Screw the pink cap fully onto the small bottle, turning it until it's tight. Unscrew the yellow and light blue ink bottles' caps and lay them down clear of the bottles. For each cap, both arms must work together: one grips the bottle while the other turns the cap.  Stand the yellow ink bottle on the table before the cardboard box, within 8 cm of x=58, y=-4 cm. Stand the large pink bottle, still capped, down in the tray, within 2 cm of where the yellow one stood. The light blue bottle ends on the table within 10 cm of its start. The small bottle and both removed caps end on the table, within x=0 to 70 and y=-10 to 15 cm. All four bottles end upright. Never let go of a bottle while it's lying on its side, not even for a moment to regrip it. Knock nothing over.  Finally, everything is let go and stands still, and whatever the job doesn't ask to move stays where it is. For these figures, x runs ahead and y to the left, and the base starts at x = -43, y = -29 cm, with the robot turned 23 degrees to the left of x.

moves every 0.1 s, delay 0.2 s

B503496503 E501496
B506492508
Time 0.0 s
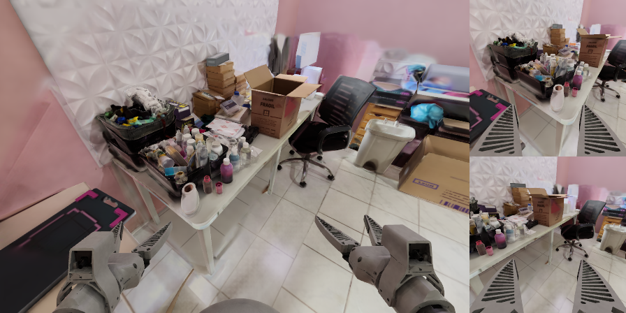C538 R571609324500538592600498501119e553556164 L441613321499541591600500501119e441552161 E500539

B509488511
B512485513
B513483514
B514482514
B514482514
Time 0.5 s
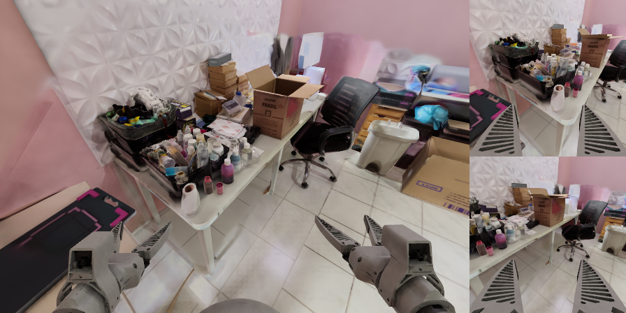C538 R572609325500538592600498501119e554556165 L441613322498541591600500502119e442552161 E500539

B514482513
B514482513
B514482513
B514481514
B514481514
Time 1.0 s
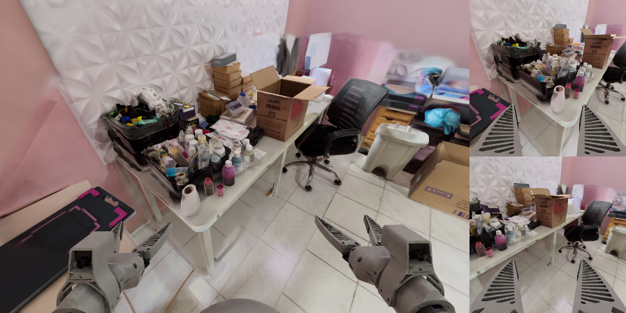C538 R572611324499538592600498502119e554557164 L441614320498541591600500502119e442554160 E500539

B514481514
B514481514
B514482514
B514482514
B514482514
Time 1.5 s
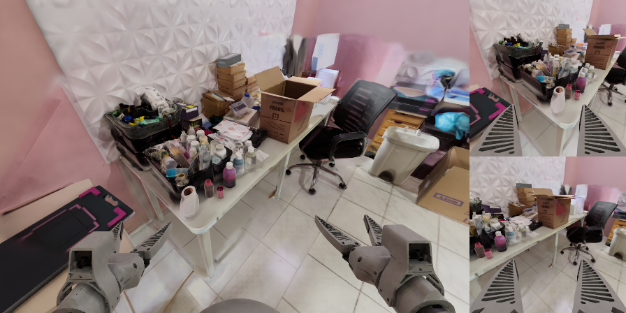C538 R571613327500538592600498501119e553559166 L441616323498541591600500502119e441556162 E500539

B514482514
B514481513
B514481513
B514481513
B514481514
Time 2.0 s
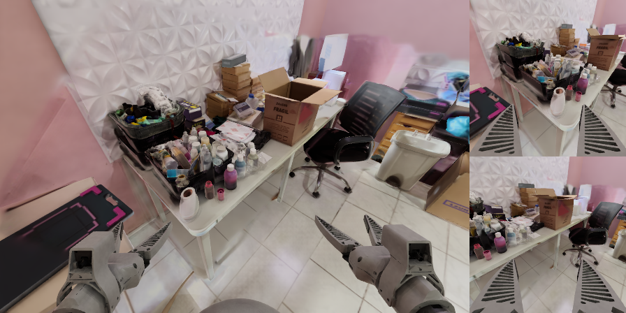C538 R574609331500538592600498501119e556556170 L444612327498541591600500502119e443552167 E500539

B514482514
B514482514
B514482514
B514482514
B514481514
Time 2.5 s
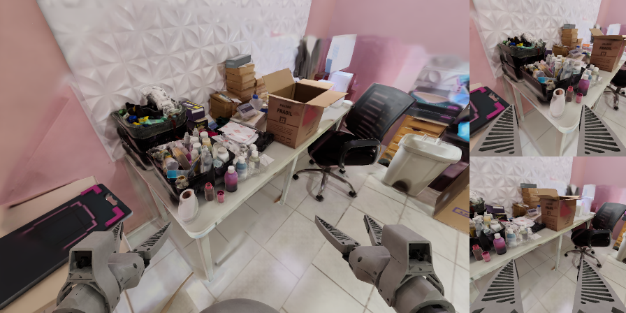C539 R571610322500538592600498501119e552557162 L441614319499541591600500502119e440554159 E500539

B514481513
B514481513
B514481513
B514482514
B513482514
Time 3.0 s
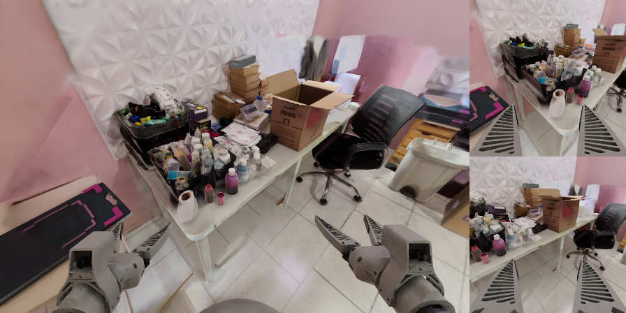C538 R572613328500538592600498501119e554559167 L442616324498541591600500502119e442556164 E500539

B513482514
B513482514
B513481514
B514481514
B514481513
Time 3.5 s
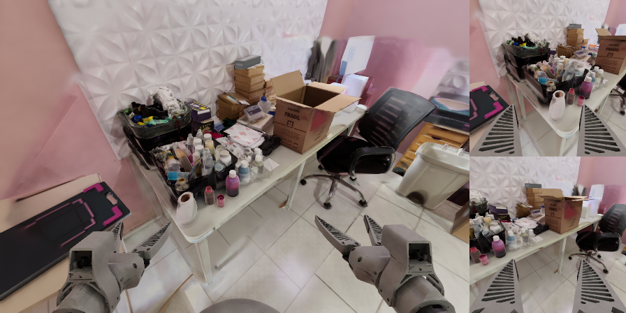C538 R574612324499538592600498501119e557559163 L444616320498541591600500502119e444555159 E500539

B514481513
B514481513
B514481514
B513482514
B513482514
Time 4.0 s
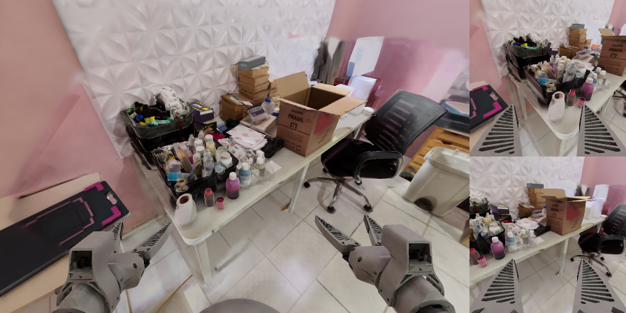C539 R570617326499538592600498502119e553564165 L439620321497541591600500503119e441560161 E500539

B513482514
B513482514
B514481514
B514481514
B514481514
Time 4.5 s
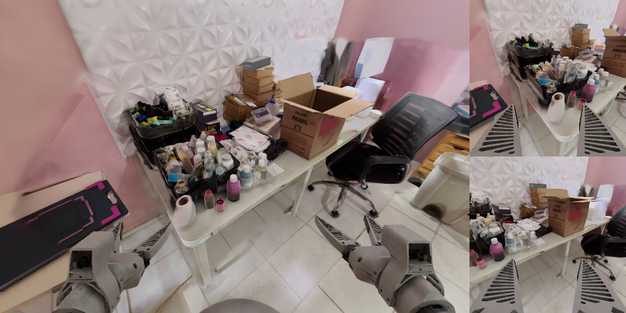C538 R570611324500538592600498501119e552558164 L440615321499541591600500502119e439554161 E500539

B514481514
B513481513
B513481513
B513481513
B513482514
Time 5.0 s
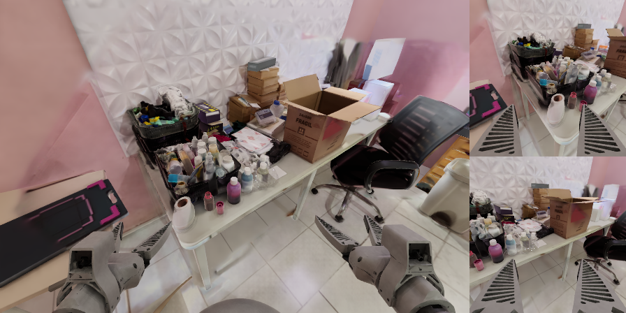C539 R569612327500538592600498501119e551559167 L439616324498541591600500502119e438555164 E500539

B513482514
B513482514
B513481514
B514481514
B514481514
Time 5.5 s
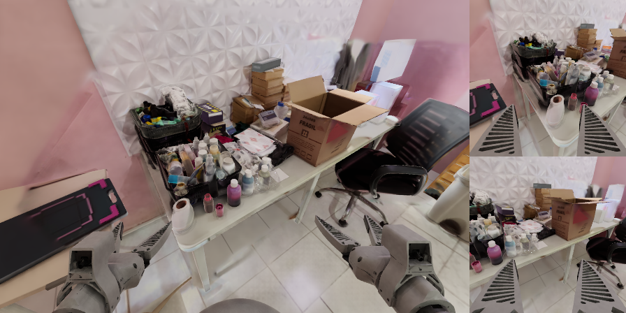C538 R571611327499538592600498502119e554557166 L441614322498541591600500502119e442554162 E500539

B514481513
B513481513
B513481513
B513481514
B513482514
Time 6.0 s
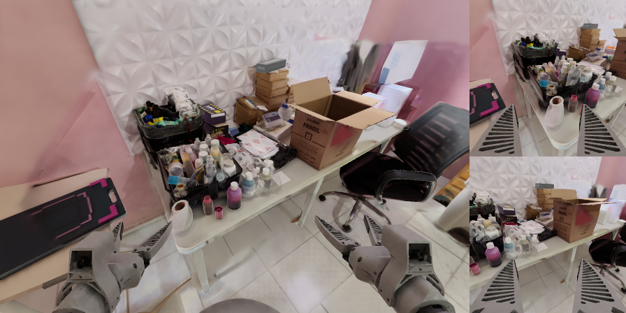C538 R572611328499538592600498502119e555557168 L441614324498541591600500503119e443554163 E500539

B513482514
B513482514
B513481514
B513481514
B513481514
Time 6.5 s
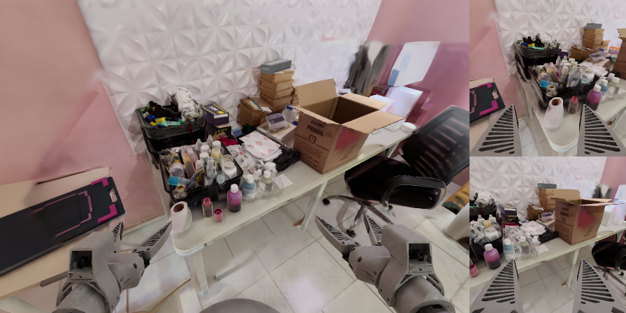C538 R572611324500538592600498501119e554558163 L442615320498541591600500502119e442555160 E500539

B513481513
B513481513
B513481514
B513481514
B513482514
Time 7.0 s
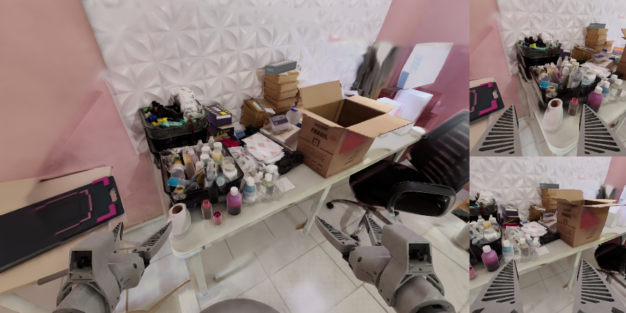C538 R571611328499538592600498502119e554558167 L441615324498541591600500502119e442554163 E500539

B513482514
B513482514
B513481513
B513481513
B513481513
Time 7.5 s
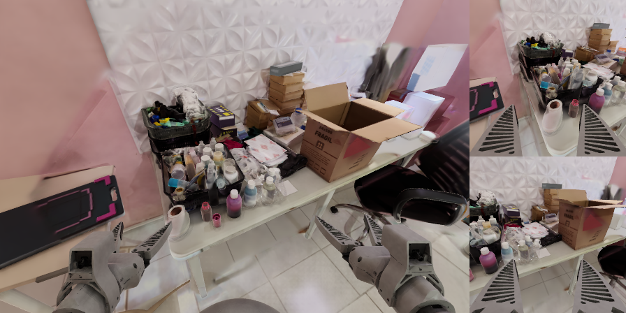C538 R571610327499538592600498502119e554557166 L441614323498541591600500502119e442553162 E500539

B513481514
B513481514
B513481514
B513481514
B513481514
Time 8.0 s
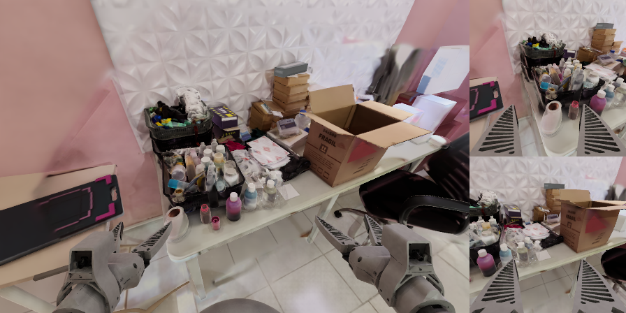C539 R570612324500538592600498501119e551558163 L439615321499541591600500502119e439555160 E500539

B513482514
B513482514
B513482513
B513481513
B513481514
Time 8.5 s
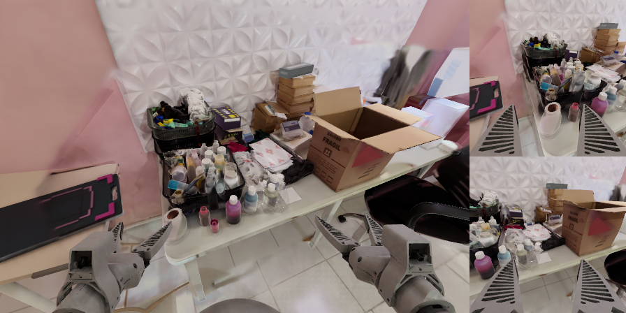C538 R572616330499538592600498501119e554563169 L442620326498541591600500502119e442559166 E500539

B513481514
B513481514
B512481514
B512481513
B512481513
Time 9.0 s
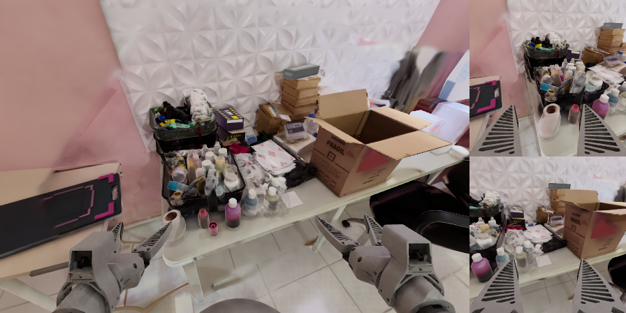C538 R571612326501538592600498500119e552559165 L441616323499541591600500501119e439556163 E500539

B512481513
B513482514
B513482514
B513482514
B513481514
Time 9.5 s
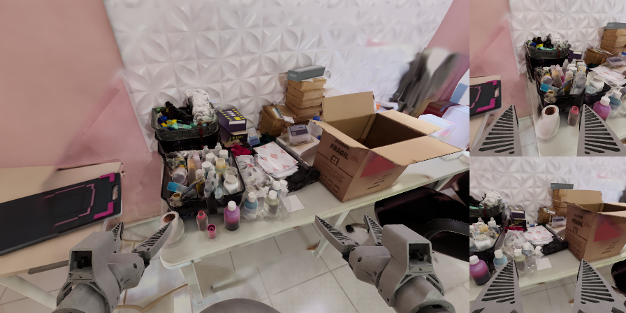C538 R569612326500538592600498501119e551558165 L438615322498541591600500502119e438555161 E500539

B513481514
B512481514
B512481514
B512481514
B512481513
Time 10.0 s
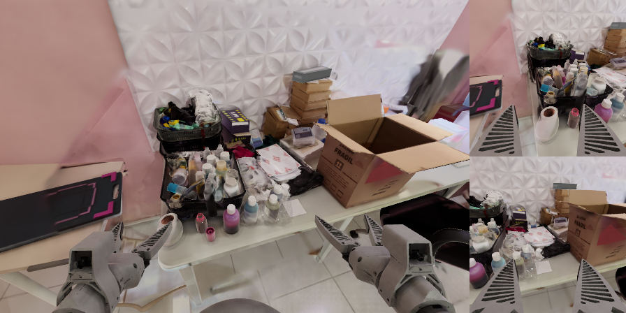C537 R577609325500538592600498501119e558556164 L446613321498541591600500502119e446553161 E500539

B513481513
B513482513
B513482514
B509486510
B506489506
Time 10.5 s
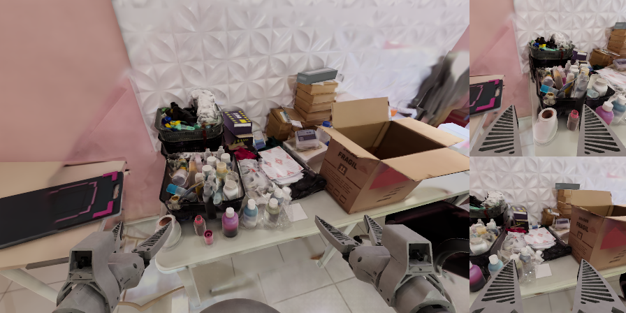C539 R572614326500538592600498501119e553561165 L441618323498541591600500502119e441557162 E500539

B503493503
hold
hold
hold
hold
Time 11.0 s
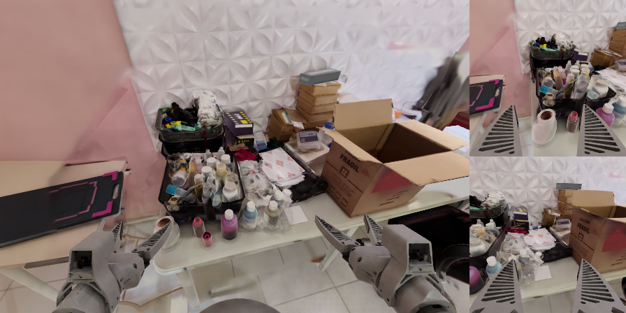C538 R572611326500538592600498501119e554558166 L442614323499541591600500501119e437556165 E500539

R498499501500499500500 L504502502497506503500
R496499502500497500500 L508504505495511506500
R492497504500494500495 L516506511491521510488
R488496505499492501495 L521508514488528514488
R483494508499488501490 L525506517487532516485
R479492510499485501493 L526505518487532516492
R475490512499483501488 L523505519488532517487
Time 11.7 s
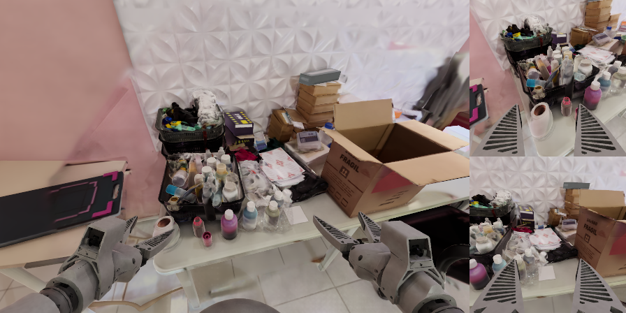C538 R568610328490540591599498512110e559563169 L448620326521559578592515463102e417563181 E500539

R472489514499482502492 L519505520488532517492
R471489515499481502487 L516506520488532518486
R472489515499481501492e550537539 L515505521488532519491e454435620
R473490514499481501486e553532545 L512504522489532519487e474418617
R473490513499480500491 L505500528490531520492
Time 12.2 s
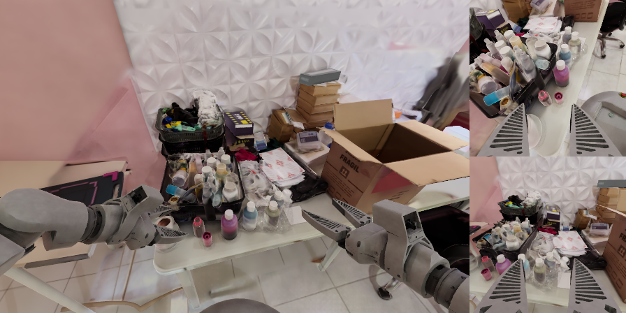C538 R556606333462542582591502541088e576579181 L462627331538583540552517416078e385560229 E500539

R474490514499480500487 L506498531491531519487e512455609
R475489514499481500492 L509499533489535520492e526471615
R477490514499482500488 L509505535489536521489e536477615
R479490513499484500493 L510511534488538522494e546470616
R483492510499487501493 L507523531491532521493e545475599
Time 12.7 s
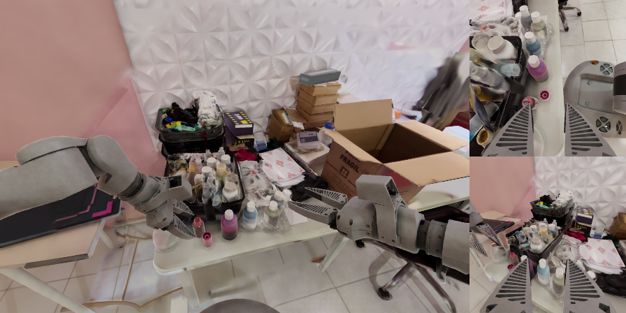C538 R543602339437544564573505568065e597589204 L469634334534593513516508402058e384544268 E500539

R486493508500489501500 L502534528495526519500e543481579
R491495505500493500500 L499533524499517514500e533485554
R493495504501495500500 L501523521502508507500e520491530
R495497501500497501500 L503507515503502501500
R497498500 L502501504
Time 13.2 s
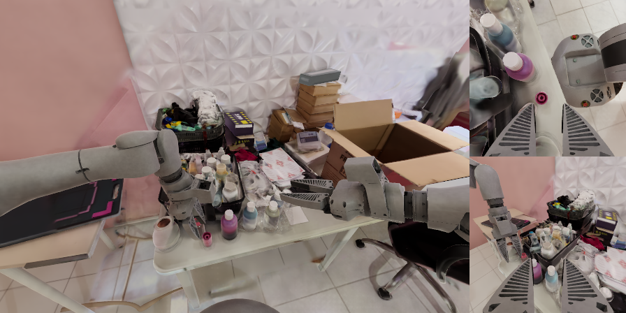C538 R537600342428544553561506579058e606590220 L472649340517599497487499401051e395542293 E500539

R498498499
R498499499
R498499499
R498498499
R498499499
hold
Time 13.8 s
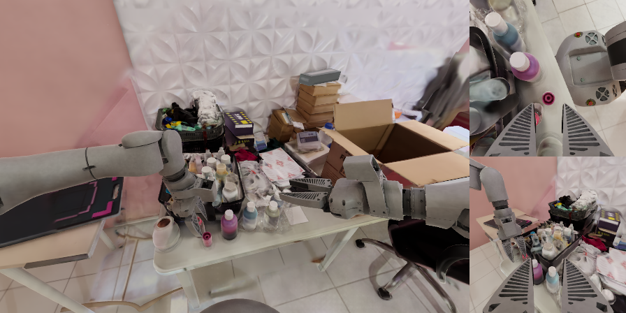C538 R537600342427544552560507579058e607590221 L473649341518598498486500401051e396541295 E500539

hold
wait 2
R495498501500496501500 L501509500500503501500
R490496501501492502500 L502517499500505501500
R480491505502484504500 L504526501501506500494
R471488507502477505500 L504532500500507500494e509504508
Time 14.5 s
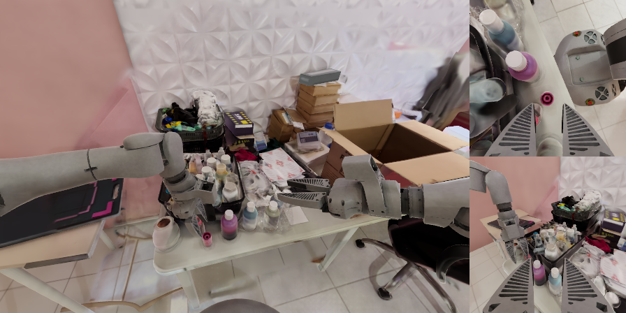C538 R534600342423542548556508583058e608589227 L473652341517599497483500401051e398542295 E500539

R472483512504475505496 L504531498500505501495e510503510
R475480514505476505500 L505520505
R482481514506480504500 L503515500
R489482514506484503500e507484547 L501512493
R493487511506488502500e508483536 L502503500500500500494
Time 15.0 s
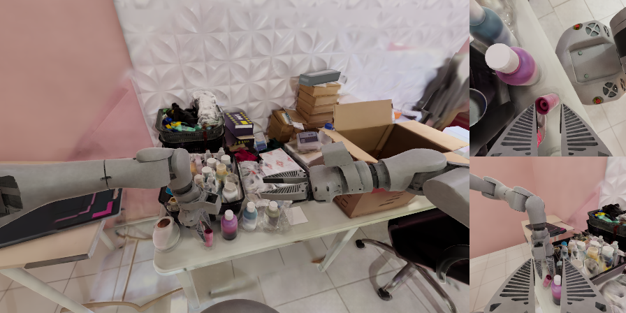C538 R518595342406532512516510598054e613586250 L474665341516599496477500403044e401544298 E500539

R497489510506490501500 L501502501500500500494
R497491506506491501500 L500501501500500500488e501493504
R497492506506492500500e500490524 L500500501500500500488e501491505
R497494505506492500500e503487521 L501488505501500500488
R500492505506492500500 L501481505501500500488
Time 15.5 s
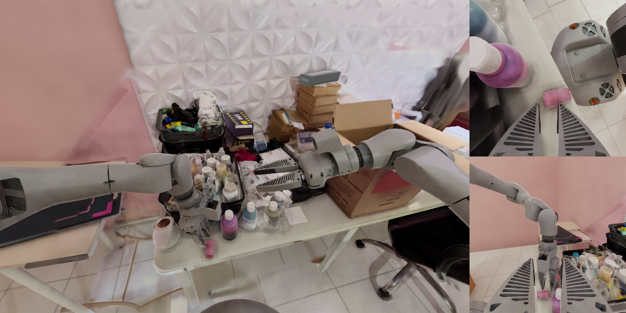C538 R514592343405529495496503600054e613582265 L475666340516599495477499403026e401543299 E500539

R500492505505493500500 L500464501500500500488
R499495504505494500500 L499448501500500500491
R501493504506495500500 L502443501499497495493
R502493504506495500500 L504445500497495490495
R502494503505495500500e510477514 L506455498493491483500e476478475
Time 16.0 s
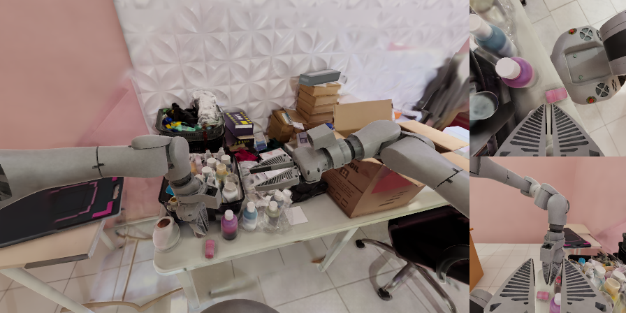C538 R513591343406530485483495598054e614576274 L476647341519598495478500402003e397536296 E500539

R503493504506495499500e509477515 L509463497491489477500e476484470
R504491508507496499500 L509468502490485472500
R503492506507496500500 L510474499488483470500
R502494504506495500500 L510478497487482468500
R502493503505495500500 L511479497487483467500
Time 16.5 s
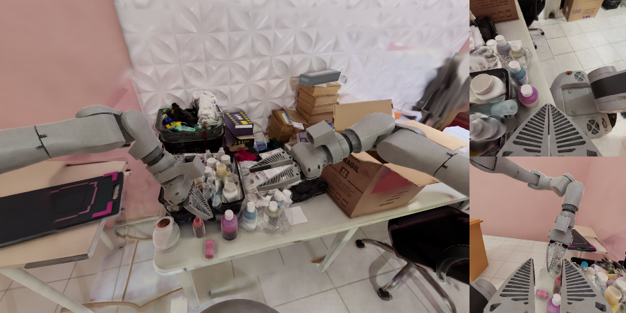C538 R514590342408531478474488596054e617567279 L483627339560579488496489401000e387531284 E500539

R503489506506496500500 L510479498487483468500
R503490506507496500500 L511479498486483468500
R502492504506496500500 L512479497486482467500
R501491504506495500500 L512480496486483467500e500533487
R501492504506495500500 L512480495486483468500e503538488
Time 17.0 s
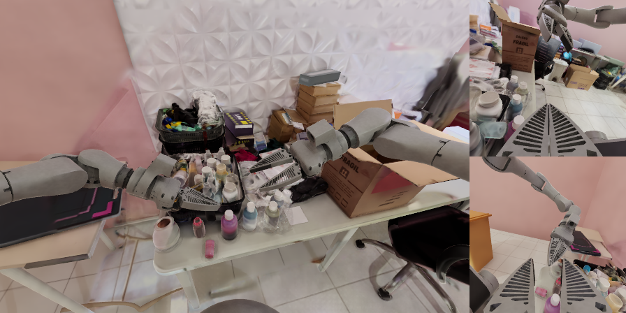C538 R515590342410533473465482592054e619558285 L490612338596530499510465407000e384539274 E500539

R501488506507495500500 L514484491484484467500
R500490504507495500500 L514483491485484467500
R500490505507495500500 L514480494486484467500
R499492503506496500500 L515480494486485468500
R499491504506496500500 L515481494487485469500
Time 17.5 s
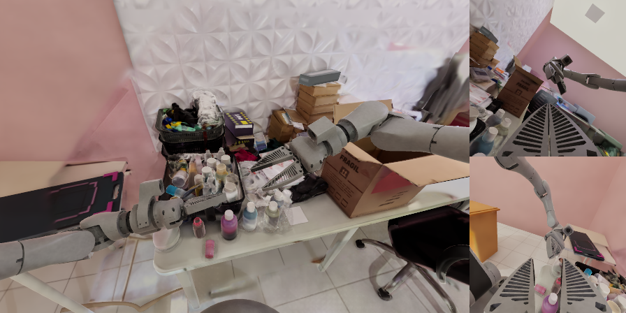C538 R516590341413536467458477587054e619549290 L496600337593476527507440421000e387557268 E500539

R499495502503497500500 L511488495491490479500e515537484
R498494504503498500500 L507496496494495489500e509522487
R498495503 L503502498496498496500
L502502500497500498500
L500500504
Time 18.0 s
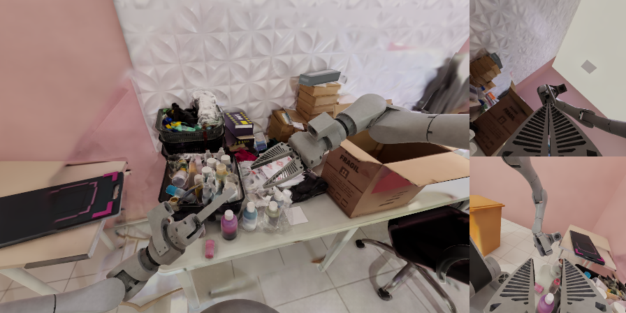C538 R516587342414538466454472584054e618544294 L500594335577453543497430429000e392571263 E500539

L500501503
L500501503
L500501503
L500501502
hold
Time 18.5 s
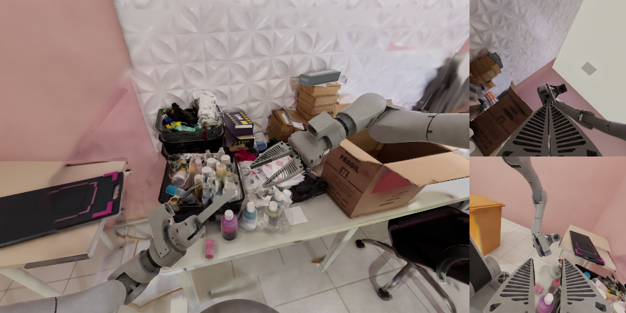C538 R516587342414538466454472584054e618543294 L500593335577453544497429429000e392572263 E500539

hold
hold
L499504499504502505506
L498506498508505510506
L494511496516510521510
L491515495522514528509
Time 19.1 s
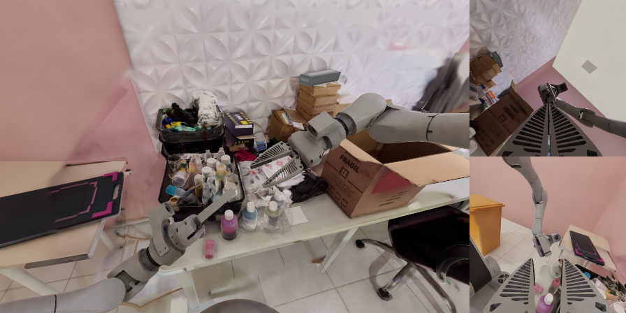C538 R516587342414538466454472584054e618543294 L500595335581456540499432427000e391568265 E500539

L487516499525515531511
L487516499525515531508
L487515499525515531511e489464505
L487516501525515531508e490466501
L488519497524515531511
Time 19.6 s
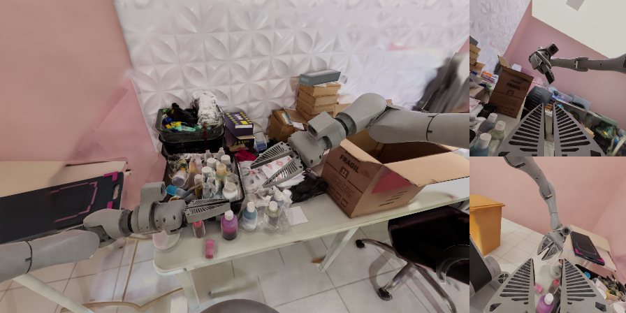C538 R516587342414538466454472584054e618543294 L496604331600496504503469405017e386552270 E500539

L488518497524515531508
L488514499525515530511
L488513499525515530508
L488514499525516530511
L488515499524516530508
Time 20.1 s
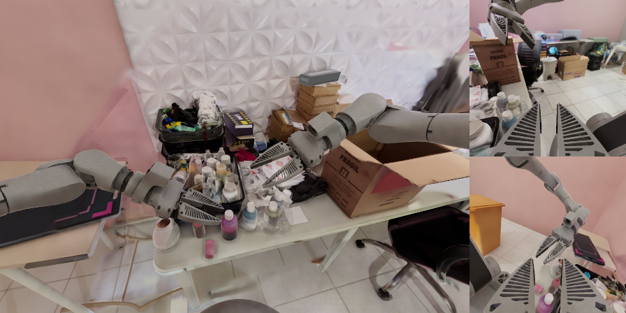C538 R516587342414538466454472584054e618543294 L490615328585551488482506402033e383538271 E500539

L490518500524518529509
L491521500523521527506
L494527503521525524506e511521524
L495532504519527523500e516527531
L498538504517530521500
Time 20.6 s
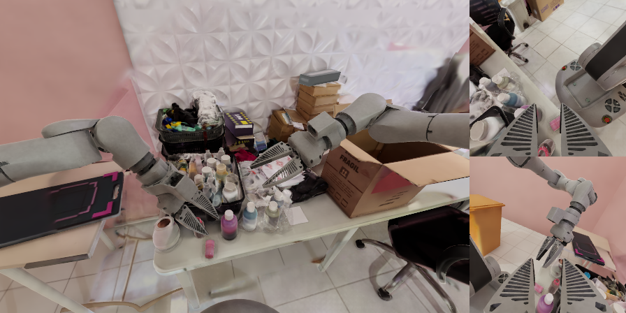C538 R516587342414538466454472584054e618543294 L482627329544590495442525422046e385534276 E500539

L499540506516533520500
L498540511516534520500
L496535519518534521500
L497525519516528517500
L500517518513522513500
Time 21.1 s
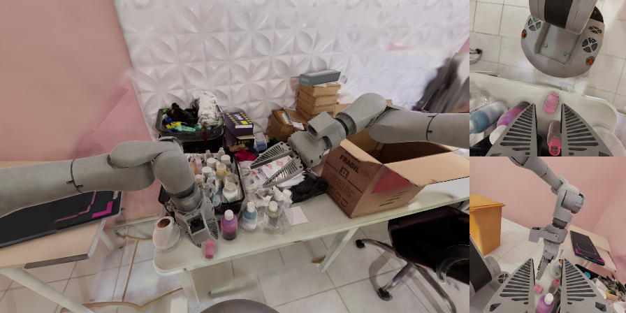C538 R516587342414538466454472584054e618543294 L478651330507600507404509472047e395541292 E500539

L500509511507511507500
L502500507503504502500
L500498505
L499499503
L499499503
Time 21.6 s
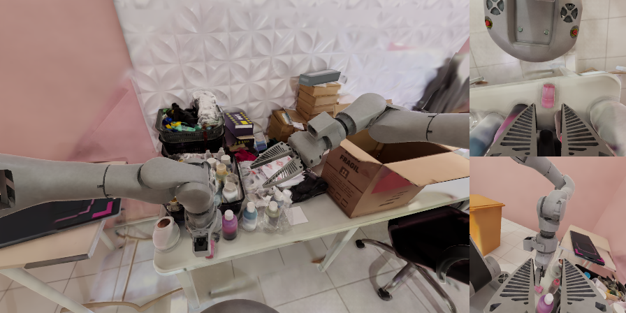C538 R516587342414538466454472584054e618543294 L478656334498599517400500490047e403540301 E500539

L500499503
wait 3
L499508503
L500517505
L501527505
L501533504499499499500e512503509
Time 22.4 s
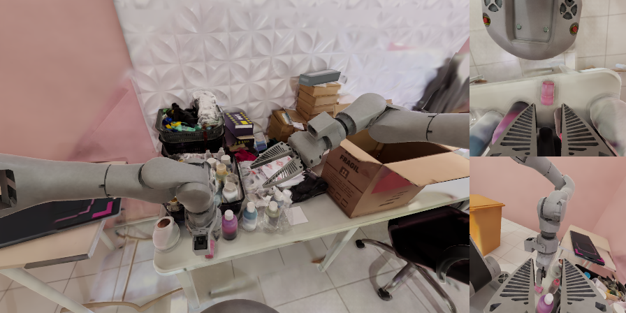C538 R516587342414538466454472584054e618543294 L478658336498598518400499491047e404540302 E500539

Re500492503 L501531503e513500510
Re500491503 L502520510
R499494503 L502514507
R500498501 L501512501
L501507499499500500494e506494506
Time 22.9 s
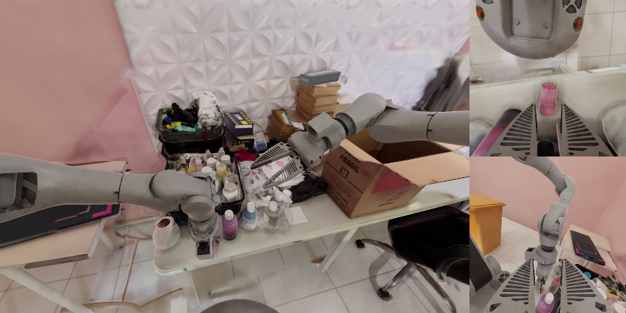C538 R515587342414538466454471584054e618542294 L478670339498598518401500490047e408542305 E500539

L501504498499500500494e506491507
R500502499499501499500 L503498503501500499488
R500501499500503499500e506486497 L502499501500500499488
R500502498499505497500e511482491 L502500499500500499488
R498496500501506496500 L501501499500499499488e505491505
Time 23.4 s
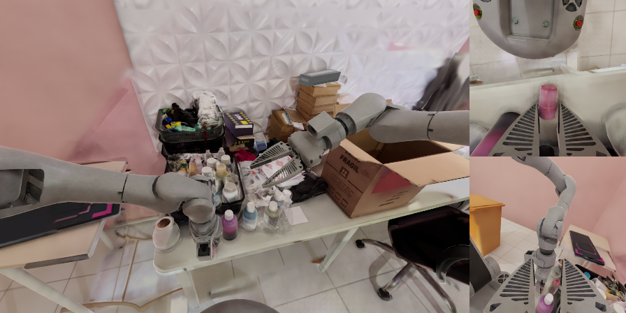C538 R516589341414539467455474585054e619540293 L478672339498598518400500490032e410540307 E500539

R499500498500507494500 L501493499499499500494e504485506
R501503496499507494500 L501483500500500500494
R501503497499507494500 L501465501500501500494
R501503497499507494500 L500452500500500500504
R501503497500508494500 L503448502499496497500
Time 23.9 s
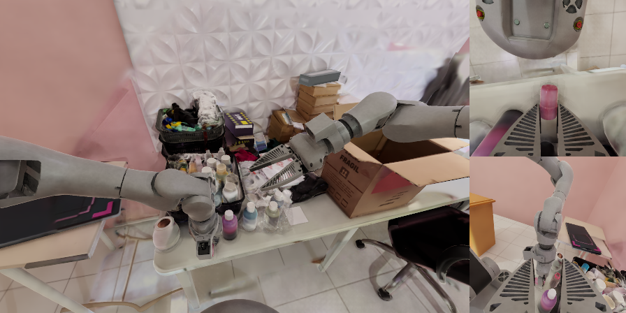C538 R515589340414545476463477590054e625533286 L478666338498599517401500490031e409534307 E500539

R501504497500508494500 L504452501497492495500e490465495
R501503497499507494500 L506458501495485493500e491467494
R501503497499507495500 L511459505494480491500
R500504497500507495500 L514464504492476488500
R500504497500508494500e506491485 L513469501490473487500
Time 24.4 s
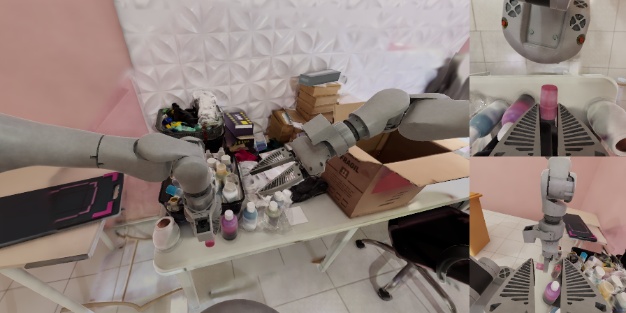C538 R514590338416553486472482594054e629530278 L481643337505599509405508471031e404522304 E500539

R501504497499508494500e505491486 L513472500489472486500e486488486
R500499500501507494500 L514473500490471486500e486489485
R500502499500507494500 L513471503490471487500
R501504497500507494500 L514472502489471487500
R501504497500507494500 L513474501489471486500
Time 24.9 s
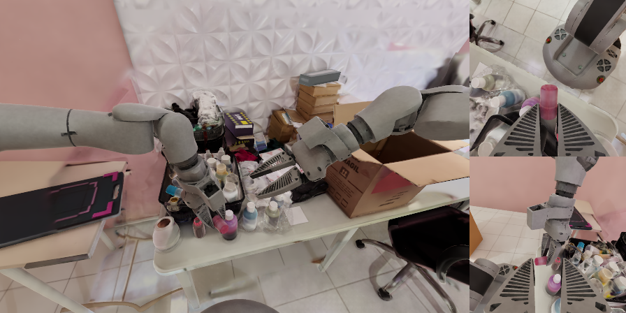C538 R514591336420560495483485597054e632528271 L489628336528596498433518428031e396517296 E500539

R501504497500507494500 L513475499489471486500
R501504497499507494500 L512475498489471487500
R500503497499507495500 L511475499489471487500
R499502497499506496500 L509479499490475489500
R500503497499506496500e500491498 L507483499491479491500
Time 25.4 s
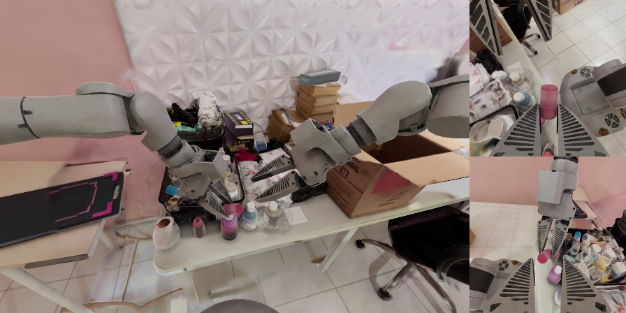C538 R514593335426568504494487599054e633527268 L498613336552585501481512403031e389516287 E500539

R500502498500504497500e500490499 L504490499495487495500
R500496502 L500497500498494498500
R500498501
hold
hold
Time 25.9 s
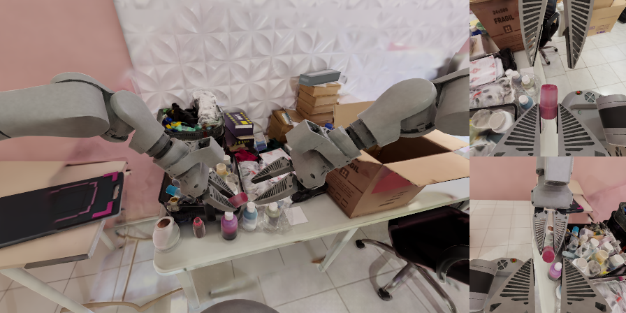C538 R514593334429570508498487599054e633525267 L500608336559581505502505400031e386515281 E500539

hold
hold
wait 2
Le498515498
Le497530496
L498513490497501501500e498540497
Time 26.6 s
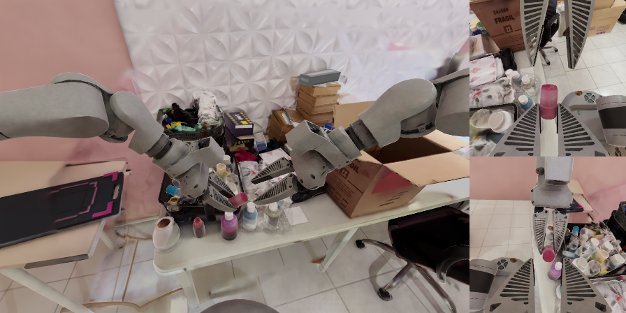C538 R514593334429570508499488599054e633525266 L501605338560580508503508400031e386518281 E500539

L498515488496501501500e500542497
L497515488495500501500e501544497
L496515489495499501500e502547496
L495513490496499501500e504550495
L496507495e506555494
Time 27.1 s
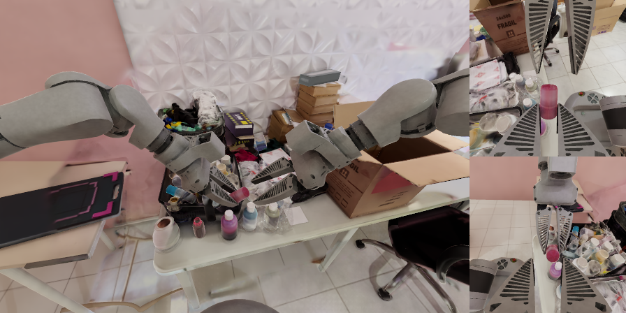C538 R514594334429570508499488599054e633525266 L501607337559580506500507400031e386532280 E500539

L497503498e509559494
L498502497498498499500
L500501496497497498500
L495496506500497499500e502519495
L496495506e503518496
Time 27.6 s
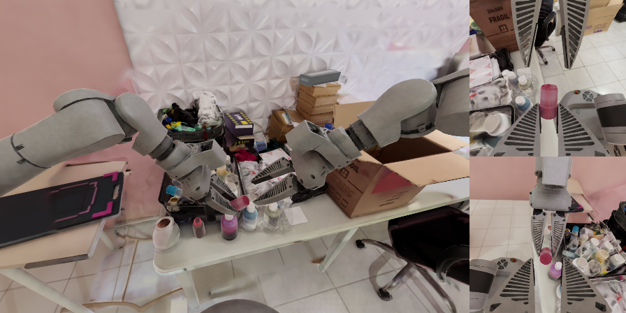C538 R514594334429570508499488599054e633525266 L501610334559581503500504400031e388545280 E500539

L498499502
L498499502
L498498503
L499498503
L500499502
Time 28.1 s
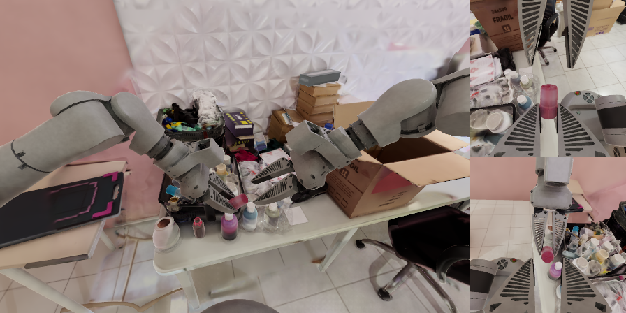C538 R514594334429570508499488599054e633525266 L500609335559581504502504400031e388548279 E500539

hold
hold
hold
hold
R494506502499500500494
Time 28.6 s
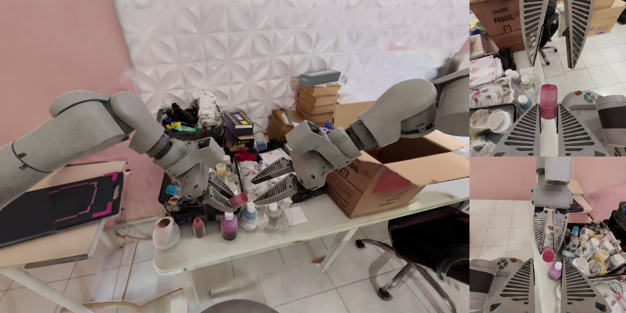C538 R514594334429570508499488599054e632524268 L500609335559580505502504400031e388549279 E500539

R489512503498499499494
R483517501498498500495
R480519500 Le496487499
R481518498 Le495484499
R483516498e492491521 L498498503
R488509498498499500494e494492515
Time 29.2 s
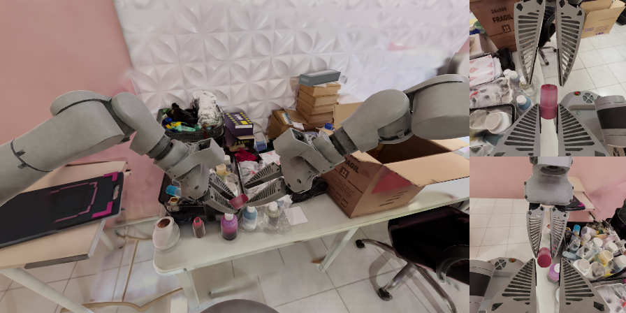C538 R507601336430571507498488599046e630521275 L500609335559581505502504400031e388547279 E500539

R493503498499499500494
R497500499499500501488
R499501499499500501488 Le498492500
R498501498499500500488 Le498493500
R498500499500500500488
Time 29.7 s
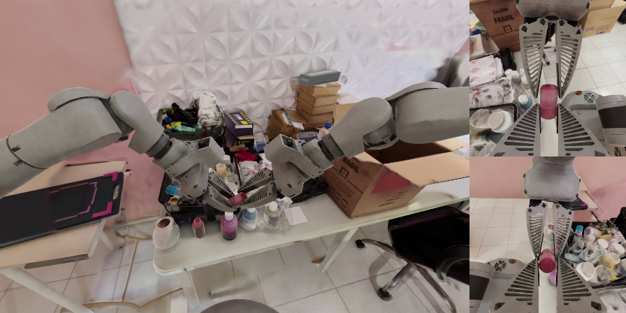C538 R505603336430571506497489599031e629519279 L500609336559581505502505400031e387545279 E500539

R499500499500500500494 L500500500500500500519
R499500499500500501494 L500500500500500500519
R499500500500500500494 L495502500500500500514
R500500500500500500504e499495502 L489504500
L476511501501498499505
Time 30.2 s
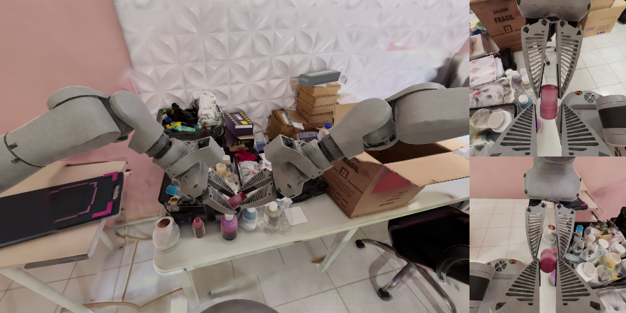C538 R504603335430571506498489599030e629519279 L499609335559581505502505400049e386542276 E500539

R499497502 L465516500501496499500
R499498501 L465526494503485496506
L471530491506475492500
L473541480506468490505e490527396
L473548473508461487500e501563372
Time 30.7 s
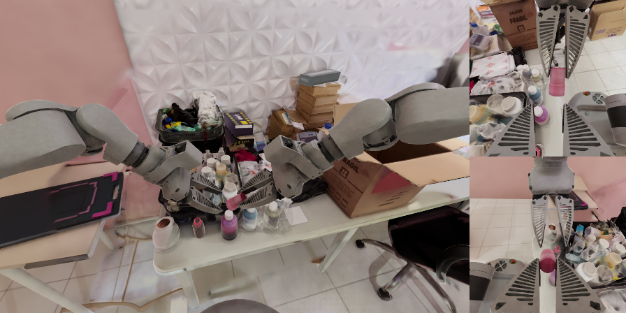C538 R504603335430571506498489599030e628518280 L487610339562576520516513402055e381540260 E500539

L467551471510452484505e514576345
L451554473512443482500e529569324
L437557477512435481500e545556319
Re499494502 L426559479512431481500e560544327
Re499494502 L424560482511431482500e572539353
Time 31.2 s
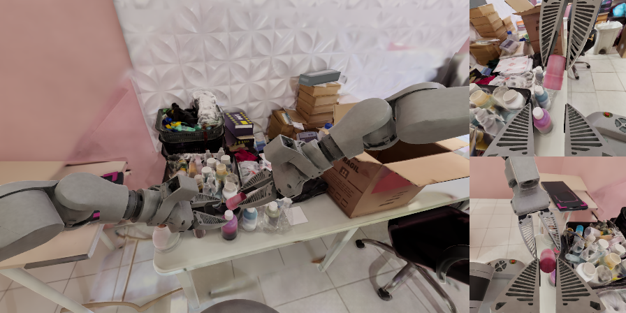C538 R504603335430571506498489599030e628518280 L491622337564559549549518414060e386556230 E500539

R500499502 L436559482509438483500e581540392
L458552491509449484500e583548441
L478542507510461486500
L486536516509472490500
L491536515507480493500
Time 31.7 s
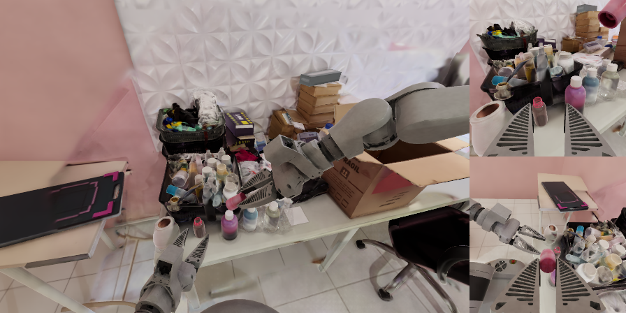C538 R504603335430571506497489599030e628517280 L469647334509535593599506488060e413578192 E500539

L495527510504489497500
L499517506502496499500
L500507503
L501502501
hold
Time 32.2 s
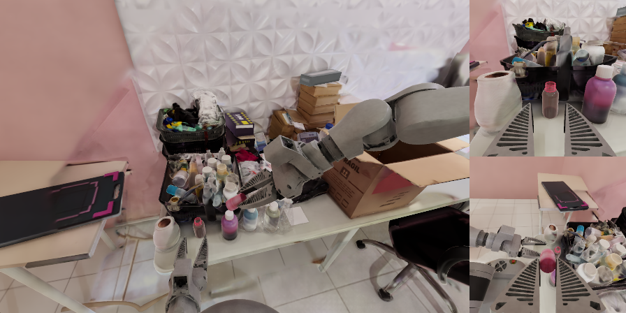C538 R504604335430571506497489599030e628517280 L466659337494529596600500506060e429591196 E500539

hold
hold
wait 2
R499500501500499500500e499500501
R498501502503497500500e499502503
R496503501506493499500e498504505
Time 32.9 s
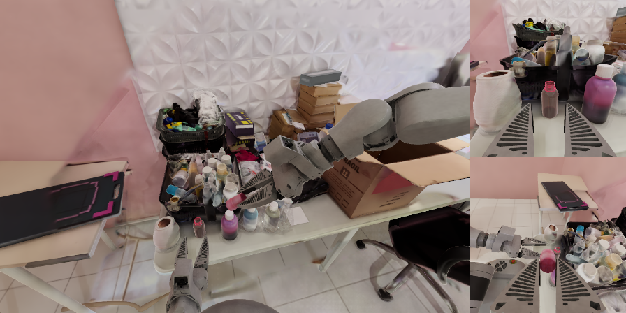C538 R504603336430571506498489599030e628517280 L467659338494529596600500506060e429591196 E500539

R494506500509490498500e497506507
R492509499511487498500e496509509
R490510498512485498500e496511510
R489512496514483497500e495513512
R488515494515481497500e494515512
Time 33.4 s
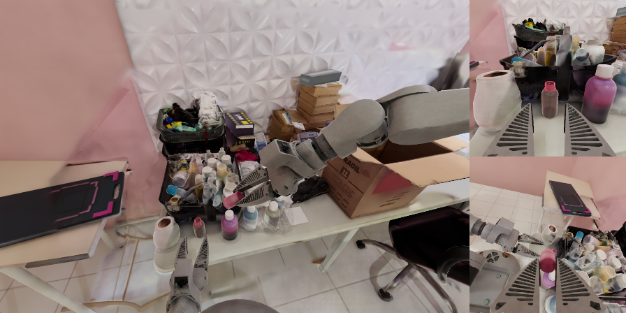C538 R501605338430571507480472594030e627519283 L467659338494529596600500506060e429591196 E500539

R487516492516479497500e493517513
R487518491516478496500e493519513
R488519490516478496500e493521512
R489522489516479496500e493522510
R491523490516479496500e493522509
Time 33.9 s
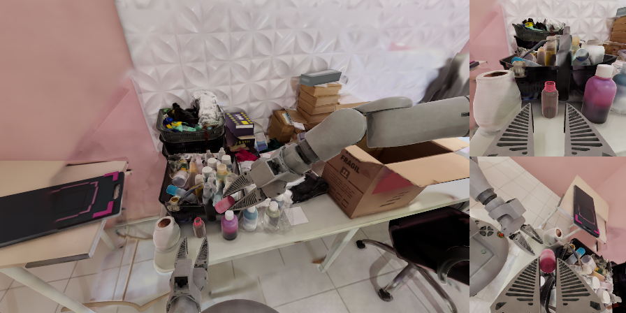C538 R494610337433574505448448567030e624527289 L467659338494529596600500506061e429591196 E500539

R492522491516480495500e493522508
R494522493515482495500e493521506
R495522493514484496500e494520504
R497520495512486496500e495519503
R498517497511488496500e495517503
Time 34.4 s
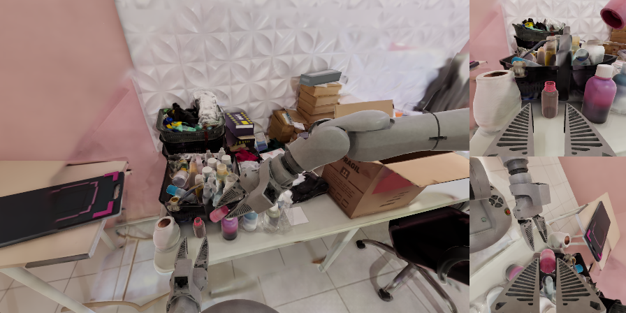C538 R491619335436577506427437528030e620536292 L467659338494529596600500506061e429591196 E500539

R500515499509490496500e496514502
R500512499506493497500e497511501
R500509499504496498500e498507500
R501506499e499504500
R501502499
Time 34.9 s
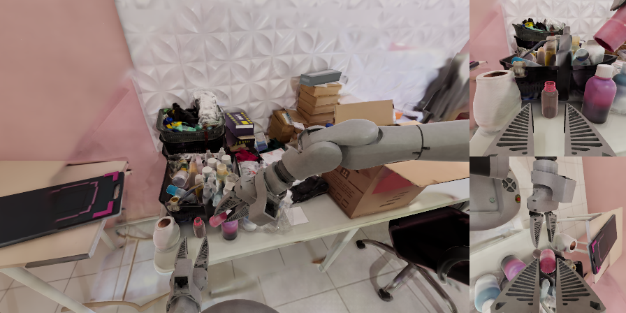C538 R490624336439579508422438508030e619541293 L467659338494529596600500506061e429591196 E500539

hold
hold
hold
hold
hold
hold
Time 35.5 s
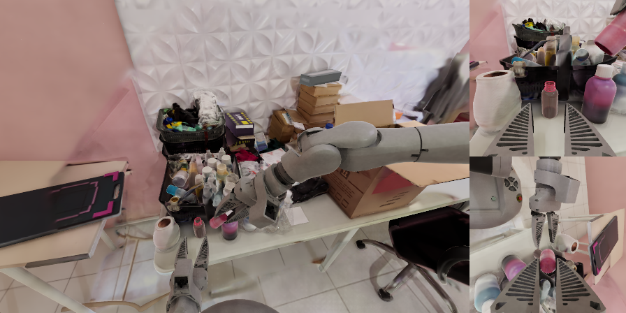C538 R490625335439579509421439507030e618542293 L467659338494529596600500506061e430592198 E500539

R500500501500500500490 L500503509
L500505517
L500509528
L501512535
L499511534499501500495
L498508529499501500495
L498505517
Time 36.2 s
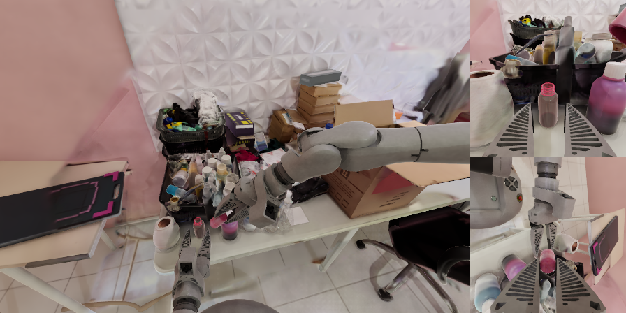C538 R490625335439579509421439507030e618542293 L467663350495529596600501505059e431596205 E500539

L499503508
L498503503500499499493
L498503501500499499493
L499501501500500499486
L499501500499500499486
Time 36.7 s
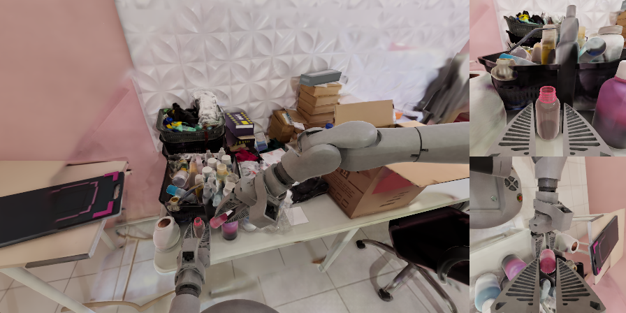C538 R490625335439579509421439507030e618542293 L467664354495529596600501505048e431598209 E500539

L499496494499500499486
L499492488500500500486
L500489481500501501493
L500487478499501503493
L501489481498506510493
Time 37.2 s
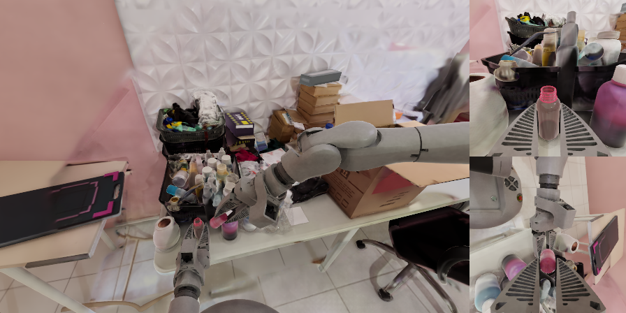C538 R490625335439579509421439507030e618542293 L467661351496529596600500505041e430596206 E500539

L503493486498511517490
R499503500 L503496489498514520490
R497505500 L503496490498515521490
R493510501 L502496491498515521490
R490514503 L502496491497515521490
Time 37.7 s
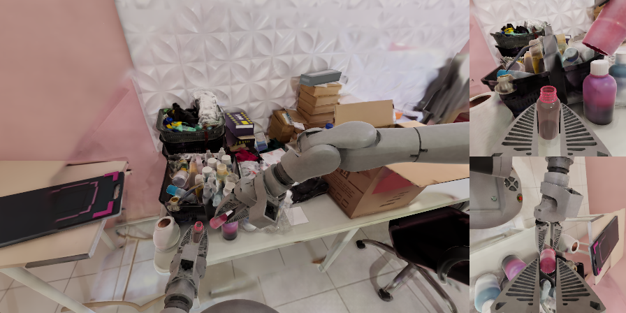C538 R490625335439579508421439507030e618543294 L468657345504531595596526487041e420590202 E500539

R489516503 L502496491497515522490
R490517502 L502495491498514522490
R491516502 L501497493498511516490
R491515502 L502499494498508511490
R494511502 L501500496499504506490
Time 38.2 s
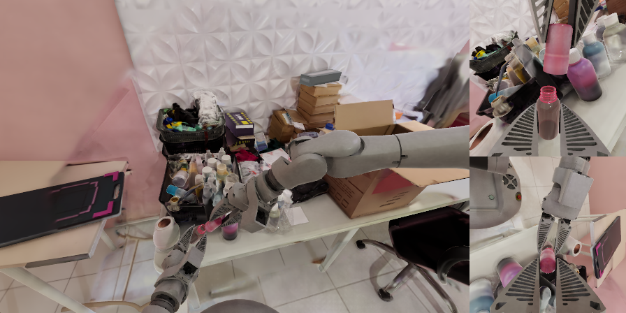C538 R485632336439579508421439507030e614546297 L470654341514538591576556465041e409584204 E500539

R497506501
R499503501 L501501498
R500502502
R501502502
R501502502
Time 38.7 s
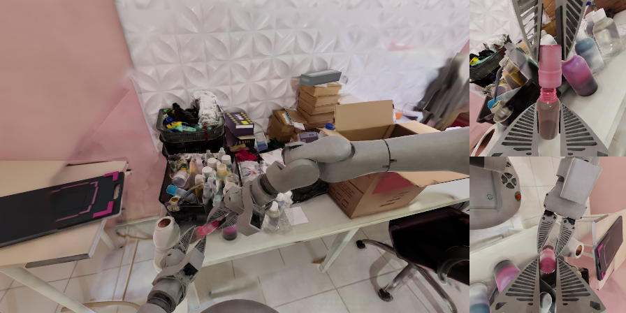C538 R483635336439579508421439507030e612547298 L470654340515539591571559462041e406582205 E500539

R501501501
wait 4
R498501501500500500504
R495504501
R493507501
R492509500
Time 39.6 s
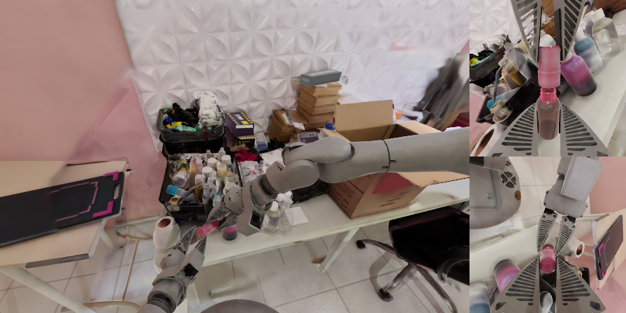C538 R482635337439579509421439507030e612548298 L470654340515539591571559462041e406582205 E500539

R494508500497503500500
R496506500495506501500
R498503500491511502500
R500501500488515502500 L502498501
R501500500485519502500 L503497501
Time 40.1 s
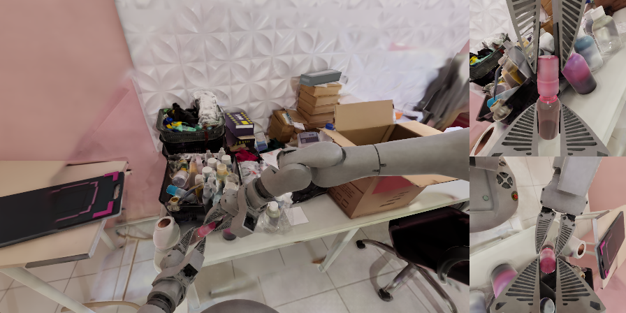C538 R480638337439579508423438517030e610550299 L469655340515540590571559462041e406582205 E500539

R500500500484521502500 L502497501
R500501500483522502500 L501498501
R500501500482522502500
R501501500482523502500
R501501500483523502500
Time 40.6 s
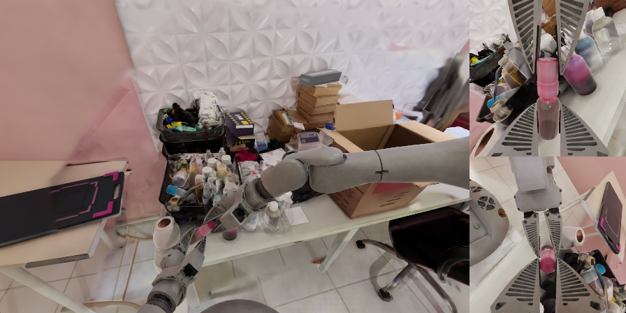C538 R480638337439579508439447559030e610554298 L469654340515540591571559462041e406582205 E500539

R500502499483522503500
R500502499483522503500
R500502499483522503500
R500501499483522502500
R500502499483522502500
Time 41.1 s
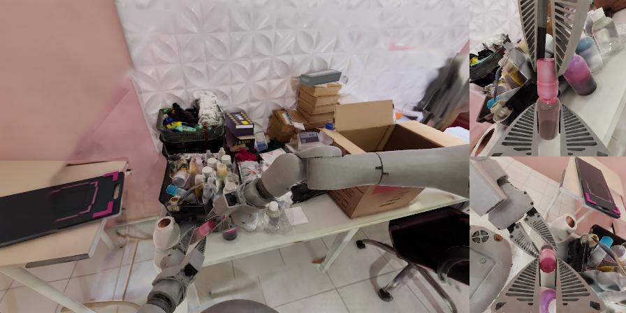C538 R481639337439579508471468590030e609558296 L470654340515540591571559462041e406582205 E500539

R499502499483522502500
R499502499483522502500
R499502499482522502500
R499503498482522502500
R499503498482522502500
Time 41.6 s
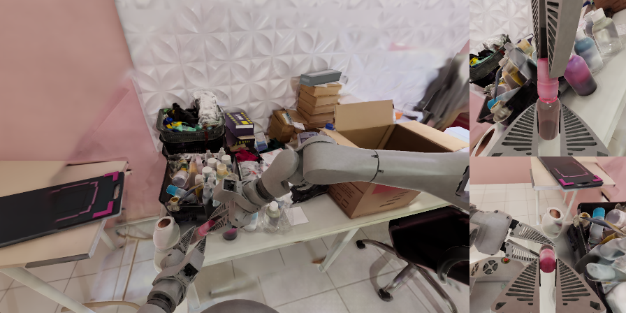C538 R481639337439579508510498599030e605565296 L470654340515539591571559462041e406582205 E500539

R499503498483521502500
R498504498483522502500
R497505499483522502500
R496505499483522502500
R496504499482523502500
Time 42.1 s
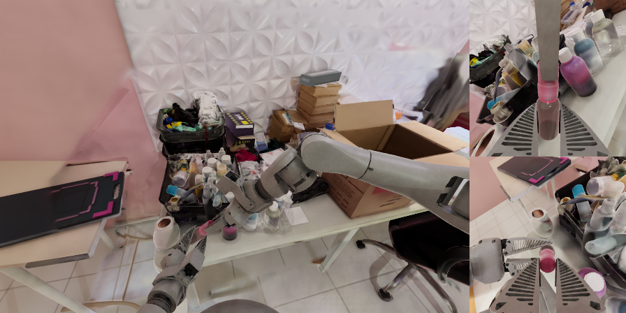C538 R480640336440580507546527584030e600572294 L470654340516539591571559462041e406582205 E500539

R497503500482523503500
R498501501483523503500
R498500500483523503500 L501498501
R498500501483523503500 L501498501
R498499501483523503500e507499494 L501498501
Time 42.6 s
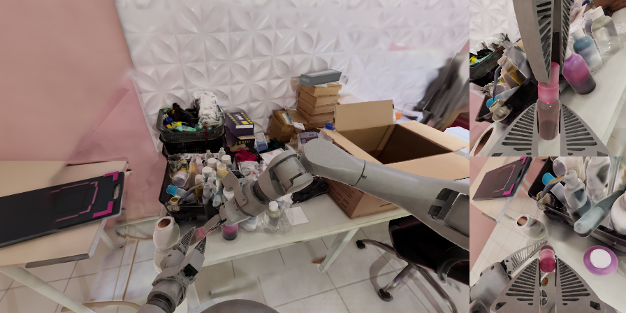C538 R480641336440580507572549549030e599576290 L469655340515540590571559462041e406582205 E500539

R499498501483524502500e509497495 L502497501
R501496502483524502500 L502497501
R501497502483523502500 L502497501
R499500501483523503500
R499501501482523503500e507494500
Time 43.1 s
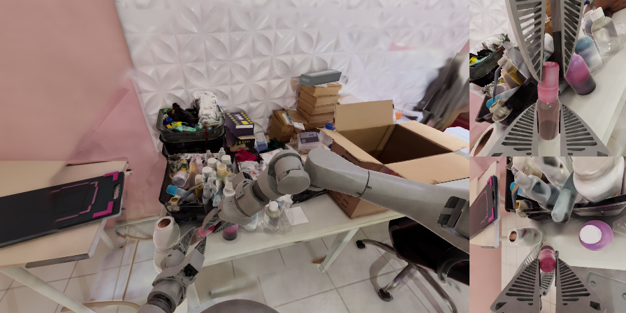C538 R480640336440580507580560502030e602577288 L470654340516540590571559462041e406582205 E500539

R499501500482522502500e507490505
R501496504483522501500 L501497501
R500500500500500500500 L501496502
R500500500500500500500 L500498501
R501499499497503500500
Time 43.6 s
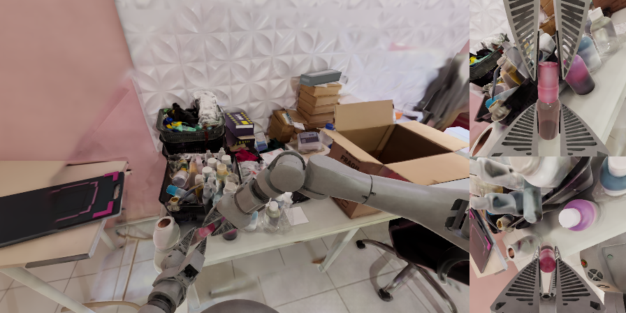C538 R479640335440580506574558467030e604576287 L470655340515540590571559462041e406582205 E500539

R501498500497504500500 L501498501
hold
hold
hold
R500499500499501500517
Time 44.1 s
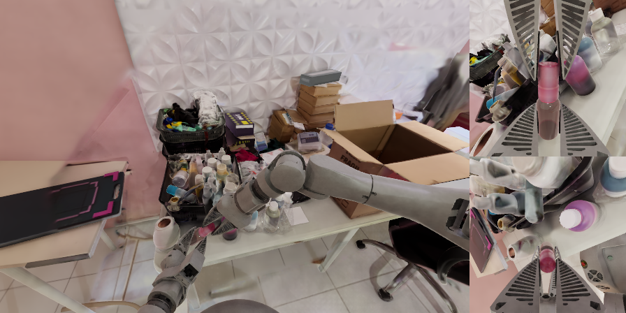C538 R480640335440580506574557464030e604576287 L470654340515540590571559462041e406582205 E500539

R500499500499501500517
R500499500499501500513
Re503494504 L497504499
R505492500e509488504 L497504499
R510484503 L498503499
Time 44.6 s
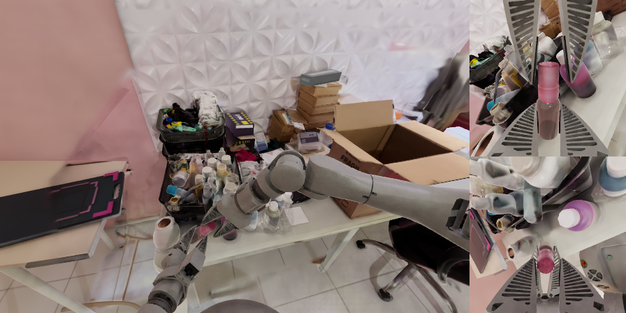C538 R480641334441581505574556463046e605575287 L471653340516539591571559462041e406582205 E500539

R518474503503498499500 L498503499500500498490
R524465504505495498500 L498503499500499497490
R522461513512488494500e515462516 L497506497499498488490
R518461521518483491500e507457526 L496508496498497481490
R515456531523479489505 L496509494498496478490
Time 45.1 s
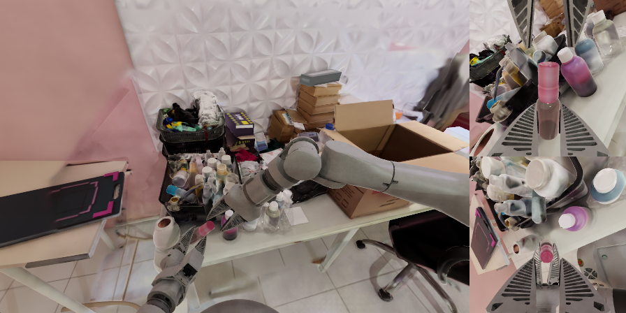C538 R488629335443582506578556472047e610566290 L469654341517538591576554463041e406582204 E500539

R514458533525477488505 L497509494498496477490
R511465535523477488505e493458527 L495508495498496477490
R510469538522477489500e492454526 L495507495498496478490
R508469550522476490500 L495507495498496479490
R508475552521475489500 L494508496499497480490
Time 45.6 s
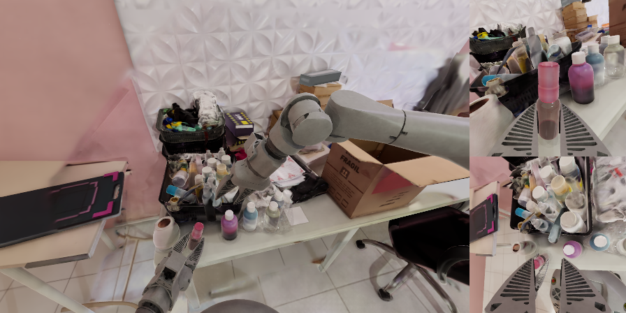C538 R494612350455587519588541524052e608549302 L467659338525533591593519468041e407582202 E500539

R507487555518474489500 L495508499500498487490
R505492557517473489500e471474524 L496509501500498494490
R503498555515476490500e470478521 L499508502500499497490
R502499552513479490500 L501507501
R495515536508486494500 L500503501501500499522
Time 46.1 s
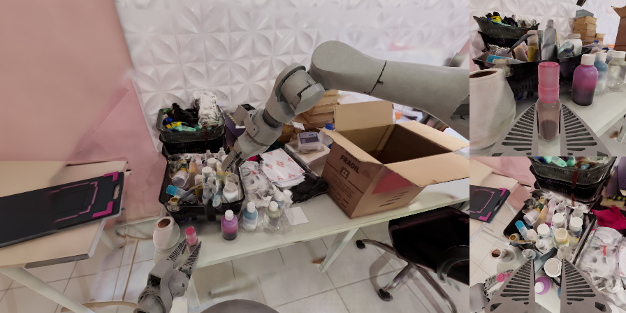C538 R497606379459586529571511569052e597538312 L465664337528530591596501471041e409584203 E500539

R487526523503493497500 L500501500500500499522
R487529511500497499500e485504505 L501500499500500499516
R489523506e489501504
R494507506 L500491498
R498500504 L499484496
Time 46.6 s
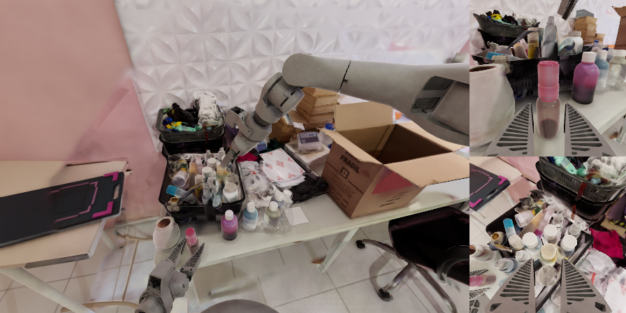C538 R493616390460587529562502578052e588537316 L465665337528529592596501471061e409583202 E500539

R501499502 L497468493500500500505
R501500502 L495455489499499500505
R501500502 L497449486499500499506
L498451484
L499465487
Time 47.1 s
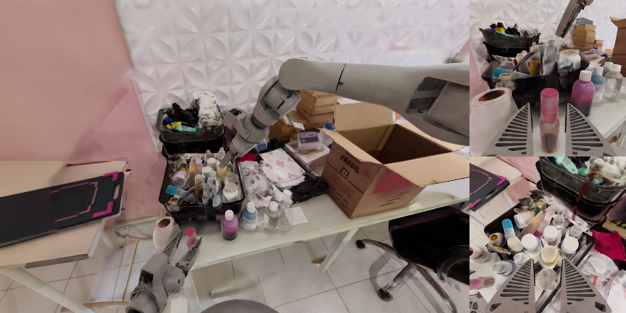C538 R493617391460587530562502579052e587537317 L464647335528528592596500471066e405575197 E500539

L501478489
L499490494
Re501495500 L499497497
Re501495500
R498497500
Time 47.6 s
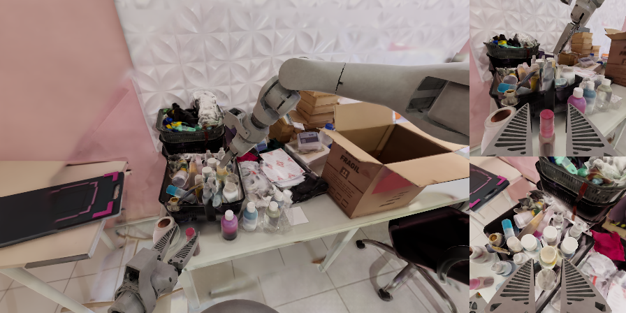C538 R493617391461587530562501579052e587537317 L464636331529529591595500470067e401566192 E500539

R498499498
R499500498
hold
hold
hold
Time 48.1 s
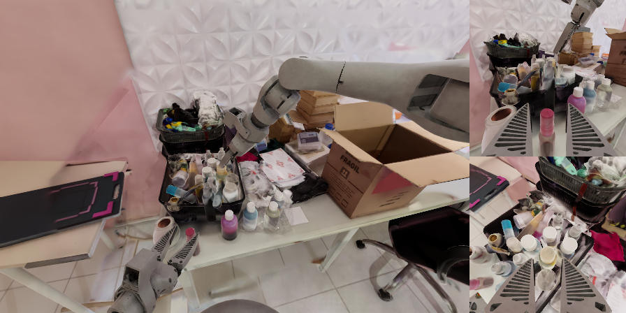C538 R493616391460587530562501579052e587536317 L464636331528529591596500470067e401566192 E500539

hold
hold
R497508502
R494516505501500499500
R491525507
R489530508
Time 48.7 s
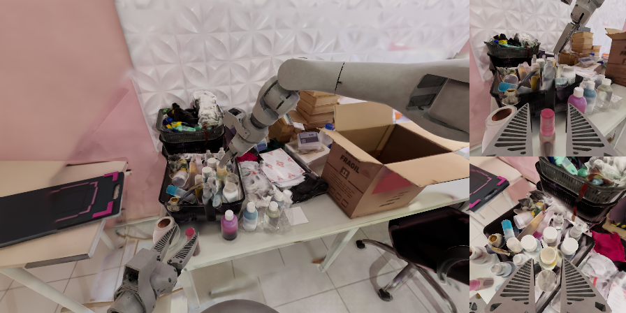C538 R492618392460587530562501579052e585537317 L464636331528529591596500470067e401566192 E500539

R490528507
R491524506
R495515503500500500492
R498508501500500499492
R501504501501500499484
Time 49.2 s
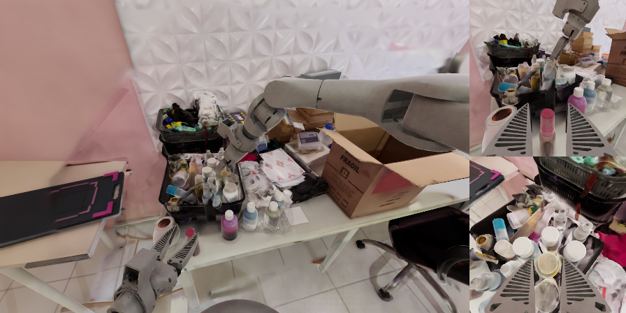C538 R487629395460587531562501579049e580541318 L464636331528529591596500470067e401566192 E500539

R502503501501500499484
R503498500500500499484
R503493501500500500484
R503476501500500500492 L501498501
R501460501500500500492 L502497501
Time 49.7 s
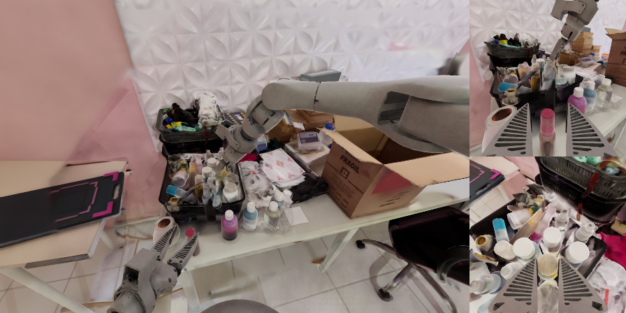C538 R487629395461587531562500579039e579540318 L464636331528529591596500470067e401566192 E500539

R499448502501500500492 L507492501
R501445503 L510488500
R501443503 L517481501
R501442503 L522478501
R501442503 L526475501
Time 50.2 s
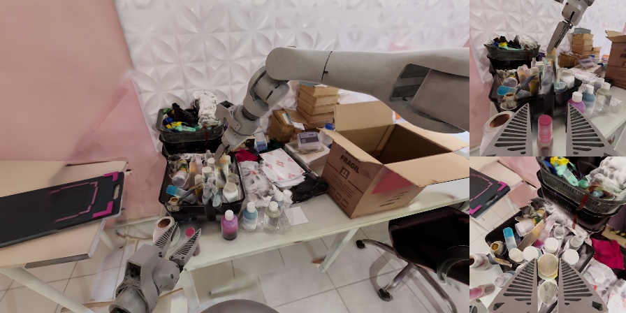C538 R487607394460587530562501579039e579530319 L467631332528529592596499471067e401565192 E500539

R500442503e494457500 L527475501500502501500
R502446499501501500490e498457497 L529477503500503501500
R503445498502502500490 L530479504500504501500
R514464483501509499490 L532481505501506501507
R525482468501515499490 L533482505501507501507
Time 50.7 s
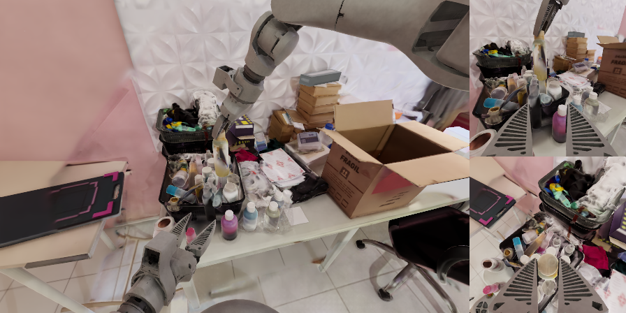C538 R487582393461587531563501578039e581515318 L480620333531530590595499468067e401567193 E500539

R534494454501519500490e557482477 L534484505501507501507
R541498450501522500490e561476469 L536485505501508500500
R541496452502522500490 L536485505501508500505
R537496457503520500490 L536485505500508501500
R537504461502516500490e536485469 L537485505500508501506
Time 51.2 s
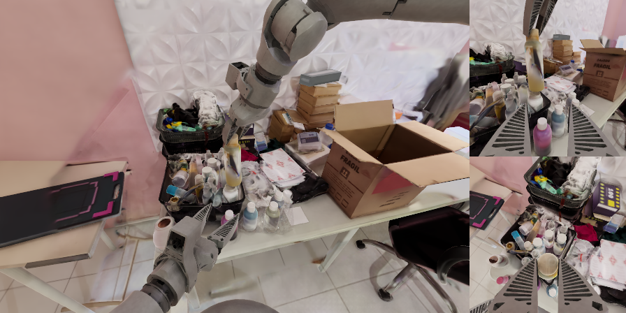C538 R502580372473587541584500555039e599507309 L497613334541530586590500457077e401575201 E500539

R537508466501514501490e532486468 L536484506501508500500
R536505473502511501490 L532485506501508500505
R537509476502509501490 L528486506500507500500
R530511482501507500490 L521489504500505500500
R522505489502506500490e515494479 L515492504501503500500
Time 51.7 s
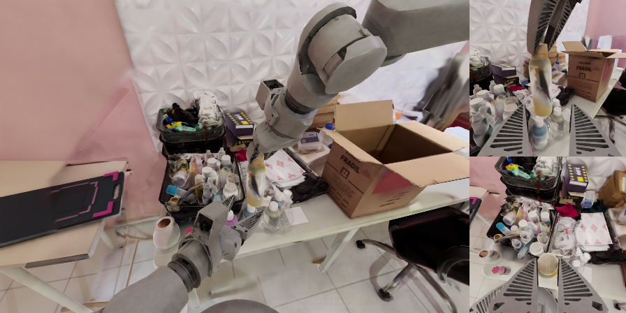C538 R521587354483587545594500535039e614503296 L513608336552532580584500446084e404583212 E500539

R512498498503503500490 L510496502
R503494502 L505498501
R500496503e500490495
R500498501e499490496
R499494504
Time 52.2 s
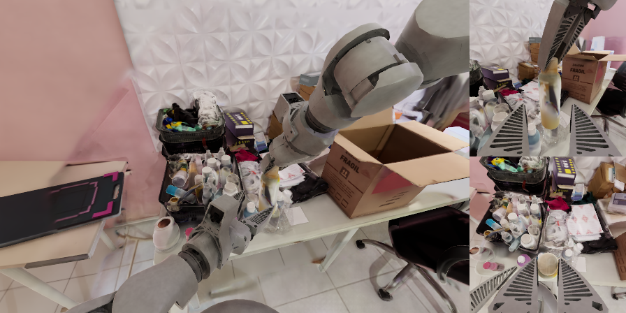C538 R527590350486587546596500530039e620503290 L517605337554531578582500443084e406587216 E500539

R499496503
R499498502
R499498502
R499498501
hold
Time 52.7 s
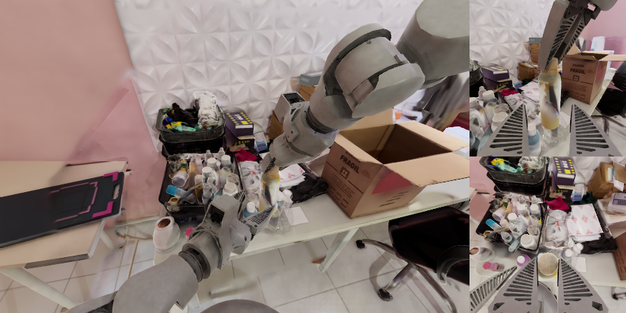C538 R527589351486587548595499530039e620501289 L517605337554531578582501443084e406588218 E500539

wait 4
L505503507
L510506513
L517509524500501500492
Re496480495 L521512531500501500492
Re494474493 L520509531501500499493
R501495503 L516506527
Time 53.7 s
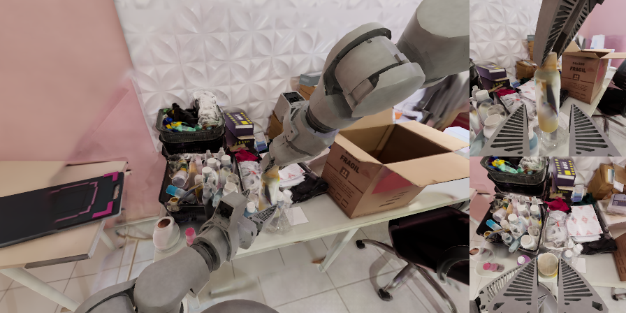C538 R526590350485587547595500530039e619499289 L524610344555532577582500442075e411593224 E500539

L511502519
R503504498e494480494 L508500514
R503504498e492474492 L505499507500500500492
R500496503 L502499503500500500492
R501498502 L501499501500500500484
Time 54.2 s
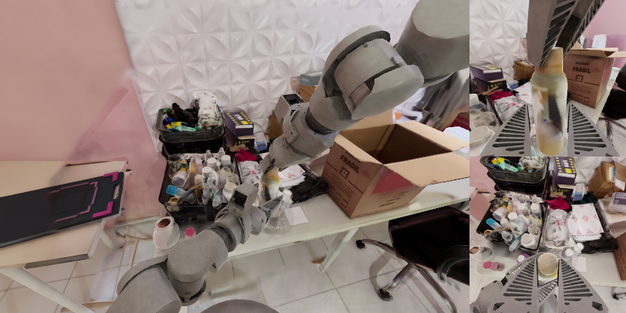C538 R526589350485587548595499531039e618493287 L529613352554531578582500443070e417598233 E500539

R501502499 L501498500500500500484
R501502499499494500490 L500499500500500500484
R500501500499488500490 L500498500501500499484
R500500500500478500490e513502482 L501497500501500499484
R501500499499472501490e515508482 L501498500500500499492
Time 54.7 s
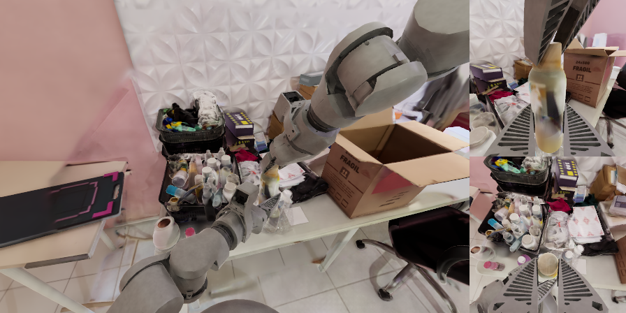C538 R526588351482587547593499538039e618491285 L529613353554532578582500443055e418599233 E500539

R502498499499470500490 L502497499500501499492
R502499499499470500490 L502497499500501499492
R502501498499470500490 L503499498
R503502498498471501490 L503501498
R502503498498471501490 L502501498
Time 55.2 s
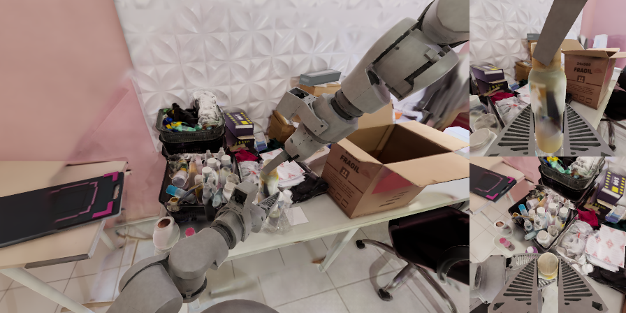C538 R525587351460586531560499580039e623496281 L528612353554531579582501443055e417598233 E500539

R502503497498470500490 L502501498
R501502498499469500490 L501501499
R500502498499469500490
R500502498499472500490
R500503498499475500490
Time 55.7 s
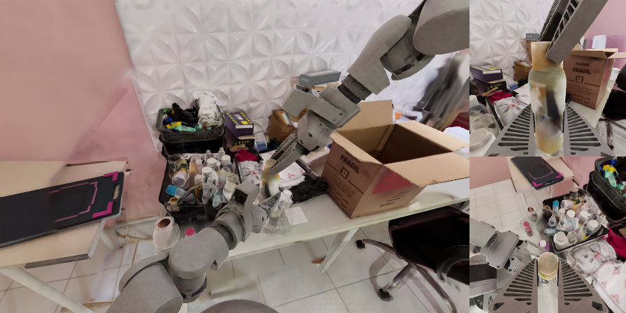C538 R526587351450586505511501599039e622501285 L529612353555531578582500443055e417598233 E500539

R500502499499484500490
R500502499499493499490
R500495498
R500489498
R500482499
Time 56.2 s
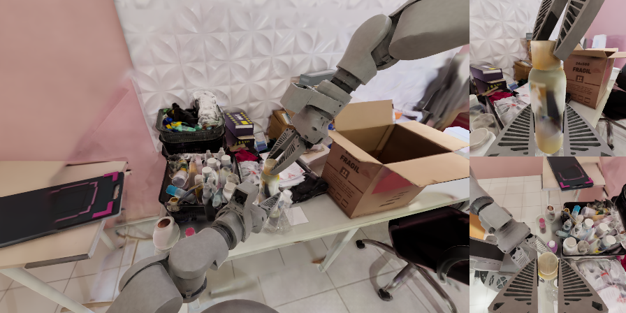C538 R526587351450586492488502599039e619501290 L529613353554531578582500443055e417598233 E500539

R500479499
R500481499
R501484499
R501491499
R502498497
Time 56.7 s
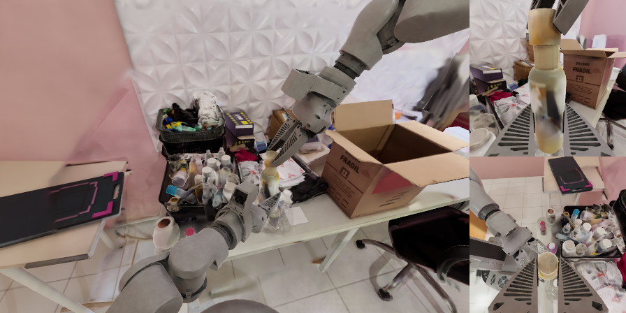C538 R525578352449586493487501599039e618498290 L529613352555531578582500442055e417598233 E500539

R502500496
R502500496
R502501496
R502501496
R502501497
R502501498
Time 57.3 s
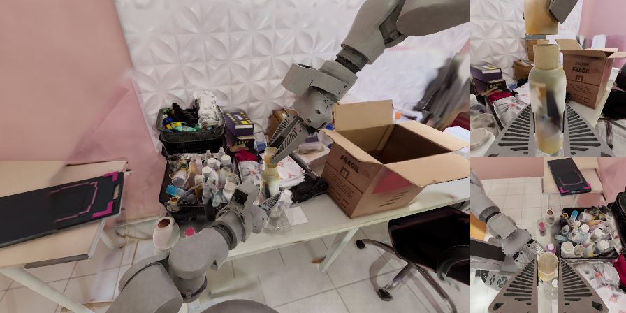C538 R525577351450586493487501599039e618497290 L529613352555531578582500442055e417598233 E500539

R501501499
hold
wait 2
R491501500500504500490 L509500502
R482501500501508500490 L517501503
R464501501502517500490 L534501507
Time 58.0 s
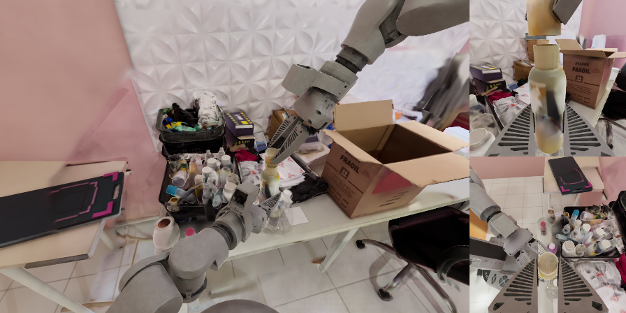C538 R525578351450586493490502599039e616496290 L531613352555531578582499442055e420599235 E500539

R449500501502524500490 L546500511
R448508497501526498490 L553499513
R454513497500524497490 L552499515
R472514496500515497490 L531499511
R478524493500515497490e483500516 L528505512
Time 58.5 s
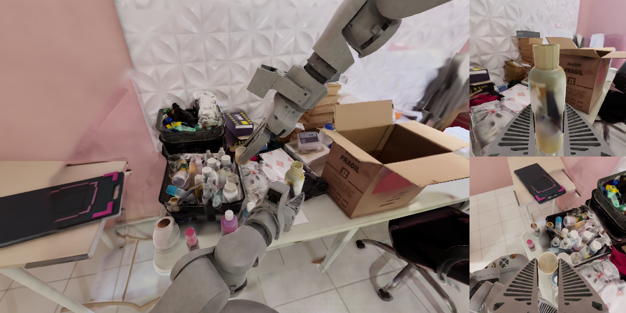C538 R504578351449585512525501597039e611491294 L550615355555532577582500442055e433604243 E500539

R473533492499521498490e478502519 L537514513501499501490
R473549486498522498490 L545523514501499501490
R479556485499521498490 L541527517
R483561483498521498490 L537534518501498501490
R484562482497521498490 L536537517
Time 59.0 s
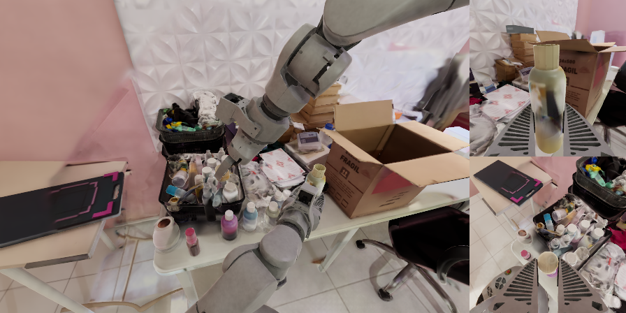C538 R491596347461588529560500580039e597492304 L571625361554532578582501443055e451605253 E500539

R484563481497521498490 L536537517501498501490
R485564480497521498490 L536537517
R486564481497517499490 L528533514
R488564483497514499490e454537518 L519530512501499500490
R493563489498509499490e460531511 L511526509
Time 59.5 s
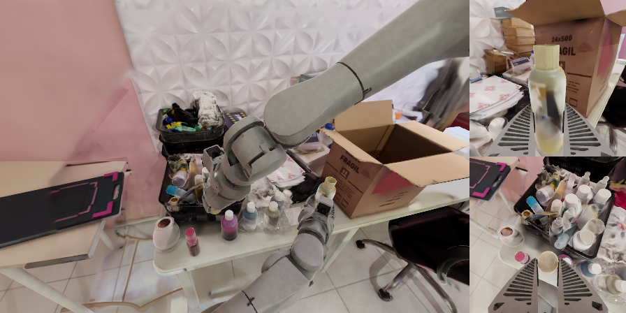C538 R484625340476590537584500554039e580506316 L587646368551533579584502445055e466601262 E500539

R493559494500504500490 L506522507e513488521
R493558496 L502513505e506491518
R494559496 L499507506
R495555496e481535500 L498504503500500500532
R495551496e482532498 L499504499499500500532
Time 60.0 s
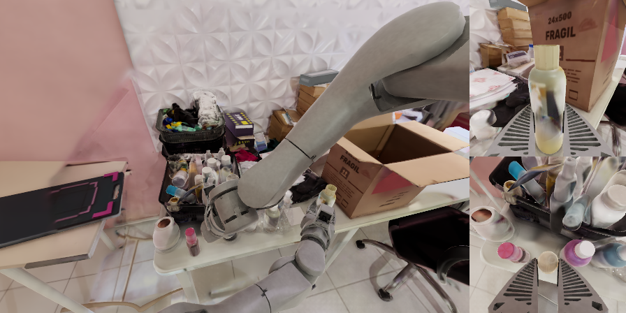C538 R483654339481591538589500546039e566523321 L590655371551532580584503446055e473596270 E500539

R494535498 L499503499499500501522
R495523497 L500503499
R496511499500500501514 L495502492e491503501
R496505499500500501511 L491501485e483508496
R497501500500500501509 L479499474
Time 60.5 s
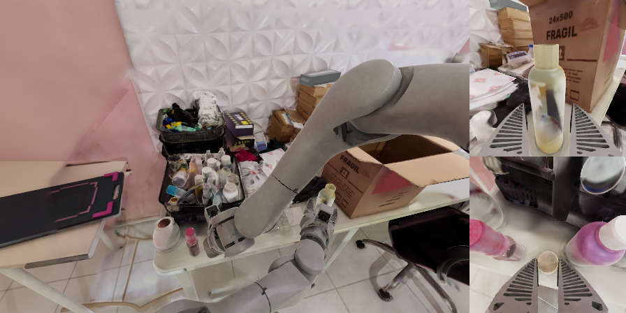C538 R483670338481591537589500545040e561534320 L590655369551532580584502446085e470597268 E500539

R497501500e495497500 L472500461
R497495500e495492501 L465502452500500500500
R497487502 L461501451
R498468501 L457500451501502499500
R500451502 L455498451501502498500
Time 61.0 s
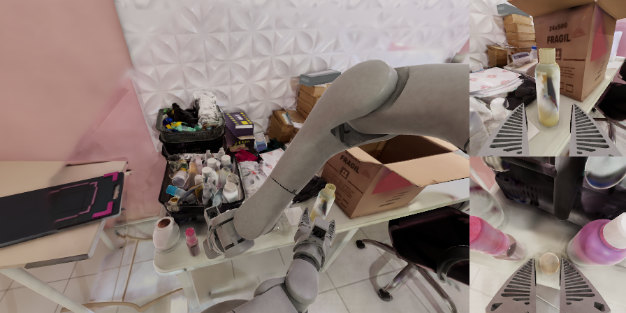C538 R482669337480591537589501546048e561530320 L577652352551531580584502446085e454603257 E500539

R502439504 L454498453502502498500
R503435504 L456497454502502498500
R506436506502498500500 L467499467
R509440508502496500500 L479501478
R521455514502488500500 L491500490
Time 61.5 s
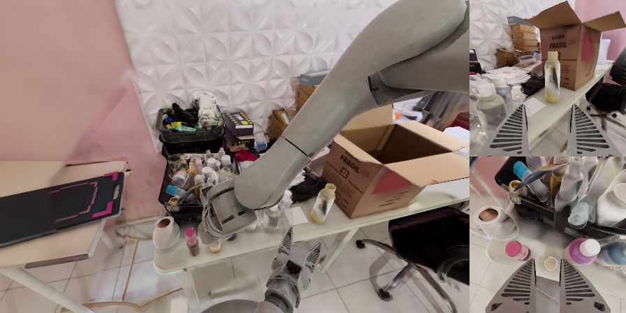C538 R482642337479591537588501547048e568513319 L557650332554526580583500444085e433604243 E500539

R530468520503480502500 L497500495
R541483526504474502500
R544492527504471503500
R530501519502483501500
R512505511501495500500
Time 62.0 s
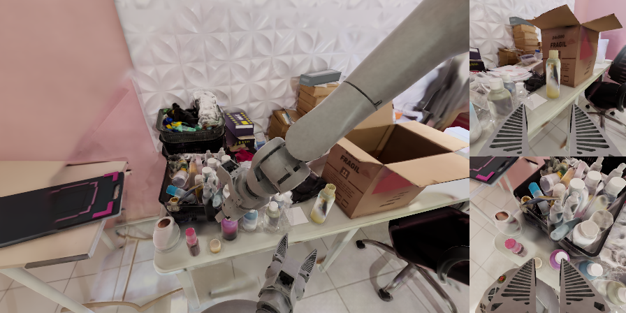C538 R497630345464588530565501576048e585496312 L555650329554527580582500443085e428603240 E500539

R501505502
R500505498e503506501
R499502498e503505500
hold
hold
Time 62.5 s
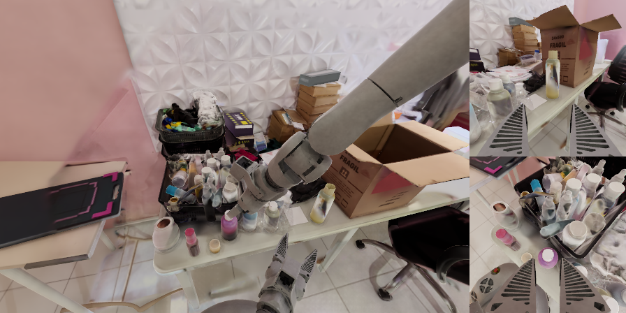C538 R500631348463588529561500579048e591495310 L555650329554526580582501443085e428603240 E500539

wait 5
R497508503
R494516506
R491525507
R488528509
R488526507499500501496
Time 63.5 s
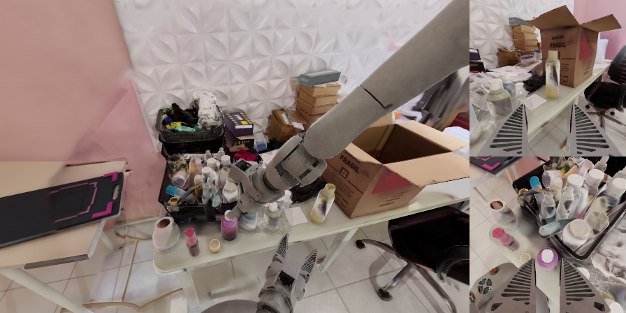C538 R499637350463588529561499579048e589500312 L555650329554526580582501443085e428603240 E500539

R489522505
R492513502500500501484
R494506500500500501484
R497501501500500501484
R498500501500500500484
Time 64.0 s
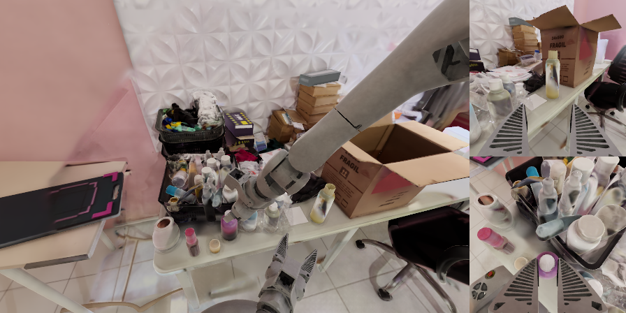C538 R495646352463588529561500579031e585507316 L555650329554526580582501443085e428603240 E500539

R499495500500500500484
R500490499500500500492
R503472499500501500492 L499500500
R504457500500501501492 L498500500
R502442502e517464481 L493501500
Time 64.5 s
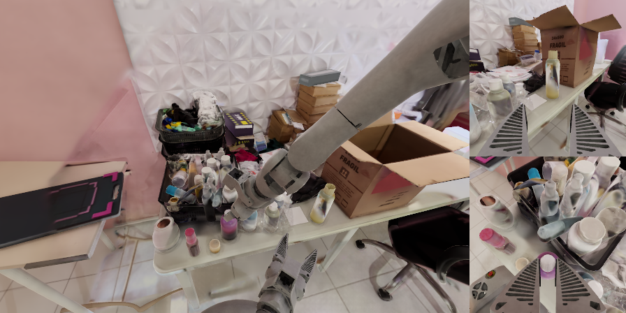C538 R496642351463588528561500579030e586503314 L555650329554526580582501443085e428603240 E500539

R500434502e517461477 L487502499
R501430503 L476504498
R501430503 L468507497
R500431505 L463509497
R500433506 L461509498500500499500
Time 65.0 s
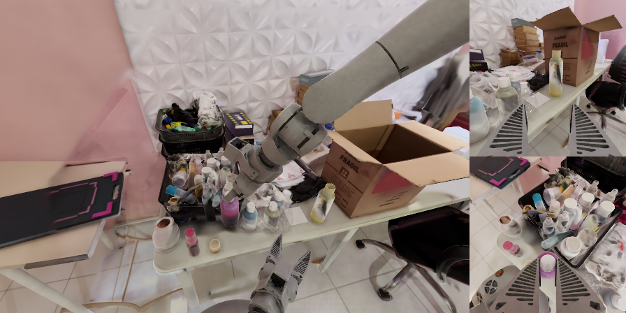C538 R497613351463588528561500579030e592488305 L546651328554526580583501444085e422600239 E500539

R500447521 L462509502500500499496
R499460533 L464509505500500499500
R498480547 L466510510501499499493
R496493555e482516521 L468510512501498499500
R491504556e476523528 L469510515501498499494
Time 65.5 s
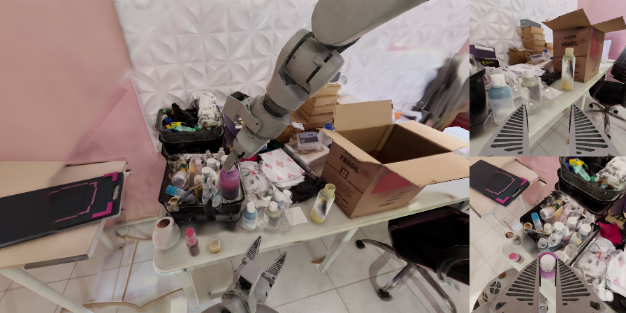C538 R496590363462588529561500579030e590479300 L529654330554524580583500444079e411595238 E500539

R486508552 L470509517501498499500
R482509550 L471508518501497499494
R480509548 L472507519502497499500
R482509537 L478506515
R485507527 L483505513
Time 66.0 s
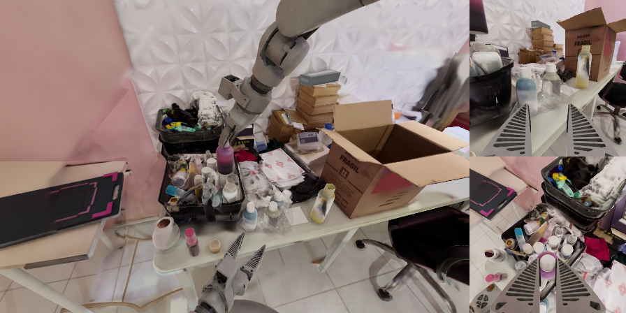C538 R490591391462588530562500579030e578488310 L515658337551521583585500447069e407592239 E500539

R491505513 L491502508
R495502503 L496500505
R498501498 L498499503
R498500499 L498500503
R498499499 L499500503
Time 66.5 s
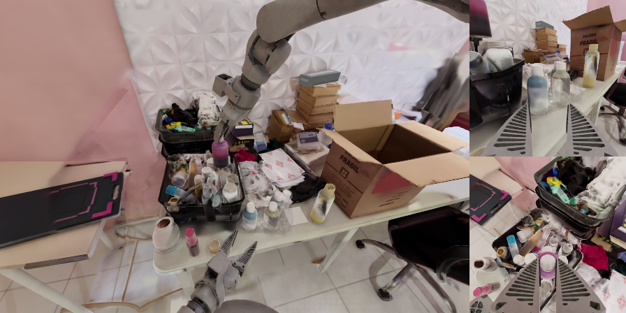C538 R487593398463588529562500579030e570494315 L511659339551521583585501448069e406592241 E500539

R498499499 L499499503
L499499502
hold
hold
hold
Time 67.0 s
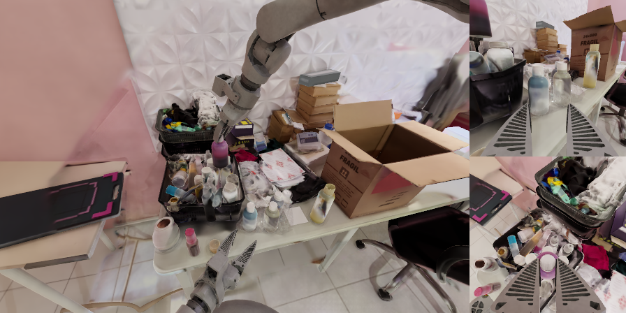C538 R486593398462588529561500579030e570495315 L511659340551521584585501448069e406592241 E500539

R500506499
R501513499
R502524500
R504532501
R504540500
R502544500
R502546500
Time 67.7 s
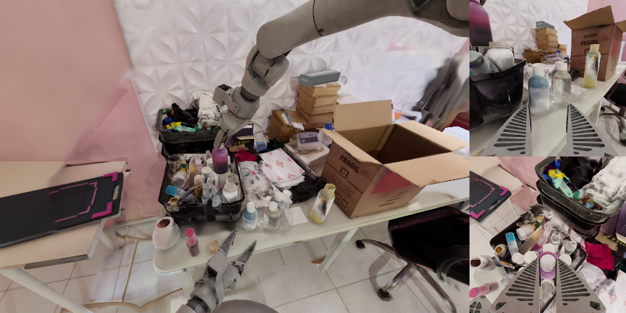C538 R487604397462588529561500579030e571499316 L511659340551521584585500448069e406592241 E500539

R502547500
R501547500
R501546501
R501546501e499535505
R501546501e499537504
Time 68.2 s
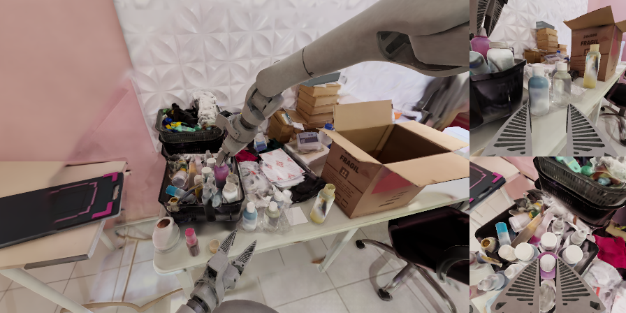C538 R487625397462588528561501579030e571511319 L511659340551521584585500448069e406592241 E500539

R501539500
R501532500
R500522501
R501517501
R501509501500500500514
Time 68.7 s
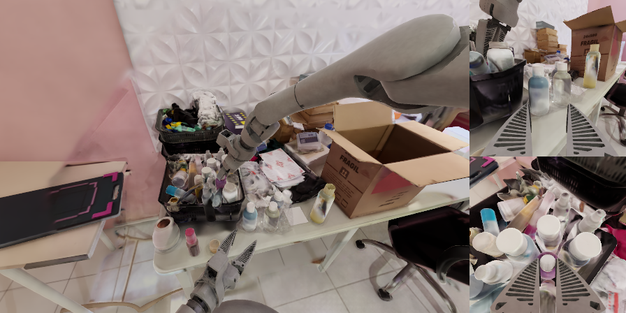C538 R487642397462588528561501579030e570523321 L511659340551521584585500448069e406592241 E500539

R502504501500500499513
R501501501500500500510
R502502499
R502494500
R502486500
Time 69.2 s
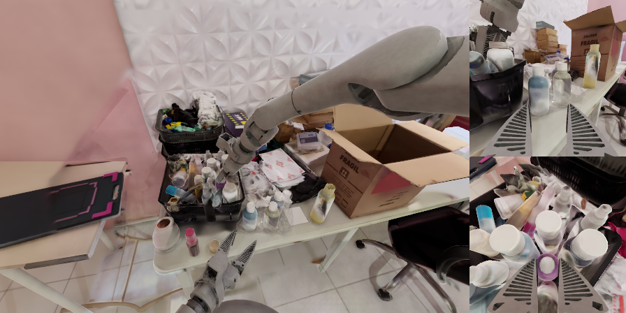C538 R487644397462588529561501579041e569524321 L511659340551521584585500448069e406592241 E500539

R502464501
R500447501
R500438502
R502438500
R511454488501504500500e524470491
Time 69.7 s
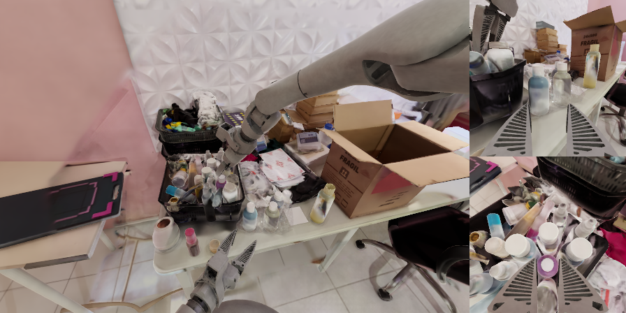C538 R487627397462588528561501579041e573515319 L511659340551521584585500448069e406592241 E500539

R519469477501507501500e537475488
R533491462500510501504
R536498457501512502505
R537505454501511502505
R535507455502510502500
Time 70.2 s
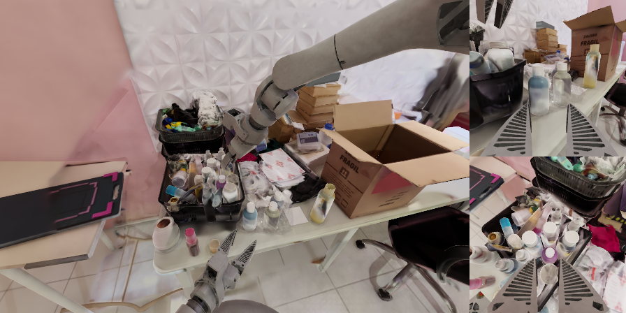C538 R498617383466588533570500572044e587504313 L511659340551521584585500448069e406592241 E500539

R531513459501508502500
R528518462500506502500
R526523468501503501500
R523526469e528521483
R517522476e521520487
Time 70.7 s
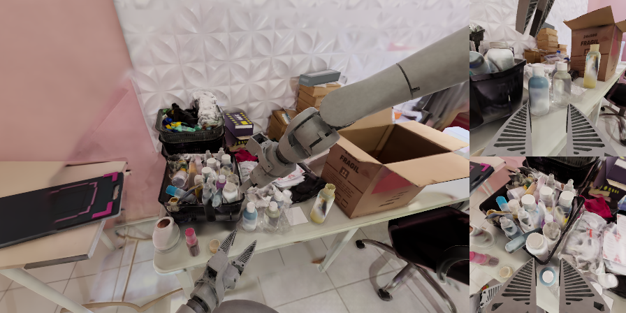C538 R514625363469587539577499564046e606505304 L511659340551521584585500448069e406592241 E500539

R513519480
R507509491
R502503496
R501500500
hold
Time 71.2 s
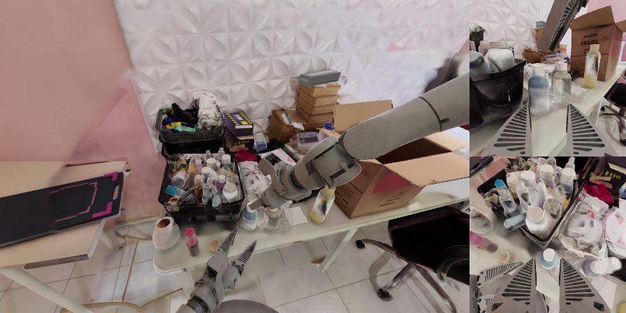C538 R519632355468587539577500564046e613511300 L511659340551521584585500448069e406592241 E500539

R499508505
R497516508
R493524512
R490528513499501501500
R490526510
R491523506
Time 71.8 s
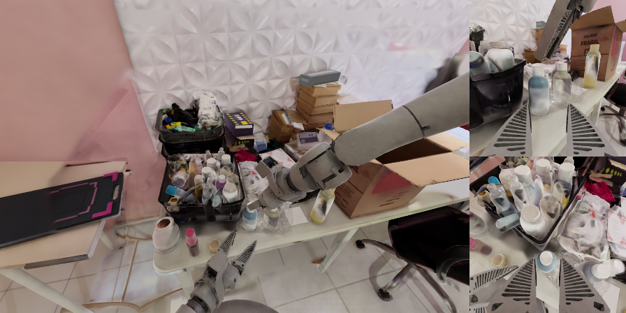C538 R518640360469586539578500563046e610515303 L511659340551521584585500448069e406592241 E500539

R493513503500500500492
R496506501500500500492
R498501501500500500484
R499500502500500500484
R499495500500500500484 L502501504
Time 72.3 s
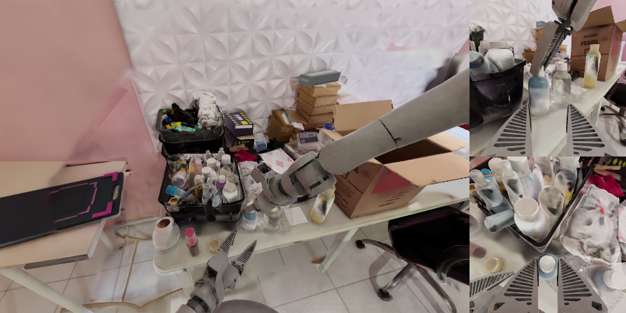C538 R516646362469587539578500562032e607519307 L511659340551521584585500448069e407592241 E500539

R499491498500500501484 L505503507
R504492488500500500492 L511506517500499500500
R510495479500500500492 L516508524
R509501482500500500492 L517507526
R505504492 L516506523
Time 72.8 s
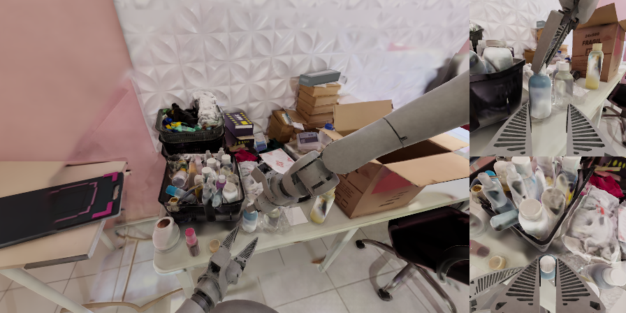C538 R517645356469587538578501563030e608518305 L514661346550520584586501449069e410594243 E500539

R503504498 L512505518
R502504498 L510505513
R501502500 L506504506499500500492
L504503501499500500492
L502502499499500500484
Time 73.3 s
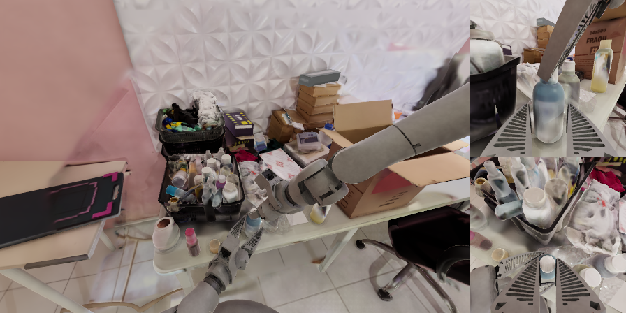C538 R518646354468587538578501563030e611519303 L519662355550520584586500449065e416597248 E500539

L502501499500500500484
R500500501500494500490 L501501499500500500484
R500500500500488500490 L501501499500500500484
R501499500500479500490 L502500499500500500484
R501499500500472500490 L502500499500500500492
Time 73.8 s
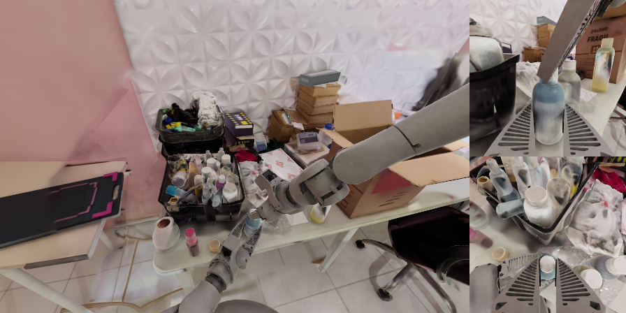C538 R518646354465586536573501569030e611518303 L519663355550521584586500449054e416597249 E500539

R501498500500469499490 L502500499500500500492
R501498500500469499490 L502500498500501500492
R501498499500470499490e494500505 L502500498
R501498500500470500490e493505507
R499498501500470501490
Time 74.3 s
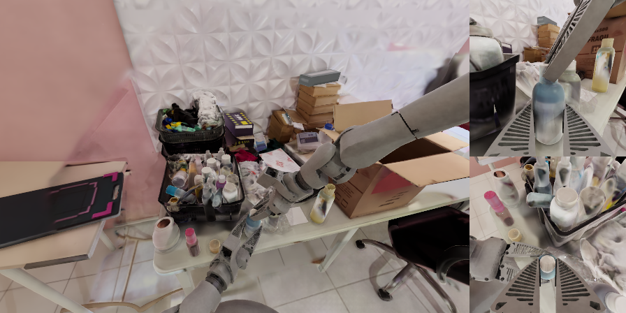C538 R518646354452587514527500596030e609515304 L520663354550521584586500449054e416597249 E500539

R499499500500470500490
R498499500500470500490
R498499500499469500490
R498500500499472500490 L499502500
R498501500500475500490 L499502500
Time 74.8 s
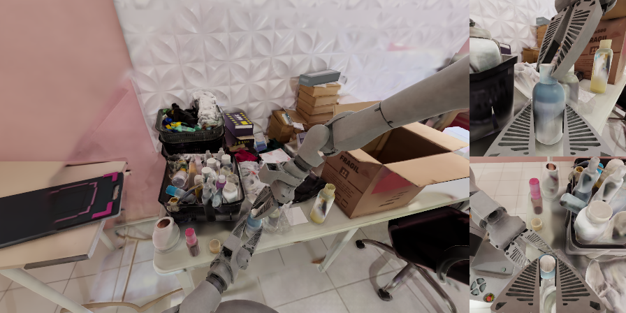C538 R519645353452587487474500597030e603519309 L520662354550520584586500449054e416597249 E500539

R498501499500485500490
R498500499500494500490
R498493499
R499486499
R499479499
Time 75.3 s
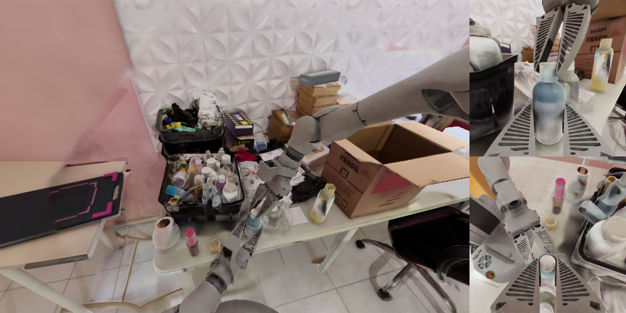C538 R518645353456587476453500588030e596524313 L520663354550521584586500449054e416597249 E500539

R498476500e506490497
R498479500e505492497
R499483500
R502490501
R501495501
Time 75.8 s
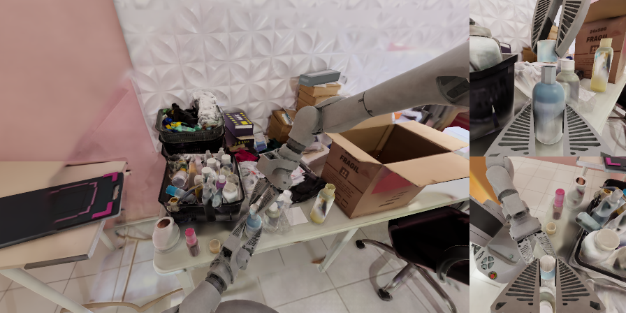C538 R518637353456586476452500588030e598521312 L520663354550521584586500449054e416597249 E500539

R500497501
R500498501
R500498501
R501498501
R500498501
hold
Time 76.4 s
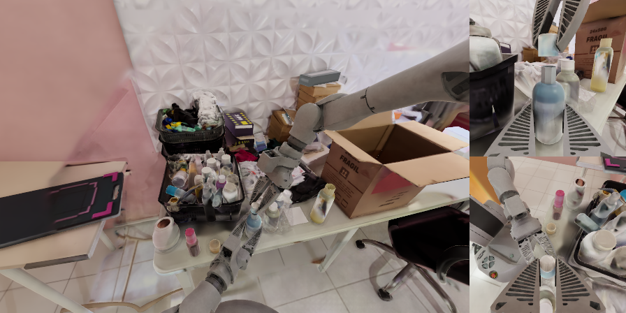C538 R518636353456587476452500588030e598520312 L520663354550521584586500449054e416597249 E500539

hold
hold
L499499500500500500514
L499499500500500500514
R497500499500507500490 L500500500500500500511
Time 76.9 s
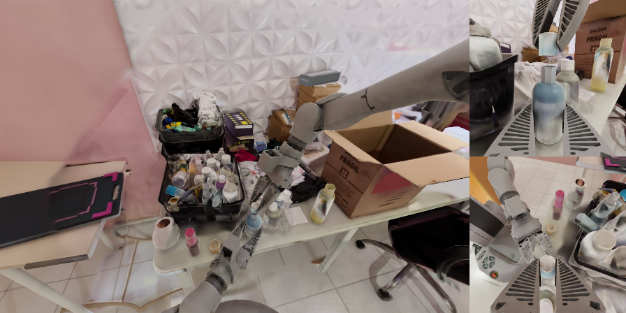C538 R518635353456587476452500588030e599519312 L519663354550521584586500449056e416597249 E500539

R494500497500513500490
R491501494500524500490 L496499493
R488500493500533500490 L491497486
R489500490500536500490 L484494472
R489500490500536499490 L478490462
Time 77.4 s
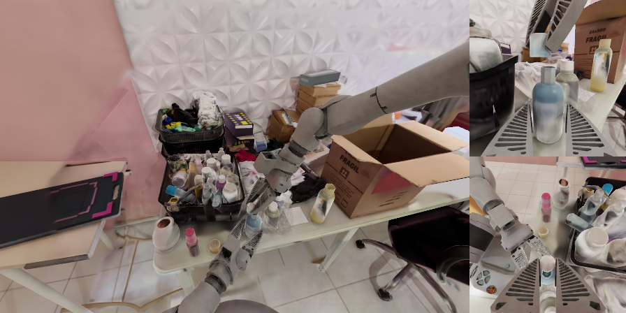C538 R513635352450586491482500598030e603515308 L518662352550521584586500448067e414596246 E500539

R490502489499535499490 L487489454
R488501488500535499490e511511493 L498488452
R488502488500535499490e506518498 L519485447498500500506
R489506483498535500490 L533484444497500501506
R489510483498534500490 L539482443497500501507
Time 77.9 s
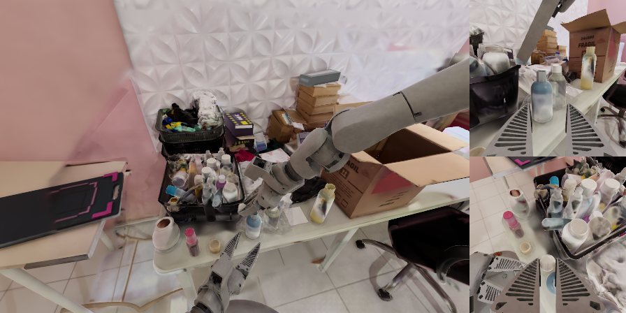C538 R506634350455586524546499589030e608514304 L516656331550521584586501449069e408593236 E500539

R486510485499532500490 L539481444497499500505
R487519485499527500490 L538482446497499500506
R488527486499522501490 L536483450
R491538487498515501490 L526488465
R494546489498510500490e472528513 L516492477499500500500e511501480
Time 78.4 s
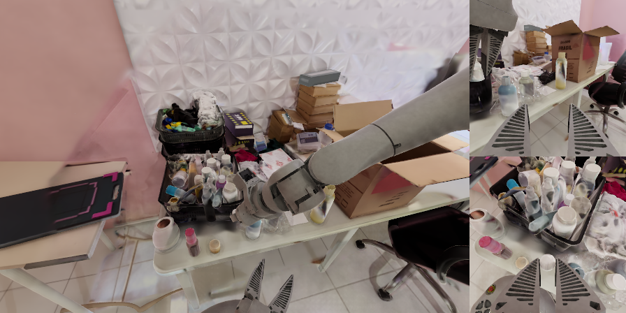C538 R502639346473586544585499553030e602527310 L535647304550524583586500449078e413595224 E500539

R497554494499505500490e474525510 L507496490e505499486
R497557497 L503499495
R497551496
R499543495
R499529496e487513502
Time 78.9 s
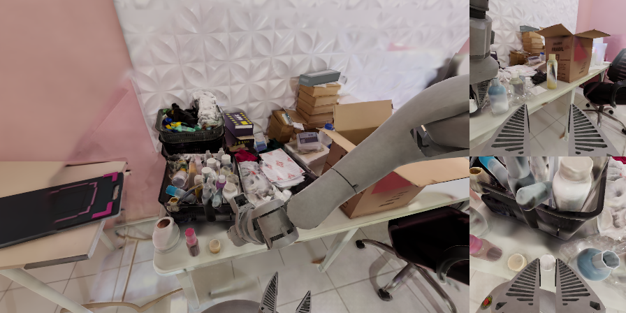C538 R500663344477587544589500546030e592540314 L540645299549525583586500449078e417595218 E500539

R499520497e487505503
R497508499500500500517
R499502500500501500517
R501501498500501500514
hold
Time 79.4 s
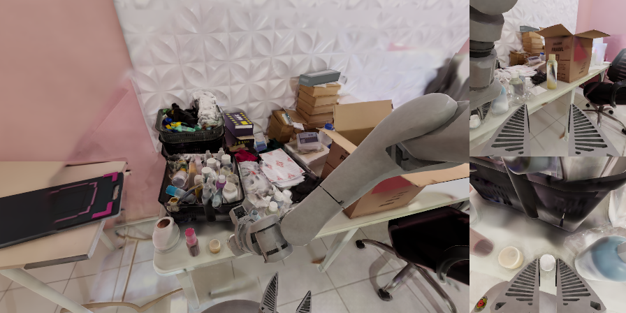C538 R500672343477587544589501546043e588545314 L540645299550525583586500449078e417595218 E500539

R501493499
R501485499
R501464501e501466507
R502447501e503451507
R501434503502500500507
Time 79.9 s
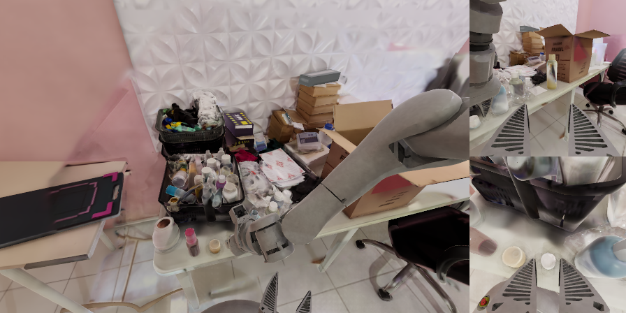C538 R500666342477587543589501545045e589539315 L540645299550525583586500449078e417595217 E500539

R503431502502500500507
R505432499501500500510
R506433499501500500507e510439490
R505446500502500500506e503444490
R502457503
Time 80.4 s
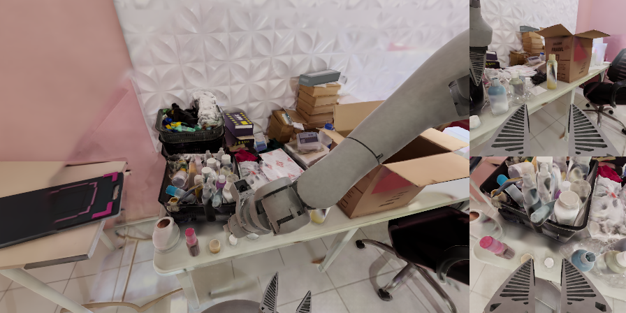C538 R501635339477587543589502545056e593518314 L540645299550525583586500449078e417595217 E500539

R501478502 Le501499495
R499491501e499489497 Le501499495
R500498499e498494499
hold
hold
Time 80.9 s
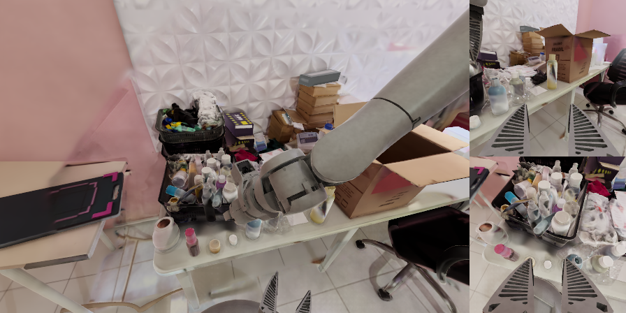C538 R502624340477586545589501546059e593504312 L540645299549525583586500449078e417595216 E500539

hold
hold
hold
hold
hold
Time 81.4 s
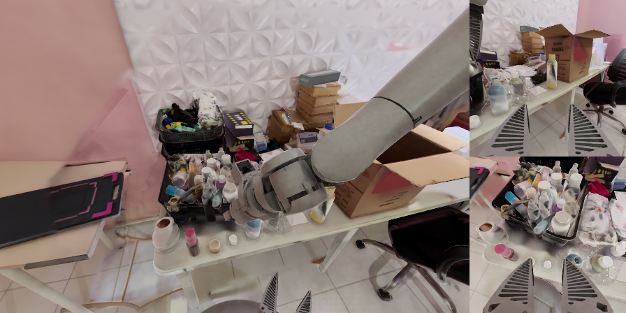C538 R502624340477586545589501545059e593504312 L540645299550525583586500449078e417595216 E500539

hold
hold
hold
hold
hold
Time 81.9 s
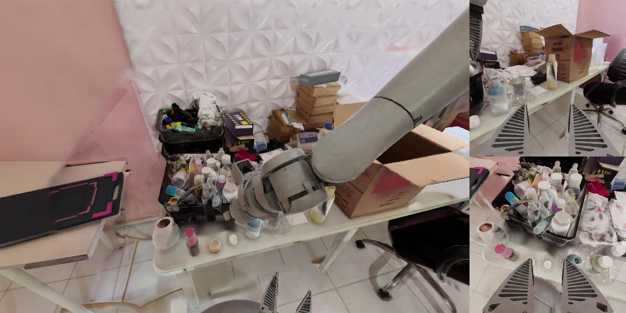C538 R502624340477586545589501545059e593504312 L540645299550525583586500449078e417595216 E500539

hold
hold
hold
hold
hold
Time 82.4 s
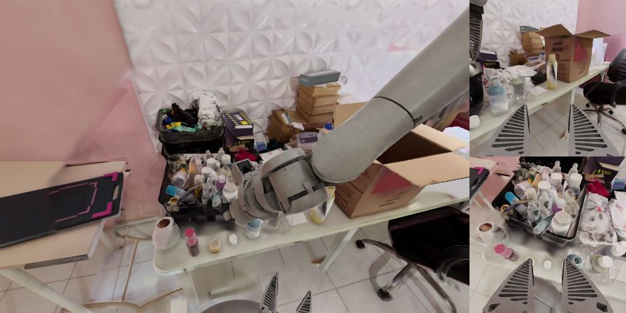C538 R502624340477586545589501545059e593504312 L540645299550525583586500449078e417595216 E500539

done
